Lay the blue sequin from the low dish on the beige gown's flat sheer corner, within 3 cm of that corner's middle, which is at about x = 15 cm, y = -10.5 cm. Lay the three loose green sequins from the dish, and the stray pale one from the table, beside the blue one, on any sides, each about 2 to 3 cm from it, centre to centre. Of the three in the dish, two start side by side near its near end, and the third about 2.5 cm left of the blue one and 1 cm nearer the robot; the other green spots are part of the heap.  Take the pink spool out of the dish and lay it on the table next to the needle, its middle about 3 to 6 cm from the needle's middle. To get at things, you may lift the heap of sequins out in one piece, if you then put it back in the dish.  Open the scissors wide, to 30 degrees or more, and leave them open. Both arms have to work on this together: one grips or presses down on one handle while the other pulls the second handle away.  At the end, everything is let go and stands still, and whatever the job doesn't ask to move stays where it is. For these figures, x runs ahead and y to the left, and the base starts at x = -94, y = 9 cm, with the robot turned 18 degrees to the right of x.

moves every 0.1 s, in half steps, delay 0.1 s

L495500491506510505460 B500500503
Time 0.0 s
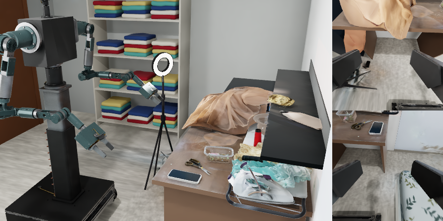C520 R432684614573564477472498404080e296645652 L493685811573564477471500404080e360644858 E500543

L490496480511518509460
L479494460519526513460
L469492442522532516473
L459490423522538518490
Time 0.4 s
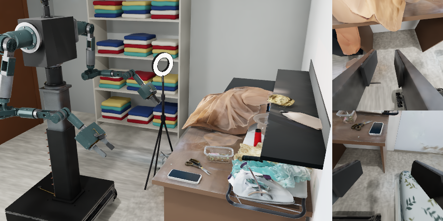C520 R432684614574564477472498404080e296645652 L488686806562574474456506410024e367643863 E500543

L451490410525540519500
L449490403527544521500
L448488401527546521500
L446490401527544521500
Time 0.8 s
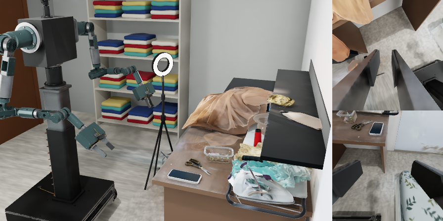C520 R433684614574564477472498404080e296645652 L476686788540588474429512431018e383640860 E500543

L448488401527544521500
L451488402525544521500
L451488404525542519500
L457488417524538518500
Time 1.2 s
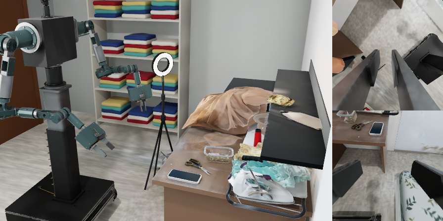C520 R433684614574564477472498404080e296645652 L461687765513598487406508465018e400632842 E500543

L465488429522534516500
L477490453517528514500
L489490470514522510500
L497494484508512504500
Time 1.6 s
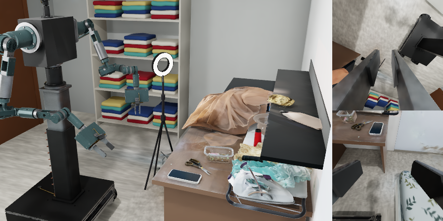C520 R432684614574564477472498404080e296645652 L455686756500600498401500486018e408625828 E500543

L505492494e513488500
L501494497e510494505
L502494499
L502496499
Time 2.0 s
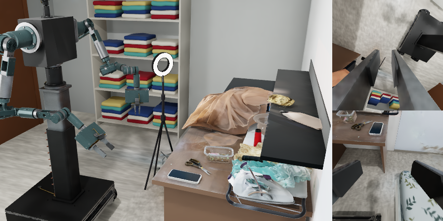C520 R432684614574564477472498404080e296645652 L455686754499600500401499489018e411623826 E500543

L502496499
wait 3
B505499500
B510499498
B515498498
B518497497
B519497497
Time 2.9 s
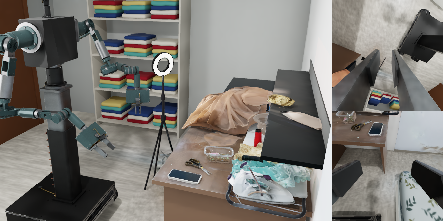C520 R434684613574564477472498404080e298645651 L457685753499600500401499489018e413623825 E500543

B519497497
B518497497
B518497496
B518497497
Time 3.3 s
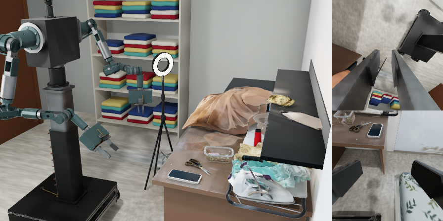C520 R438684611574564476471498404080e302645649 L462685751499600500401499490018e418623823 E500543

B519497497
B519497496
B519497496
B519496496
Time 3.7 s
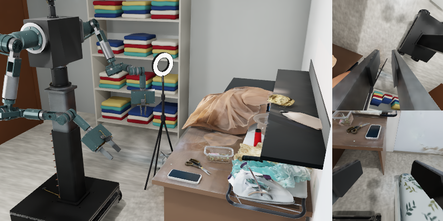C520 R442684607573564476470498404080e306645647 L467685747499600500400499490018e423623820 E500543

B519496496
B519496497
B519497497
B518497497
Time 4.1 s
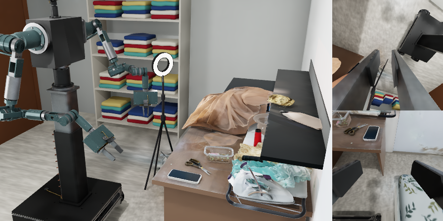C520 R446684604573564475470498405080e309645645 L471685744499600500400499491018e428623817 E500543

B518497496
B518497496
B519497496
B519497496
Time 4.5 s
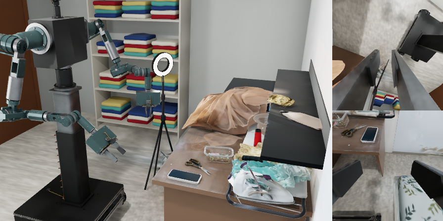C520 R449684601573564475469498405080e313645643 L475685741499600500400499492018e433623814 E500543

B519497497
B519497497
B519497497
B519497496
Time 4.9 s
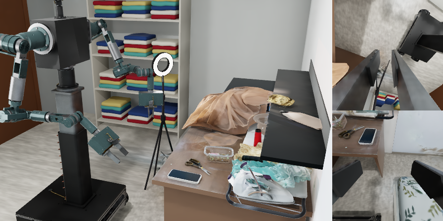C520 R452684599573564474469498405080e316645641 L479685738499600500400499492018e437623811 E500543

B518496496
B518496496
B518496497
B519497497
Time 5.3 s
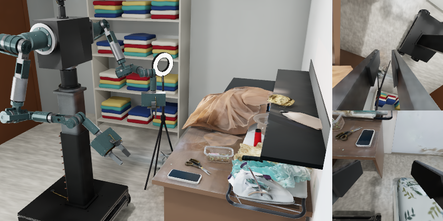C520 R455684595573564474468498405080e320645639 L483685735499600500400499493018e442623808 E500543

B519497497
B519497496
B519497496
B519497496
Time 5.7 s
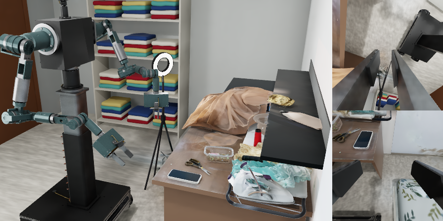C520 R459684592572564473467498406080e324645636 L488685731499600500400499494018e447623805 E500543

B519497496
B519497497
B518497497
B518497497
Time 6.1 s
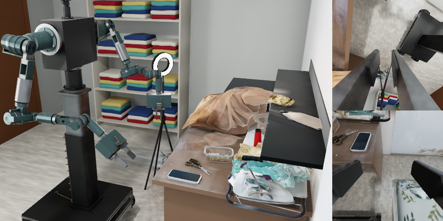C520 R462684589572564473467498406080e328645634 L492685728499600500400499494018e452623802 E500543

B518497497
B519497496
B519496496
B519496496
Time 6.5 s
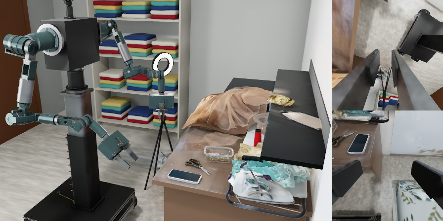C520 R465684586572564472466498406080e331645632 L496685725499600500400499495018e456623799 E500543

B519496497
B519497496
B519497496
B519497496
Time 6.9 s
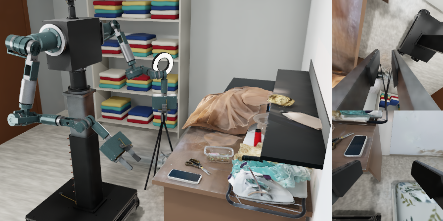C520 R469684582572564472465498406080e335645629 L501685721499600500400499496018e461623796 E500543

B519497497
B519497497
B518497497
B518497496
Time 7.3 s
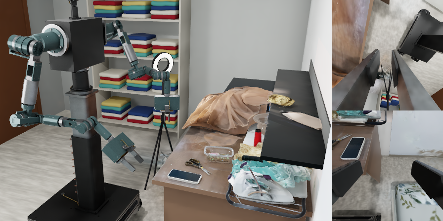C520 R472684579572564471465498406080e338645627 L505685718499600500400499496018e466623792 E500543

B518497496
B519497496
B519497497
B519497497
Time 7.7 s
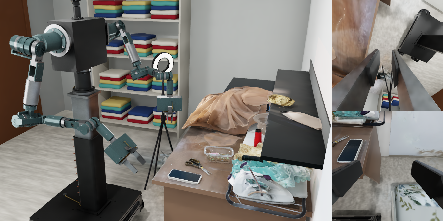C520 R475684577572564471464498407080e341645625 L508685715499600500400499497018e470623790 E500543

B519497497
B519496496
B519496496
B519496496
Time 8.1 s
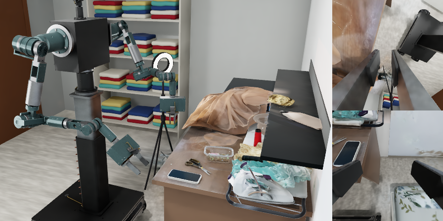C520 R478684573571564471464498407080e345645623 L513685711499600500400499498018e474623787 E500543

B519497496
B518497497
B518497497
B518497497
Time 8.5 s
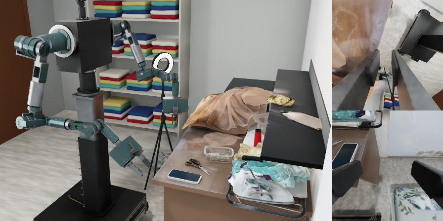C520 R481684570571564470463498407080e349645620 L517685707499600500400499498018e480623783 E500543

B519497496
B519497496
B519497496
B519497497
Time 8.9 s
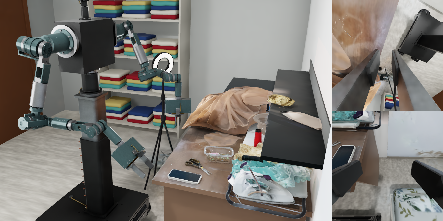C520 R484684566571564469462498407080e352645618 L521685704499600500400499499018e484623780 E500543

B519497497
B519497496
B519497496
B519497496
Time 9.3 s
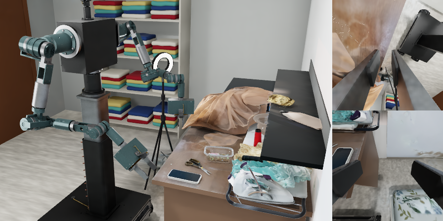C520 R488684563571564469462498408080e356645616 L525685700499600500400499500018e489623776 E500543

B518497497
B518497497
B518496497
B519496497
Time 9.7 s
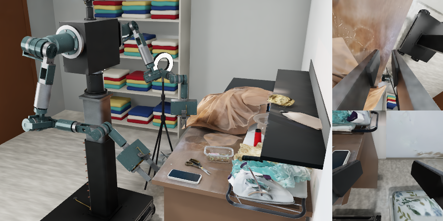C520 R491684560571564469461498408080e359645613 L529685697499600500400499500018e493623773 E500543

B519496496
B519497496
B519497496
B519497496
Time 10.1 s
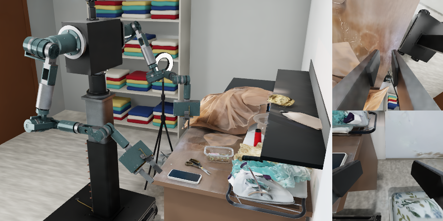C520 R494684556570564468460498408080e362645610 L533685693499600500400499501018e498623769 E500543

B519497497
B519497497
B519497496
B519497496
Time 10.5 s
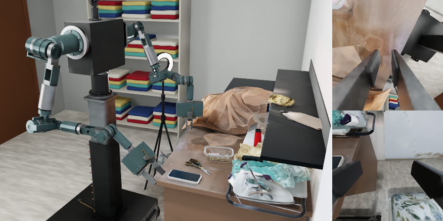C520 R497684553570564468460498408080e366645608 L537685689499600500400499502018e502623766 E500543

B519497496
B519497497
B518497497
B518497497
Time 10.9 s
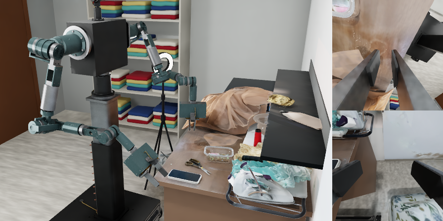C520 R499684550570564467459498409080e369645606 L541685686499600500400499502018e506623763 E500543

B518497496
B519497496
B519497496
B519497496
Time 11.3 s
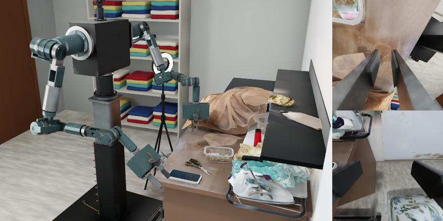C520 R502684547570564467459498409080e372645603 L544685682499600500400499503018e510623760 E500543

B519496497
B519496497
B519496496
B519497496
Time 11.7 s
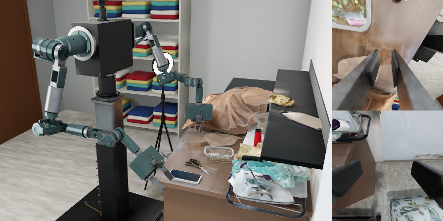C520 R506684543569564466458498409080e376645600 L549685678499600500400499504018e515623756 E500543

B519497496
B519497497
B519497497
B519497497
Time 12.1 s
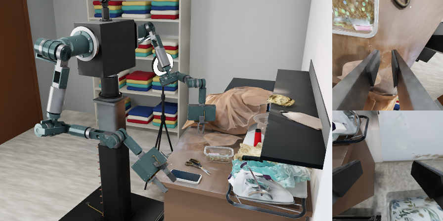C520 R508684540569564466457498410080e379645598 L552685675499600500400499504018e519623753 E500543

B519497496
B518497496
B518497496
B518497497
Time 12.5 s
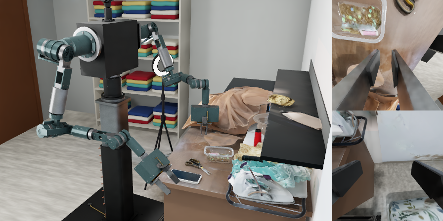C520 R511684536569564465457498410080e382645596 L556685671499600500400499505018e524623749 E500543

B519497497
B519497497
B519497496
B519497496
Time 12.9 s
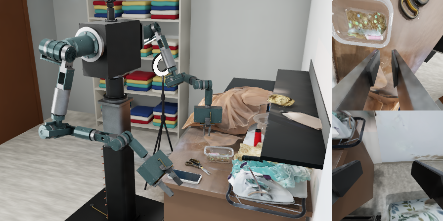C520 R514684533569564465456498410080e386645593 L560685667499600500400499506018e528623746 E500543

B519497496
B519497496
B519497497
B519497497
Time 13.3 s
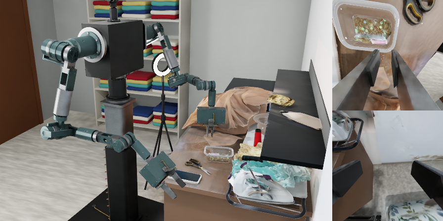C520 R517684529568564464455498411080e389645590 L564685663499600500400499507018e533623741 E500543

B519497497
B518497496
B518496496
B518496496
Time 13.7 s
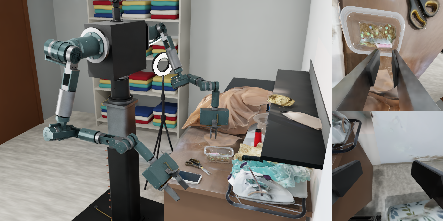C520 R520684526568564464455498411080e392645588 L568685660499600500400499507018e537623738 E500543

B519497496
B519497497
B519497497
B514498498
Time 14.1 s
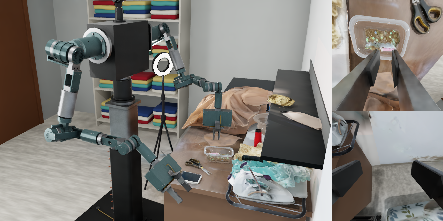C520 R523684522568564463454498411080e395645585 L571685656499600500400499508018e541623735 E500543

B509498499
hold
hold
hold
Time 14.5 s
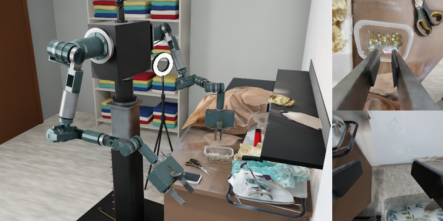C520 R524684520568564463454498411080e397645583 L573685654499600500400499508018e543623733 E500543

hold
L502510499
L506522499
L513546500
L520568499
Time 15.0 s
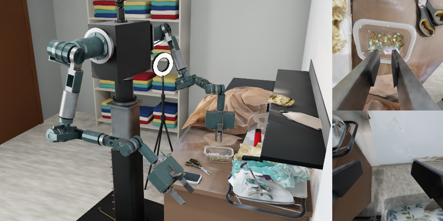C520 R524684520568564463454498411080e397645583 L574689654500600500400500508018e543622732 E500543

L522580499501498502500e509488491
L521582498e511482483
L519562501
L510538502
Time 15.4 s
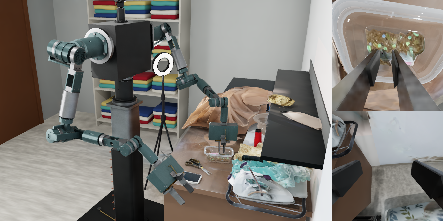C520 R524684520568564463454498411080e397645583 L579707654499600500400499507018e544621730 E500543

L504522500
L502512499
L500504500
Le508494502
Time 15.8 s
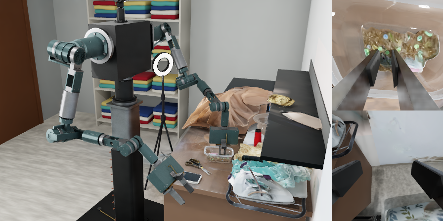C520 R524684520568564463454498411080e397645583 L580710653499600500400499507018e544620728 E500543

Le508494502
hold
hold
hold
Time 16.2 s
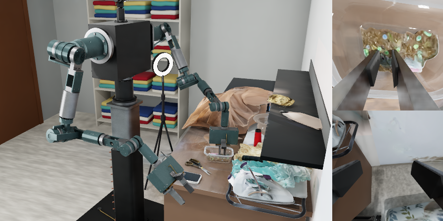C520 R524684520568564463454498411080e397645583 L580710653499600500400499507018e545619728 E500543

L497510499
L496518497
L497514499
L498512501
L500506500500500500489
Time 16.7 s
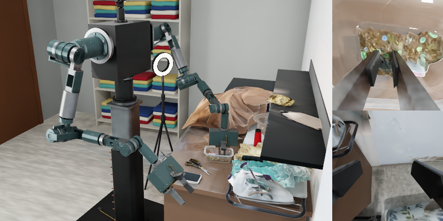C520 R524684520568564463454498411080e397645583 L580713653499600500400499507018e544619727 E500543

L499500498500500500489
hold
hold
hold
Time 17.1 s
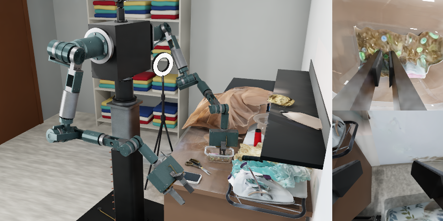C520 R524684520568564463454498411080e397645583 L580713653499600500400499507010e544619727 E500543

hold
hold
hold
hold
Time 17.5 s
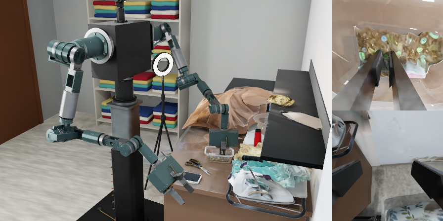C520 R524684520568564463454498411080e397645583 L580713653499600500400499507010e544619727 E500543

hold
hold
hold
hold
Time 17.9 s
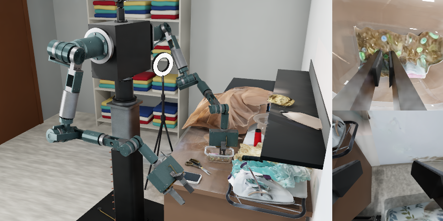C520 R524684520568564463454498411080e397645583 L580713653499600500400499507010e544619727 E500543

hold
L500494500
L500488500
L500472500
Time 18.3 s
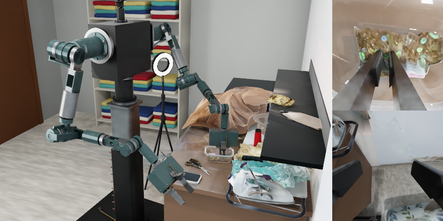C520 R524684520568564463454498411080e397645583 L580712652499600500400499507010e545619728 E500543

L500460500
L503450501
L503440501
L506440508
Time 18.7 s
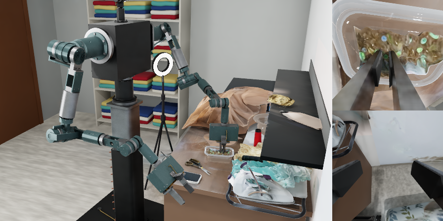C520 R524684520568564463454498411080e397645583 L579702653499600500400499507010e546619731 E500543

L511442517
L519454531e526494536
L525468543e526496545
L534482555
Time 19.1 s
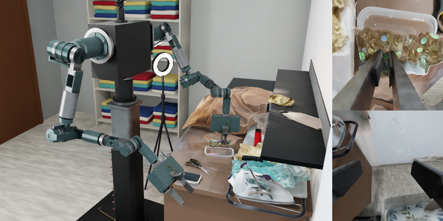C520 R524684520568564463454498411080e397645583 L583692659499600500400499507010e550619738 E500543

L533494557
L530498556
L530500556500498500500
L530508556
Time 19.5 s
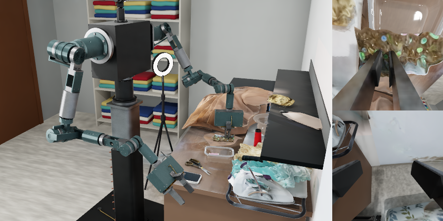C520 R524684520568564463454498411080e397645583 L590690671499600500400499507010e553619747 E500543

L530514556
L523530547
L519544540
L511554526
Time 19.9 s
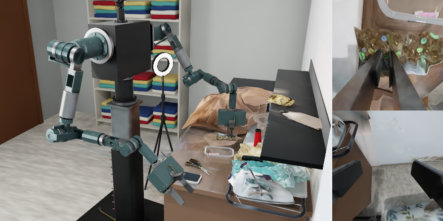C520 R524684520568564463454498411080e397645583 L595695680499600500400499507010e554620754 E500543

L507560512
L501556506
L498550501
L497538499
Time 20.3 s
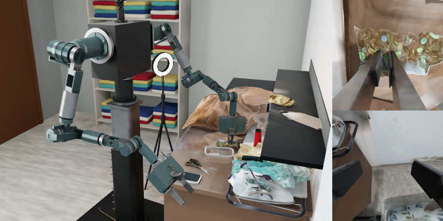C520 R524684520568564463454498411080e397645583 L596708682499600500400499506010e552622755 E500543

L498524501
L498516501
L500512500
L500506500500500500505
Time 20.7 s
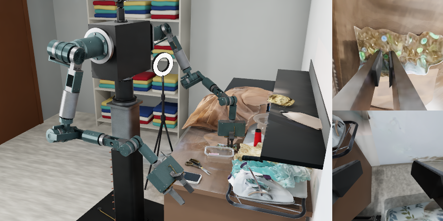C520 R524684520568564463454498411080e397645583 L596712683499600500400499506010e551623753 E500543

L500500500502500499505
hold
hold
hold
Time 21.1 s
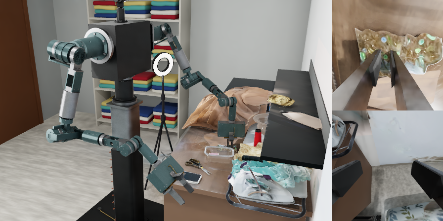C520 R524684520568564463454498411080e397645583 L596713682500600500400499506014e550623754 E500543

hold
L500502500500500487500
L498504501497500472500
L494506501498500483493
L495504503501500497493
hold
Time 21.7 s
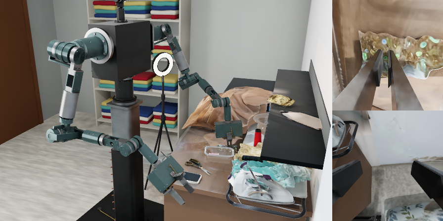C520 R524684520568564463454498411080e397645583 L596713682512599499401512506007e548626757 E500543

hold
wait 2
L498500501500500496500
L498500501500500491500
L498500501499500489500
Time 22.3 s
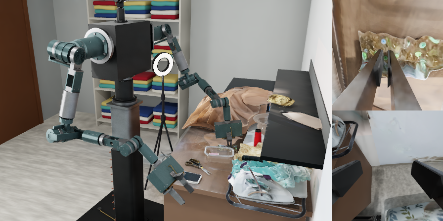C520 R524684520568564463454498411080e397645583 L596713682515599499401515506007e547627758 E500543

L498500501499500489500
L498500501501500488500
L498498501500500487500e480514509
L497500499499500494500e485512506
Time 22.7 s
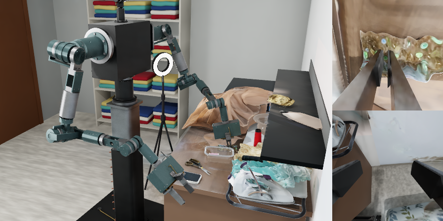C520 R524684520568564463454498411080e397645583 L596713682523597499403523506007e546628760 E500543

L496502500
hold
hold
hold
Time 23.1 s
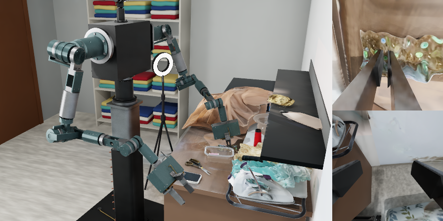C520 R524684520568564463454498411080e397645583 L596713682525597498403525506007e544629761 E500543

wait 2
L500490500
L500482500
L498470522500500504500
L496458543500500509500
L494474578500500513500
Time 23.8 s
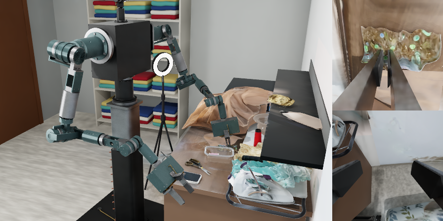C520 R524684520568564463454498411080e397645583 L595707687521598499402521506007e545628767 E500543

L491494607501500520500
L493512601502500521500
L496522586501500520500
L500524550501500515500
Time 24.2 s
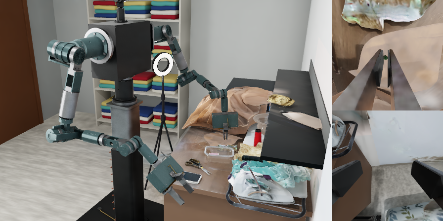C520 R524684520568564463454498411080e397645583 L592709706505600499400505507007e546626779 E500543

L499528519501500511500
L500518504
L502506499
L500502500500500500510
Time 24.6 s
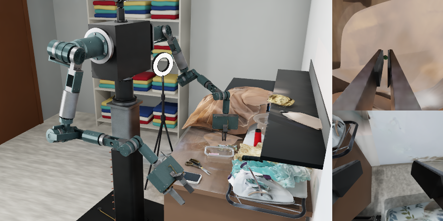C520 R524684520568564463454498411080e397645583 L592713710500600500400500506007e546626781 E500543

L500500500500500500510
hold
hold
hold
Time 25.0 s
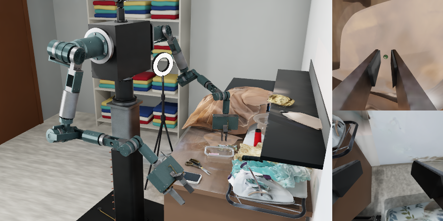C520 R524684520568564463454498411080e397645583 L592713710500600500400500506016e546626780 E500543

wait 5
L499488498
L498478496501502502500
L494470472500506504500
L489462449501508506500
L481476417499512507500
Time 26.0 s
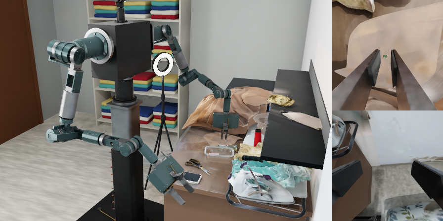C520 R524684520568564463454498411080e397645583 L591708707497600501400497508016e548625777 E500543

L475494393500514509500
L475504402500512509500
L482506415499510507500
L487516450501508506500
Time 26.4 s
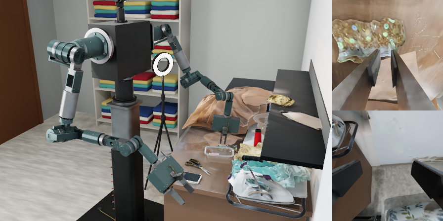C520 R524684520568564463454498411080e397645583 L586708687491600502402491518016e551624760 E500543

L493520474500506504500
L498514492
L500508500
L500504500
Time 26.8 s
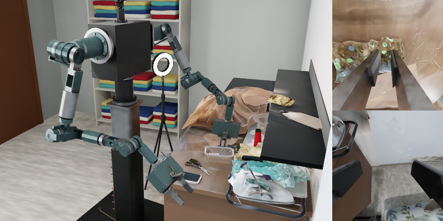C520 R524684520568564463454498411080e397645583 L585711682488599503403488521016e551623753 E500543

hold
hold
hold
L502506499
L504512498
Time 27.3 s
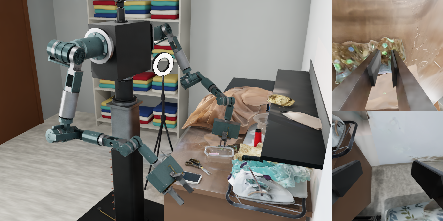C520 R524684520568564463454498411080e397645583 L585712682488599502403488521016e551623752 E500543

L501510497
L500508500
L500504500500500500491
L500500500500500500491
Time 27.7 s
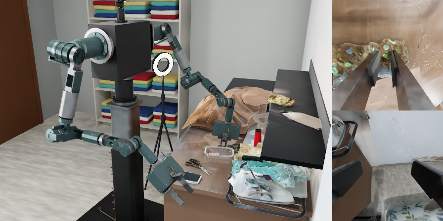C520 R524684520568564463454498411080e397645583 L585713681489599502403488521013e551623751 E500543

hold
hold
hold
L500500500502502504500
L500500500503502510500
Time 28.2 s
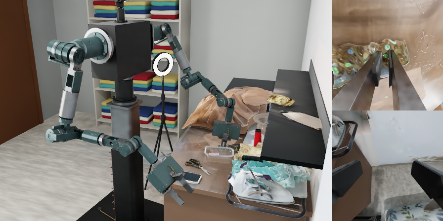C520 R524684520568564463454498411080e397645583 L586713681488599503403487521010e551622750 E500543

L502498499501502511500
L502496499503500510500
L500498500504500512500
L501498497501500511500
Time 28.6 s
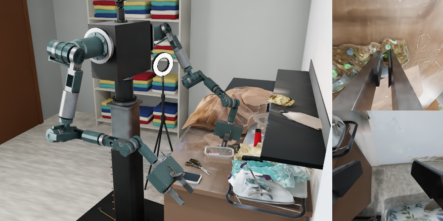C520 R524684520568564463454498411080e397645583 L586713681479598505405479522007e553619745 E500543

hold
hold
hold
hold
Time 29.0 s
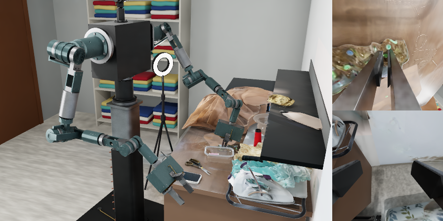C520 R524684520568564463454498411080e397645583 L586713681477597505405476521007e554618744 E500543

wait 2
L500490500
L500478500
L501464527500498496500
L502456551500494491500
L505478593499490485500
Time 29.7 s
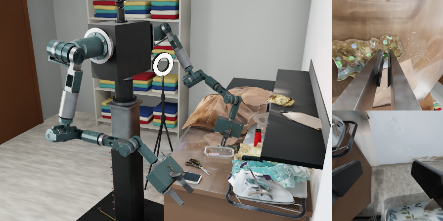C520 R523684520568564463453498411080e397645583 L585706685479598505404479520007e553620755 E500543

L507496621497486481500
L503506631498486480500
L501512627498486480500
L500530584499488485500
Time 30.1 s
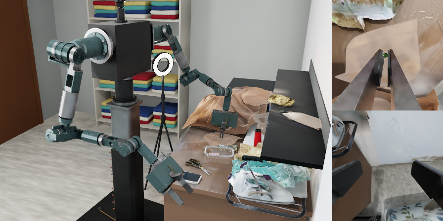C520 R523684520568564463453498412080e397645583 L586706708493600501401493512007e548625778 E500543

L498548547500492488500
L496534518
L496516505
L500504500498500501510
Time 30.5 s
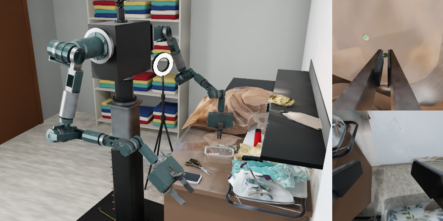C520 R524684520568564463454498411080e397645583 L586713718500600501400500507007e542626789 E500543

L500500500498500501510
hold
hold
hold
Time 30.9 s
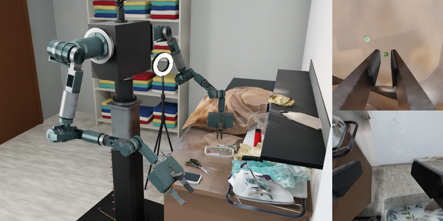C520 R524684520568564463454498411080e397645583 L586713718499600500400499506016e542626789 E500543

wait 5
L501488497
L501478497
L498466474500504500500
L498456449500508500500
L497472413500510500500
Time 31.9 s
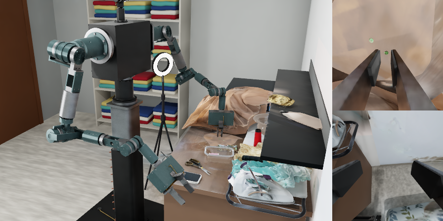C520 R524684520568564463454498411080e397645583 L586708715499600501400499508016e544626786 E500543

L493492390500510500500
L491496378500512500500
L493496377498512501500
L493508397498510501500
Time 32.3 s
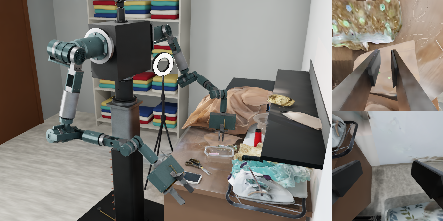C520 R524684520568564463454498411080e397645583 L584706692499600501401498516016e548626768 E500543

L494518417500510500500
L496522450500508500500
L499526480
L500518496
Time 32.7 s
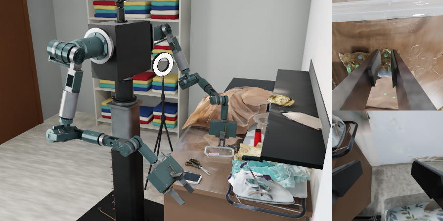C520 R524684520568564463454498411080e397645583 L583710677498600500403498523016e548625753 E500543

L500510500
hold
hold
hold
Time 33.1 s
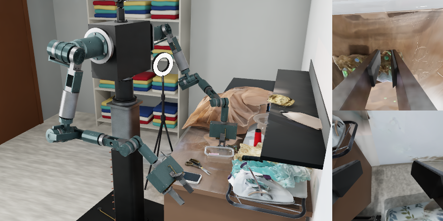C520 R524684520568564463454498411080e397645583 L583712676498600501403498523016e548625752 E500543

hold
L499504498
L498510496
L499510498
L499508498
L497504499500500500491
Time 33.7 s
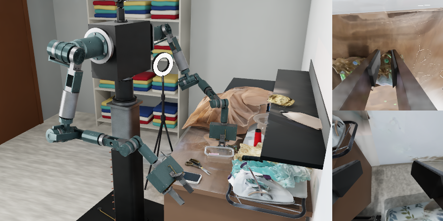C520 R524684520568564463454498411080e397645583 L583714676499600501403499523016e548626751 E500543

L500500500500500500491
hold
hold
hold
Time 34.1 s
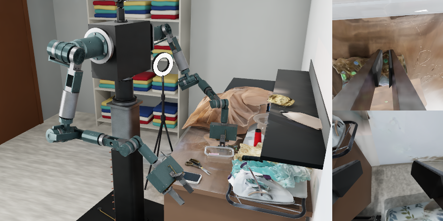C520 R524684520568564463454498411080e397645583 L584714675499600500403499523009e548625750 E500543

L498500501500502504500
L500498500503502510500
L502498499504500512500
L502498499503500510500
L500498500503500510500
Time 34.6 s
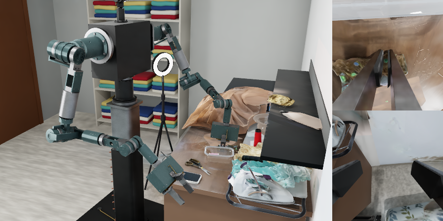C520 R524684520568564463454498411080e397645583 L584714675493600502403492524007e549623748 E500543

L500498500501500511500
L502498499501500506500
hold
hold
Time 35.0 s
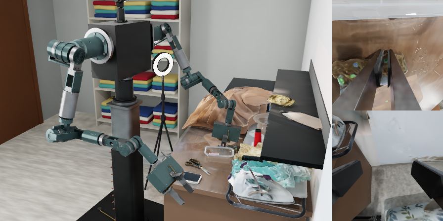C520 R524684520568564463454498411080e397645583 L584713675487599503404486524006e551621744 E500543

hold
hold
L500490500
L498482501
L501468520498496496500
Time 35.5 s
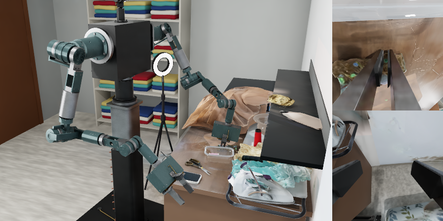C520 R524684520568564463454498411080e397645583 L583712676486599504404486524006e551622746 E500543

L506458540499492494500
L508476578500490491500
L510494606499486489500
L509512604499484489500
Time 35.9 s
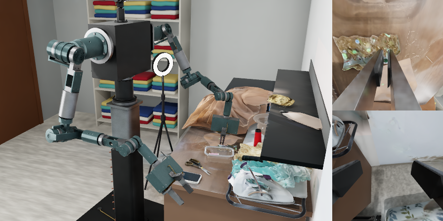C520 R523684520568564463453498412080e397645583 L584706690492600502402492517006e550625761 E500543

L508526589499484489500
L502532554500488491500
L501530522499492494500
L499520507
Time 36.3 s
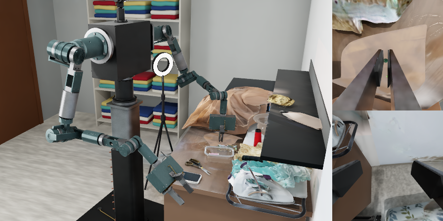C520 R524684520568564463454498411080e397645583 L586712702499600500400499507006e545628776 E500543

L498510501
L500504500500500500510
L500500500502500499510
hold
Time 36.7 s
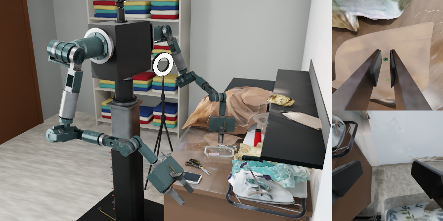C520 R524684520568564463454498411080e397645583 L586713703500600500400500507016e544628776 E500543

hold
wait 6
L502488499
L501478497
L511468474498506501500
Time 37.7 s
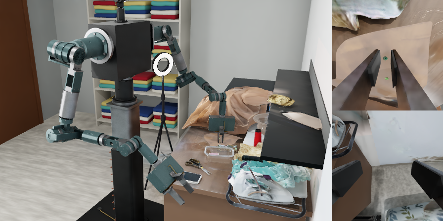C520 R524684520568564463454498411080e397645583 L585712703500600501400500507016e545628775 E500543

L521464450498512501500
L533476421500514500500
L539492400500514500500
L537502403499514498500
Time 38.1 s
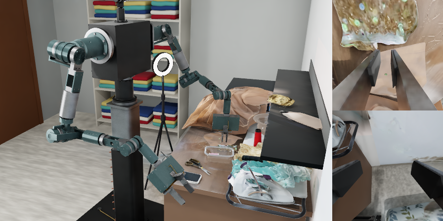C520 R524684520568564463454498411080e397645583 L591707691499600501401499514016e549625765 E500543

L530510420499514498500
L516516453500510500500
L507520478500508500500
L502514492
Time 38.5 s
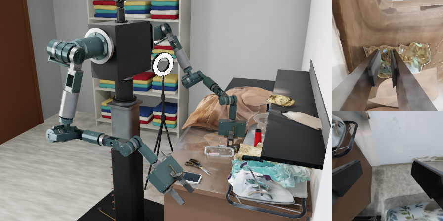C520 R524684520568564463454498411080e397645583 L596711676500600500403500524016e553621749 E500543

L499508498
hold
hold
hold
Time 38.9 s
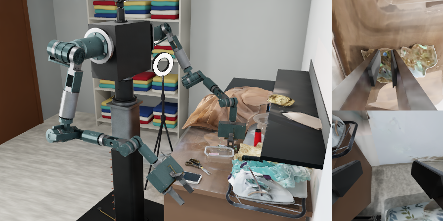C520 R524684520568564463454498411080e397645583 L596712676499600500403499525016e553620747 E500543

hold
L502506499
L504512498
L501510497
L499508498
L500504500500500500491
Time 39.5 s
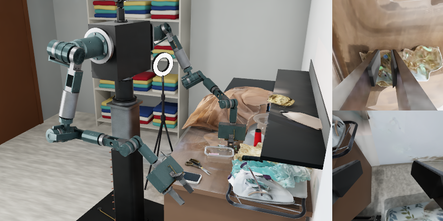C520 R524684520568564463454498411080e397645583 L596714675500600500403500525016e552620746 E500543

L500502500500500500491
hold
hold
hold
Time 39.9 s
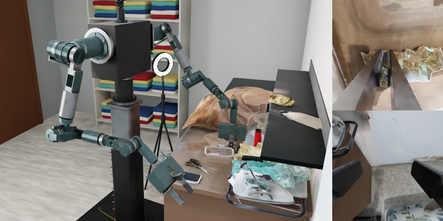C520 R524684520568564463454498411080e397645583 L596714675500600500403500525007e553620746 E500543

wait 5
L501488502
L501476502
L493462524500496500500
L486452551500492500500
L477472588500488500500
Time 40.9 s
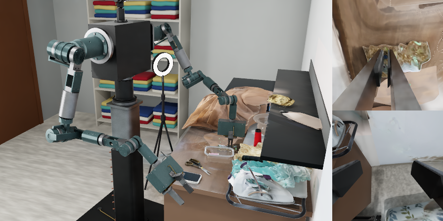C520 R524684520568564463454498411080e397645583 L595708678500600500403500524007e553621752 E500543

L470496616500484500500
L467506620500484500500
L466510618500484500500
L477528579500486500500
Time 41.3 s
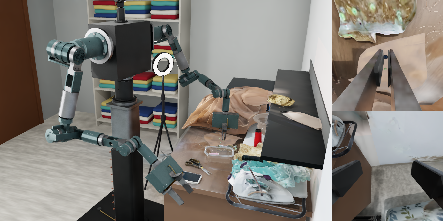C520 R523684520568564463454498411080e397645583 L588706701500600500401500513007e548626774 E500543

L487546543501490502500
L493534517
L497518506
L498506501500500500510
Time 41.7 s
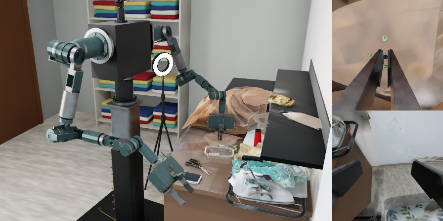C520 R524684520568564463454498411080e397645583 L586713711499600500400499506007e543627783 E500543

L500500500500500500510
hold
hold
hold
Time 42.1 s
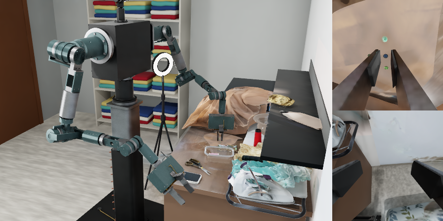C520 R524684520568564463454498411080e397645583 L586713711499600500400499506016e543627783 E500543

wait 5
L500486500502500499509
L500472500502500499509
L479458477
L457450457499502498500
L432472432498506501500
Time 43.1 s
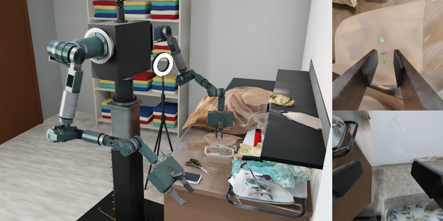C520 R524684520568564463454498411080e397645583 L583707709500600501400500506025e543628782 E500543

L414494415498506501500
L404498406498506501500
L406498409500508500500
L405500408500508500500
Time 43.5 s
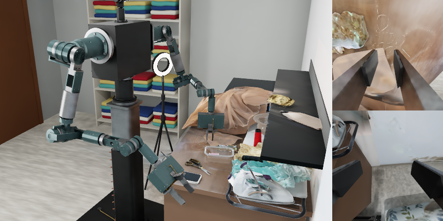C520 R524684520568564463454498411080e397645583 L562704688500600500401500511025e538633769 E500543

L405500408498508501500
L405498408498508501500e438528418
L406498409500508500500e426526413
L400500406499506503500
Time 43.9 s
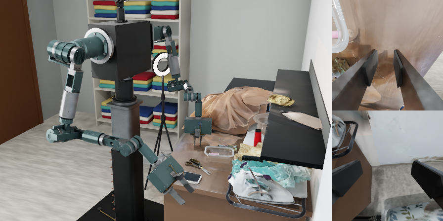C520 R524684520568564463454498411080e397645583 L545704671500600501401500516025e530637754 E500543

L404498409498506501500
L406498410500506500500
L405498410500506500500e431492412
L413506417e428490421
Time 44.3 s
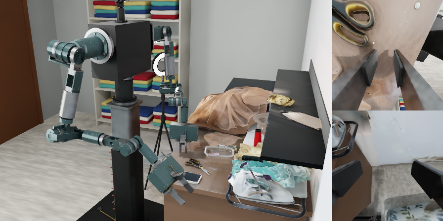C520 R524684520568564463454498411080e397645583 L525705652500600501402500521025e519637737 E500543

L413514422499504503500
L449528452
L481540481
L495530496
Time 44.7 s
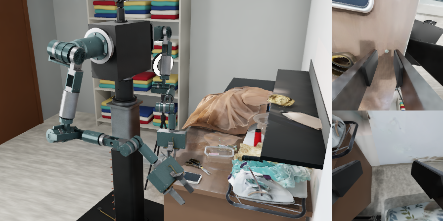C520 R524684520568564463454498411080e397645583 L510711639500600500403500524025e508635724 E500543

L498514501e483502498
L500506500e484502500
hold
hold
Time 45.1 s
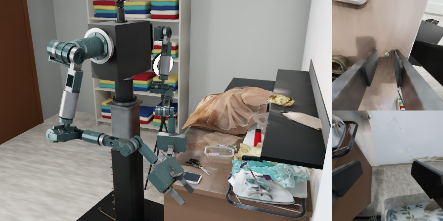C520 R524684520568564463454498411080e397645583 L510713638500600500403500523025e506635723 E500543

hold
L497504499
L496510497
L497510499
L500508500
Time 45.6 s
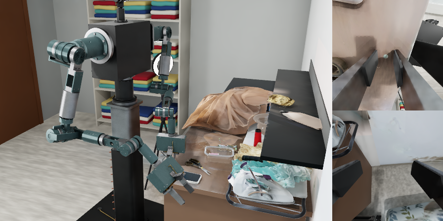C520 R524684520568564463454498411080e397645583 L510714638500600500403500523025e506635723 E500543

L500506500500500500482
L500500500500500500482
hold
hold
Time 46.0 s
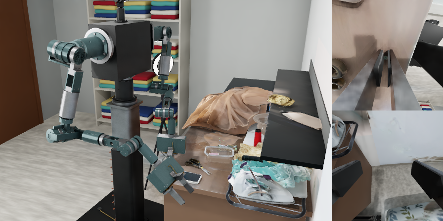C520 R524684520568564463454498411080e397645583 L510715638500600500403500523007e506635723 E500543

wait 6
L500490500
L500480500
L510456510
L519436519
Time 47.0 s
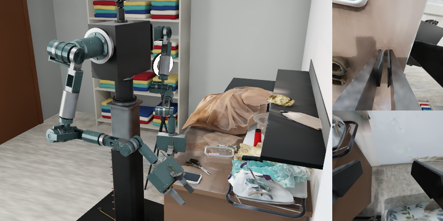C520 R524684520568564463454498411080e397645583 L510711638500600500403500523007e507635724 E500543

L552458550
L582486581500496500500
L592500596500494500500
L592500596499494498500
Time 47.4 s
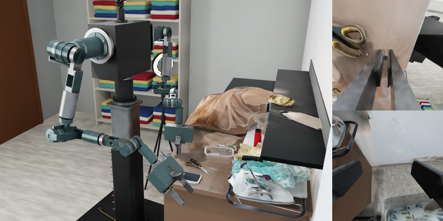C520 R524684520568564463454498411080e397645583 L525704653499600500402499522007e513639737 E500543

L593502597502492499500
L594500595500490500500e523508576
L591500594500490500500e520504575
L591502597502490499500
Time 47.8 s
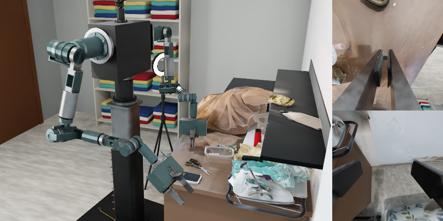C520 R524684520568564463454498411080e397645583 L542704671499600500401499517007e519641753 E500543

L593500597501492497500
L592500596500492500500
L593500597500492500500
L592498596502492499500
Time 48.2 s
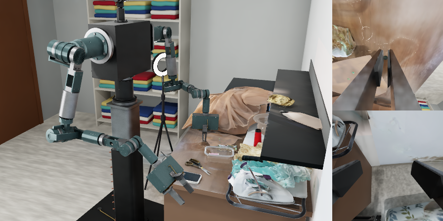C520 R524684520568564463454498411080e397645583 L564704695499600500401499510007e525639769 E500543

L583512587502494499500
L576524577499496498500
L546534548
L518542520
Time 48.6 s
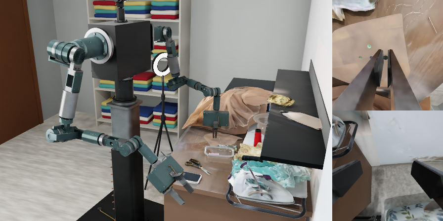C520 R524684520568564463454498411080e397645583 L578708709500600500400500507007e529636778 E500543

L502530504
L498514501
L500504500500500500510
L500500500500500500510
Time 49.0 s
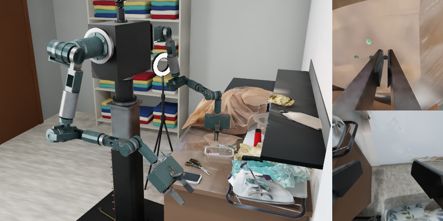C520 R524684520568564463454498411080e397645583 L580713710500600500400500506013e529636779 E500543

hold
hold
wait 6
L500490500500500500505
L500478500500500500505
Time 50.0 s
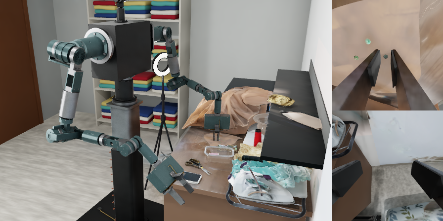C520 R524684520568564463454498411080e397645583 L580712710500600500400500506020e529636779 E500543

L500454500500482500500
L502434499501464502500
L498426476499452503500
L494422451496442500500
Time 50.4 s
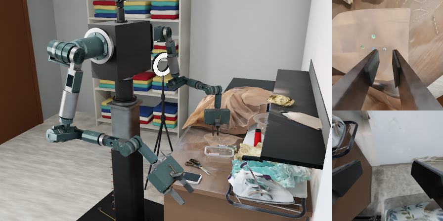C520 R524684520568564463454498411080e397645583 L579702710498600501401499487021e528637776 E500543

L487456416496436500500
L481490392496430502500
L477498385497426504500
L477498385497426504500
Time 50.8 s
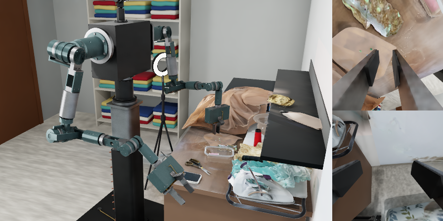C520 R524684520568564463454498411080e397645583 L575695689498600498425498434021e522639754 E500543

L476498388496430502500
L475498386496432502500
L477514394497442504500e508476434
L480528404497450504500e523474454
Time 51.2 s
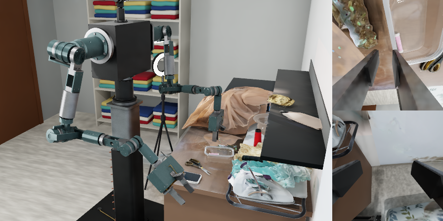C520 R524684520568564463454498411080e397645583 L571696668498600496464496407021e518637736 E500543

L491548450500468500500
L496562484500482500500
L497548499501490502500e523498517
L496528502e536498524
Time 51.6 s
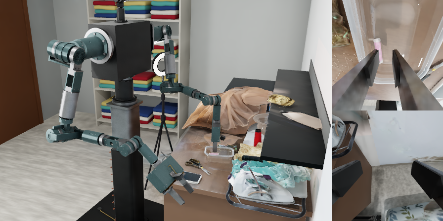C520 R524684520568564463454498411080e397645583 L569707658498600495487495401021e521634731 E500543

L505514504
L504510503
L500504500
Le515498510
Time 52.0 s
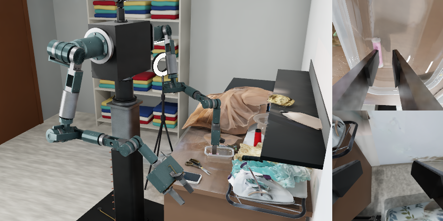C520 R524684520568564463454498411080e397645583 L570709658499600495487495401021e524634733 E500543

Le515498510
L504500503
hold
hold
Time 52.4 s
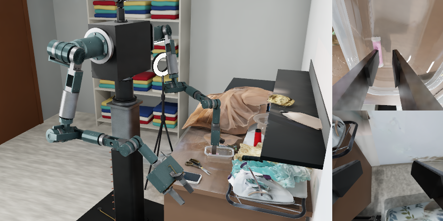C520 R524684520568564463454498411080e397645583 L569709659498600496487495401021e525634734 E500543

hold
hold
L501506502500504500500
L501510502500510500500
L501510502500510500500
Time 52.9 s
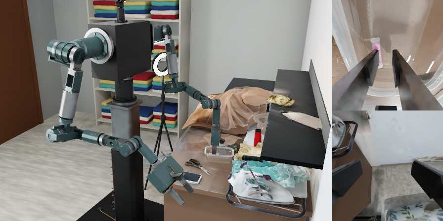C520 R524684520568564463454498411080e397645583 L570710658498600495483495402021e527634735 E500543

L501508502500508500500e529492516
L500504500494506501500e529498528
L504498500489502501500
L498498496478500505500
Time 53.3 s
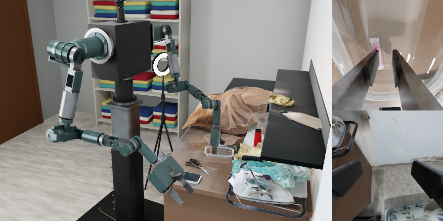C520 R524684520568564463454498411080e397645583 L570710657498600490479490403021e529634740 E500543

L496498493467500506500
L496498493464500508500
L495498496464500508500e487516564
L499498498472498506500e491512550
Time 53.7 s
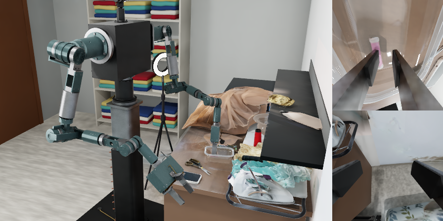C520 R524684520568564463454498411080e397645583 L569710655493594467479466408021e526638749 E500543

L502502504480498504500
L500498500488500504500
L501496502
L501490502
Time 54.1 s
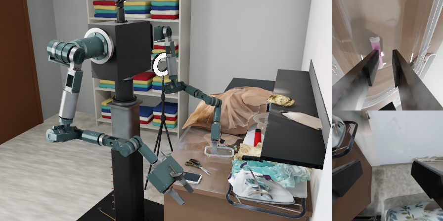C520 R524684520568564463454498411080e397645583 L569709654489588454482453414021e524639755 E500543

L500484500
L501492502516496496500
L501502506533492494500
L501502506542490493500
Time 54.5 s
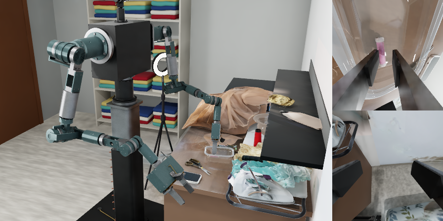C520 R524684520568564463454498411080e397645583 L569708657492592463483462409021e525638753 E500543

L503502510548486492500
L503500505544488493500
L502498499536492495500
L504498498519496497500e525474466
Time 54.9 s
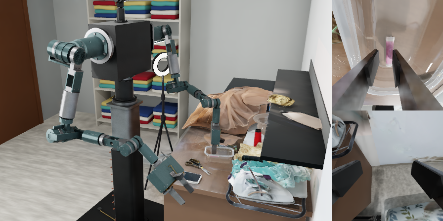C520 R524684520568564463454498411080e397645583 L570710659499600495491495401021e529633739 E500543

L502496495e516490496
hold
hold
hold
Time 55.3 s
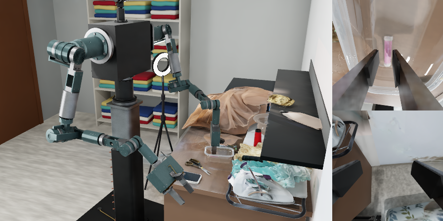C520 R524684520568564463454498411080e397645583 L569709658500600500491500400021e532631734 E500543

L501510497500502500500
L502522495
L502520499500504500500
L502514499500506500500e519492506
L502506499500504500488e519492506
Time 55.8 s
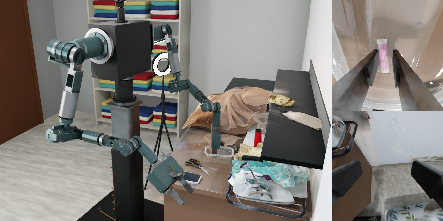C520 R524684520568564463454498411080e397645583 L570713657499600500489500401021e533630734 E500543

L504500503502500499488
hold
hold
hold
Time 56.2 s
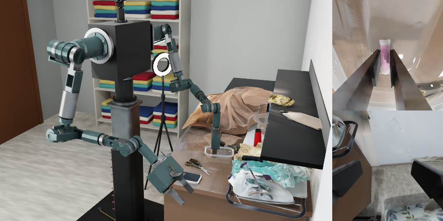C520 R524684520568564463454498411080e397645583 L570713658499600500489500401013e535629734 E500543

L500500500500500500504
hold
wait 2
L500490500
L500480500
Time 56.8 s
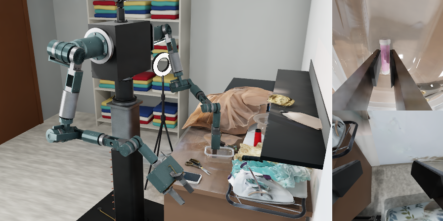C520 R524684520568564463454498411080e397645583 L570713658499600501489501401013e535629734 E500543

L500456500
L500438500
L497428520e521500534
L494420540e519506551
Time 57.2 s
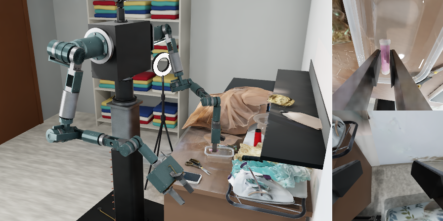C520 R524684520568564463454498411080e397645583 L569700659499600501489500401013e536630739 E500543

L490454574499520498500
L481490599497538499500
L480504611500554500500
L479502609502564499500
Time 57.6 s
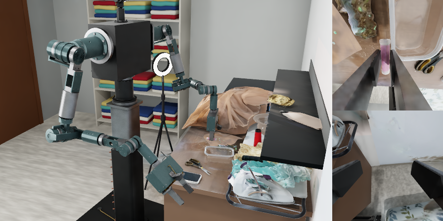C520 R523684520568564463454498411080e397645583 L567694674500600499468499405013e539632754 E500543

L481502612502570499500
L480502611500574500500
L485518606502572499500e502478613
L483534598502568499500e493478600
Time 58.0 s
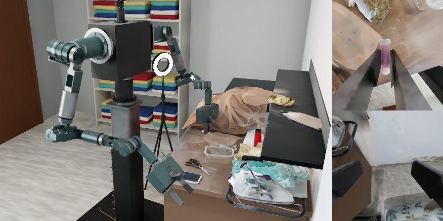C520 R523684520568564463454498411080e397645583 L562695700500600500418500442013e542629781 E500543

L487560560501554502500
L495582525503544501500
L497566506502522499500
L498546501e471520493
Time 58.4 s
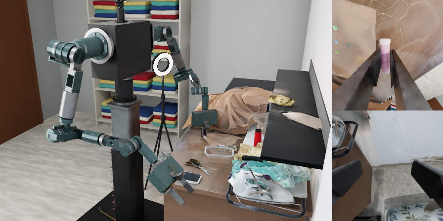C520 R524684520568564463454498411080e397645583 L560709708500600501404500471013e540627790 E500543

L498528501e471522493
L496516500
L498508501500500500514
L500502500500502500508
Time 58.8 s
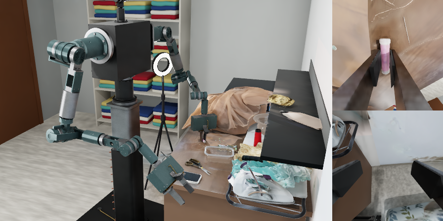C520 R524684520568564463454498411080e397645583 L560713708500600500405500470022e537630790 E500543

hold
hold
hold
hold
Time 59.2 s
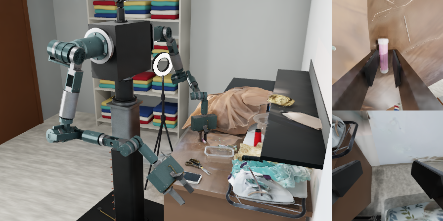C520 R524684520568564463454498411080e397645583 L560713708500600500404500471021e538629790 E500543

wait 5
L500488500
L502476499
L521462484500510500500
L541452471500518500500
L573470450499520498500e535490443
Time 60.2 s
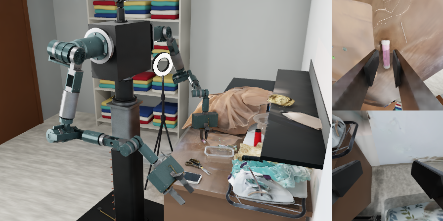C520 R524684520568564463454498411080e397645583 L563706706499600501402499478021e542628785 E500543

L596492433499522498500e538490418
L599496427500522500500
L600494428500524500500
L590500436499522498500
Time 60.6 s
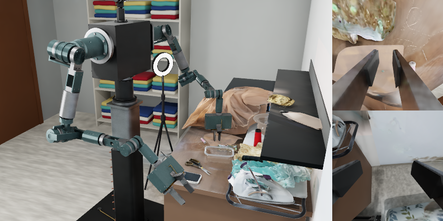C520 R524684520568564463454498411080e397645583 L581706694499600501400499494021e549625772 E500543

L583504442499520498500
L551516464500514500500
L524526481500508500500
L508522494
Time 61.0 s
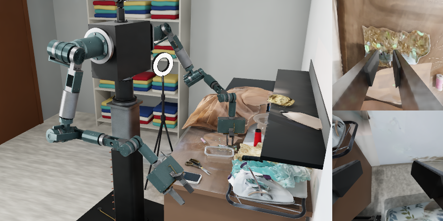C520 R524684520568564463454498411080e397645583 L596710683500600500400500508021e556619757 E500543

L502510499e492508493
Le492508498
hold
hold
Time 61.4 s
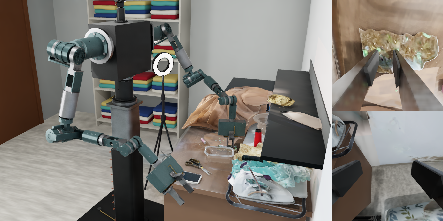C520 R524684520568564463454498411080e397645583 L596711682500600500400500508021e555620754 E500543

hold
L500508500
L501516502
L501514502
L501510502
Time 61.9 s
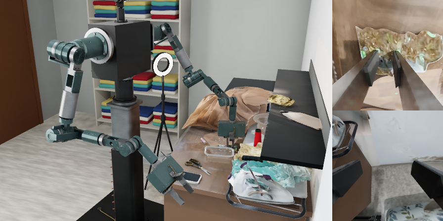C520 R524684520568564463454498411080e397645583 L596713683500600500400500508021e554620754 E500543

L500504500500500500485
L499500498500500500485
L500500500
hold
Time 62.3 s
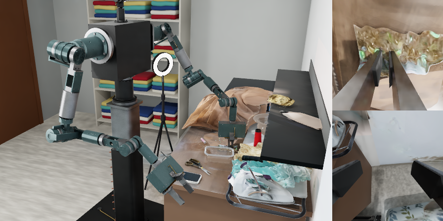C520 R524684520568564463454498411080e397645583 L597714683500600500400500508010e554620754 E500543

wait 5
L500492500
L500484500
L500466500
L500450500
L500430496
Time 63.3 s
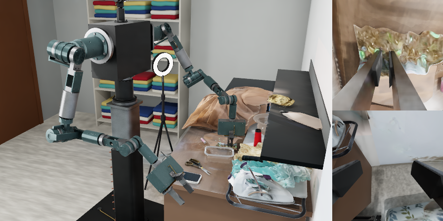C520 R524684520568564463454498411080e397645583 L596708683499600501400499509010e555619755 E500543

L498414492
L485424465
L472442440
L463468422
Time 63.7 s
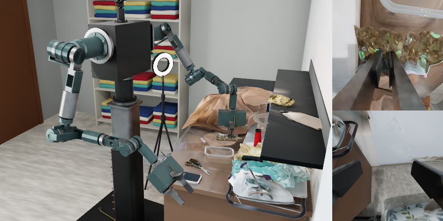C520 R524684520568564463454498411080e397645583 L594694679499600501400499508010e557617754 E500543

L458488414
L455502411498498501500e471506420
L456514414e465506421
L462544434
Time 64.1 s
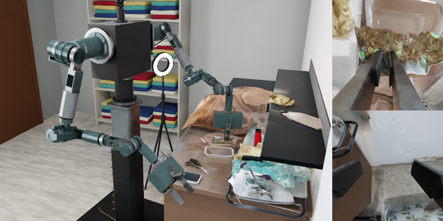C520 R524684520568564463454498411080e397645583 L585692661500600500400500507010e553617740 E500543

L475570457
L487574480
L495568496
L498546501
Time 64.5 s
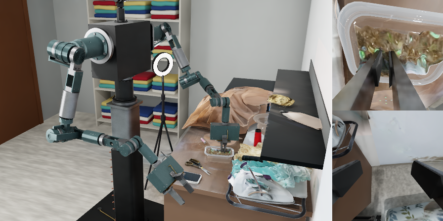C520 R524684520568564463454498411080e397645583 L581706652499600499400499507010e548618730 E500543

L498528501
L500518500
L500512500
L499504498500500500508
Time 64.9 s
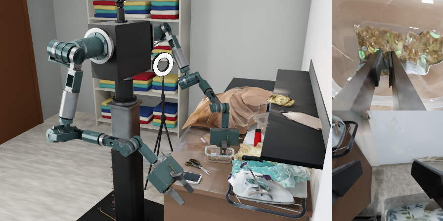C520 R524684520568564463454498411080e397645583 L581712653499600500400499507010e547618728 E500543

L499500498500500500508
hold
hold
hold
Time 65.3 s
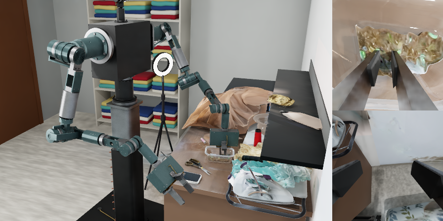C520 R524684520568564463454498411080e397645583 L581713653499600500400499507017e547618728 E500543

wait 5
R500500513506502508460 L500492500
R503502526511504517460 L500484500
R509502554517504523474 L500466500
R511502580520506525488 L501450502
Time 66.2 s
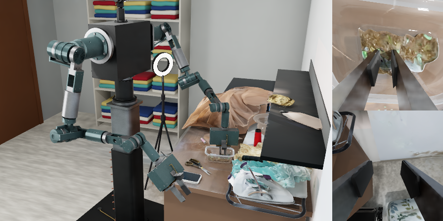C520 R523687526558575468452499412036e405644587 L580709652499600500400499507017e547618730 E500543

R519500603522506529495 L500432500494492497500
R519504619527506533500 L497420499488482495500
R522502625528508535500 L462442498480472493500
R522504629530508538500 L429464491472464490500
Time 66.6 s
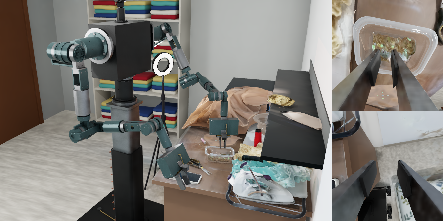C520 R524688547537590479447502415032e421642595 L579695651503600493400503497017e547622737 E500543

R523502626530506538500 L408490498467458490500e406586574
R522502625530506538500e595456494 L403506498466454489500e376588570
R522502625531508540500e592450484 L394514498466452491500
R518502618528508539500 L395512495465452490500
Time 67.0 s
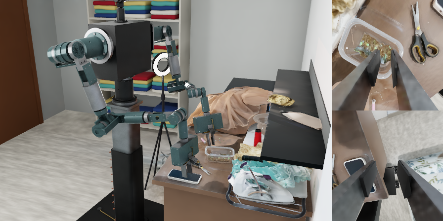C520 R528691578502600503439503421032e445631599 L559692650522593470410507457017e524638752 E500543

R520502621529508537500 L409534492468458492500
R518502625529506537500e592422489 L423552487473464492500e359528524
R515502624526506536500e589414479 L460554485481474494500e395514504
R515504615523504533500 L483556486488482499500
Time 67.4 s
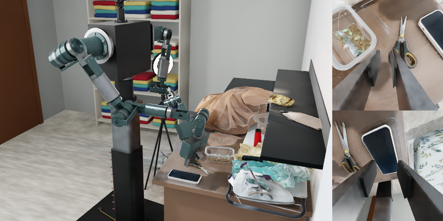C520 R531693604475594524434501425032e465615598 L544701646537583459425501434017e501646759 E500543

R512510619520504525500 L502536492496492500500
R506512620517506516500 L502520495
R502508567510504510500e542470507 L504512495
R504504516503498510500e527496499 L501506497
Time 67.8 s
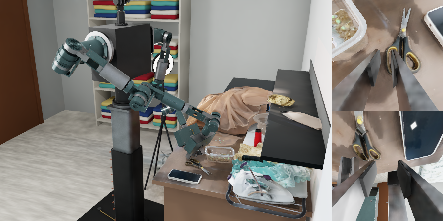C520 R533695625464586536431502428032e480599596 L545706646539583459428500430017e497651758 E500543

R497534520502498508500e514520506 L499504498
R488560550505502502500e506536508 L499504498
R495534541506500506500 L502504499
R493526508498498505500 Le491550487
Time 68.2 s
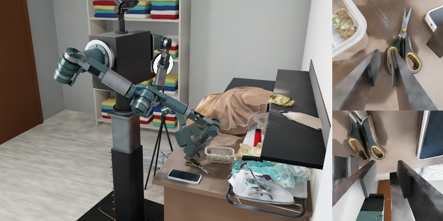C520 R531702632461584538431501428032e483602596 L545707646539583459428500430017e496660757 E500543

R496530505 L500496500e490532490
R497518504 L497490499
R498504501 L499484503
L501484502
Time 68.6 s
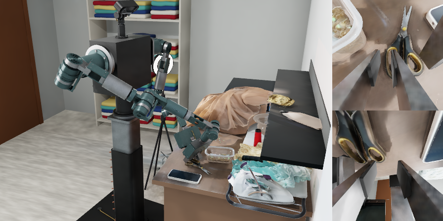C520 R531705633461584538431500427032e483606596 L545708645539582459428500430017e496665756 E500543

L500488500
L500492500
hold
hold
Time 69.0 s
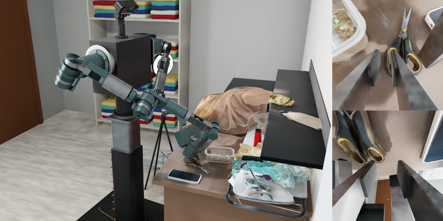C520 R531705633461584537431500427032e483607596 L546706645539582459428500430017e496665756 E500543

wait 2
R497510504 L498510501500498500500
R492518506500496500500 L494520501
R494522506 L494524501500496500500
R499526503 L497524499
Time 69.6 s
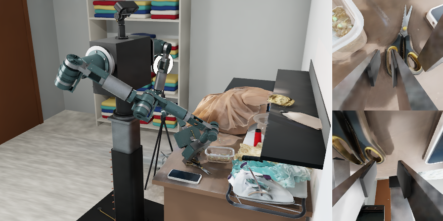C520 R529708634460584537432500427032e483608596 L545708645540582460429500430017e495667756 E500543

R498520501 L498518501
R500518500 L500518500
R500510500 L500508500500500500490
L500504500500500500490e503518496
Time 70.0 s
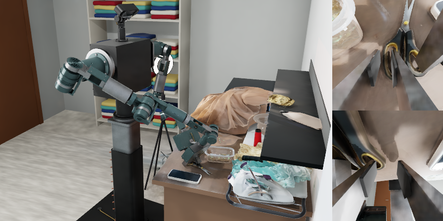C520 R529711634460584537432500427032e483611596 L544712645540582460429500429009e494670755 E500543

Le503518496
Re498512505
Re495512507
R497506490
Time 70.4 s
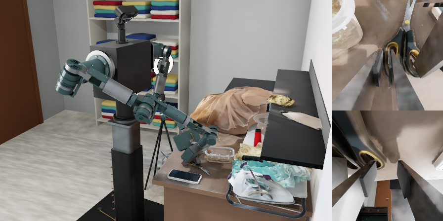C520 R529712635459583537432500426032e483612596 L545712645541582459430499429008e494672755 E500543

R500498496
hold
hold
hold
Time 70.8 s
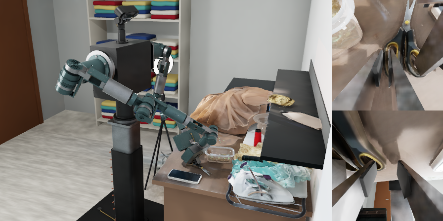C520 R529712635459583537432500426032e483612596 L545712645541582459430500429008e494672755 E500543

hold
hold
hold
R499502498e496510502 L500500500
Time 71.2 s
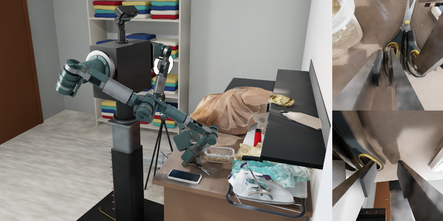C520 R529712634459583537432500426032e483611596 L545712645541582459430500429008e494672755 E500543

R495502496e501498497 L503500501500502500500
R491504482 L505500502500506500500
R490500478 L505500502502510499500
R491500475e511476474 L508500502502512499500
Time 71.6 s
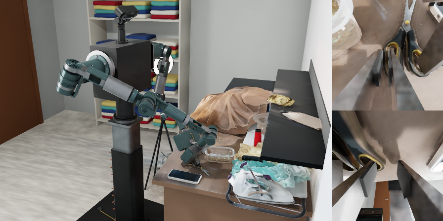C520 R528712633459583537433500426032e484608595 L545712645539582458427499431008e496672756 E500543

R490500473e509478470 L510500501499512498500
R495490487505504502500 L511498503500512500500e517504514
R494498472 L511498503500514500500e516508509
R495504473 L512500501499512498500
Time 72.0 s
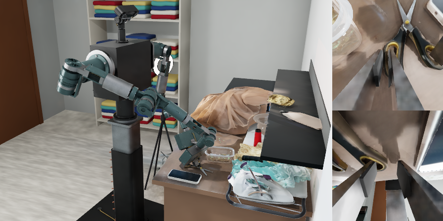C520 R526712628459583537434501425032e486602590 L546712645534582454420500440008e500671759 E500543

R496502475 L510500501500510500500
R499502482 L508500502500506500500
R500502487 L507500501500504500500
R500502491
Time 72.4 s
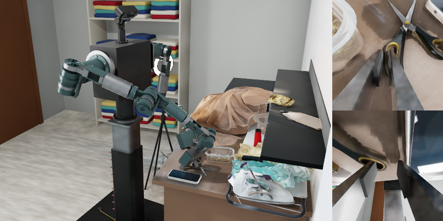C520 R525712625459583537433501426032e486601587 L548712645532582452417499444008e502671760 E500543

R501502493 Le492502498
R500502496 Le489502497
R500502496
R500504496
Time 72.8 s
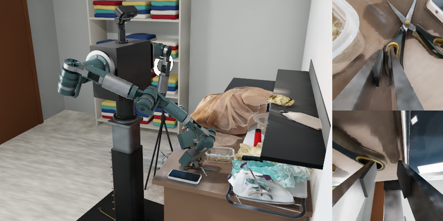C520 R525712624459583537433500426032e486601587 L548712646532582452417500444008e502671760 E500543

hold
hold
hold
L498502501500500500509
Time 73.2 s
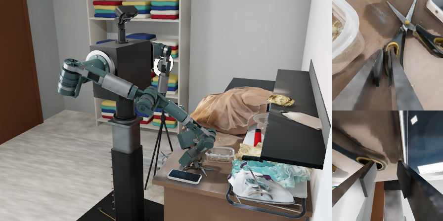C520 R525712624459583537433500426032e486601587 L548712646532582452417500444008e502671760 E500543

L498502501500500500509
hold
hold
hold
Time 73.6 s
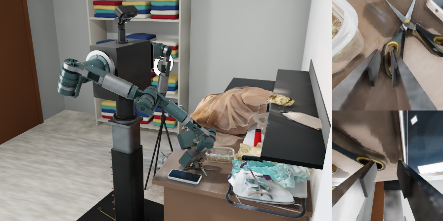C520 R525712624459583537433500426032e486600587 L548712646532582452417500444016e502671760 E500543

hold
R500492500 L500492500
R500482500 L500484500
R502462499 L498462501
R505444497 L497444504
R516430487 L491432512
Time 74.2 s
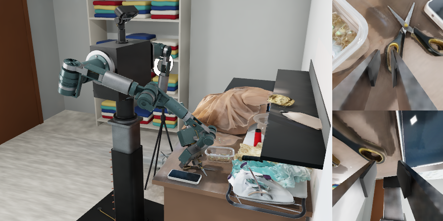C520 R525704624459583537433500426032e487593586 L548705647532582453417500444016e502671759 E500543

R523424479 L485426522
R520446482 L486446517
R515468490 L490468510e483502493
R507486496 L494486506e484502495
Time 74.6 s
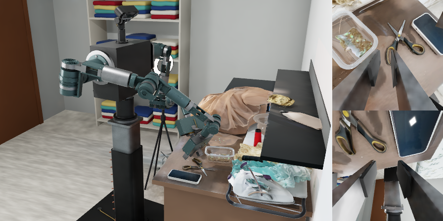C520 R530692620460584537433500426032e488584584 L546693650532582453417500444016e501671758 E500543

R504498498e499502489
Re499504489
hold
hold
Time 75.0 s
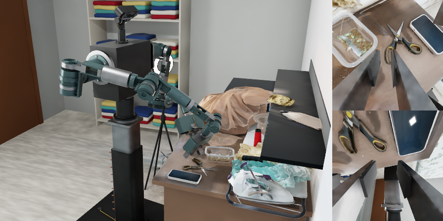C520 R530691620459584537433501426032e488584583 L545692650532582452417499444016e500671757 E500543

hold
hold
hold
hold
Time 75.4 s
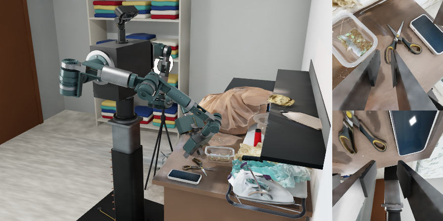C520 R530691620459584537433501426032e488584583 L545692650532582452417499444016e500671757 E500543

hold
hold
hold
hold
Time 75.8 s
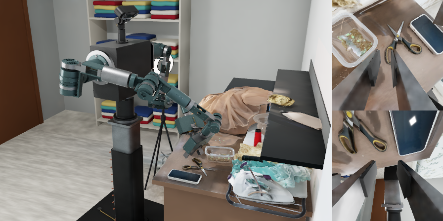C520 R530691620459584537433500426032e488584583 L545692650532582452417499444016e500671757 E500543

hold
hold
hold
hold
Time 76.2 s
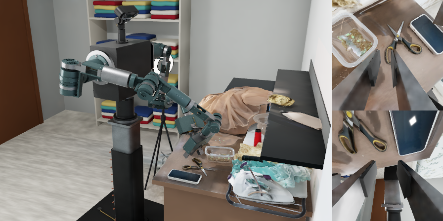C520 R530691620459584537433500426032e488584583 L545692650532582452417499444016e500671757 E500543

done
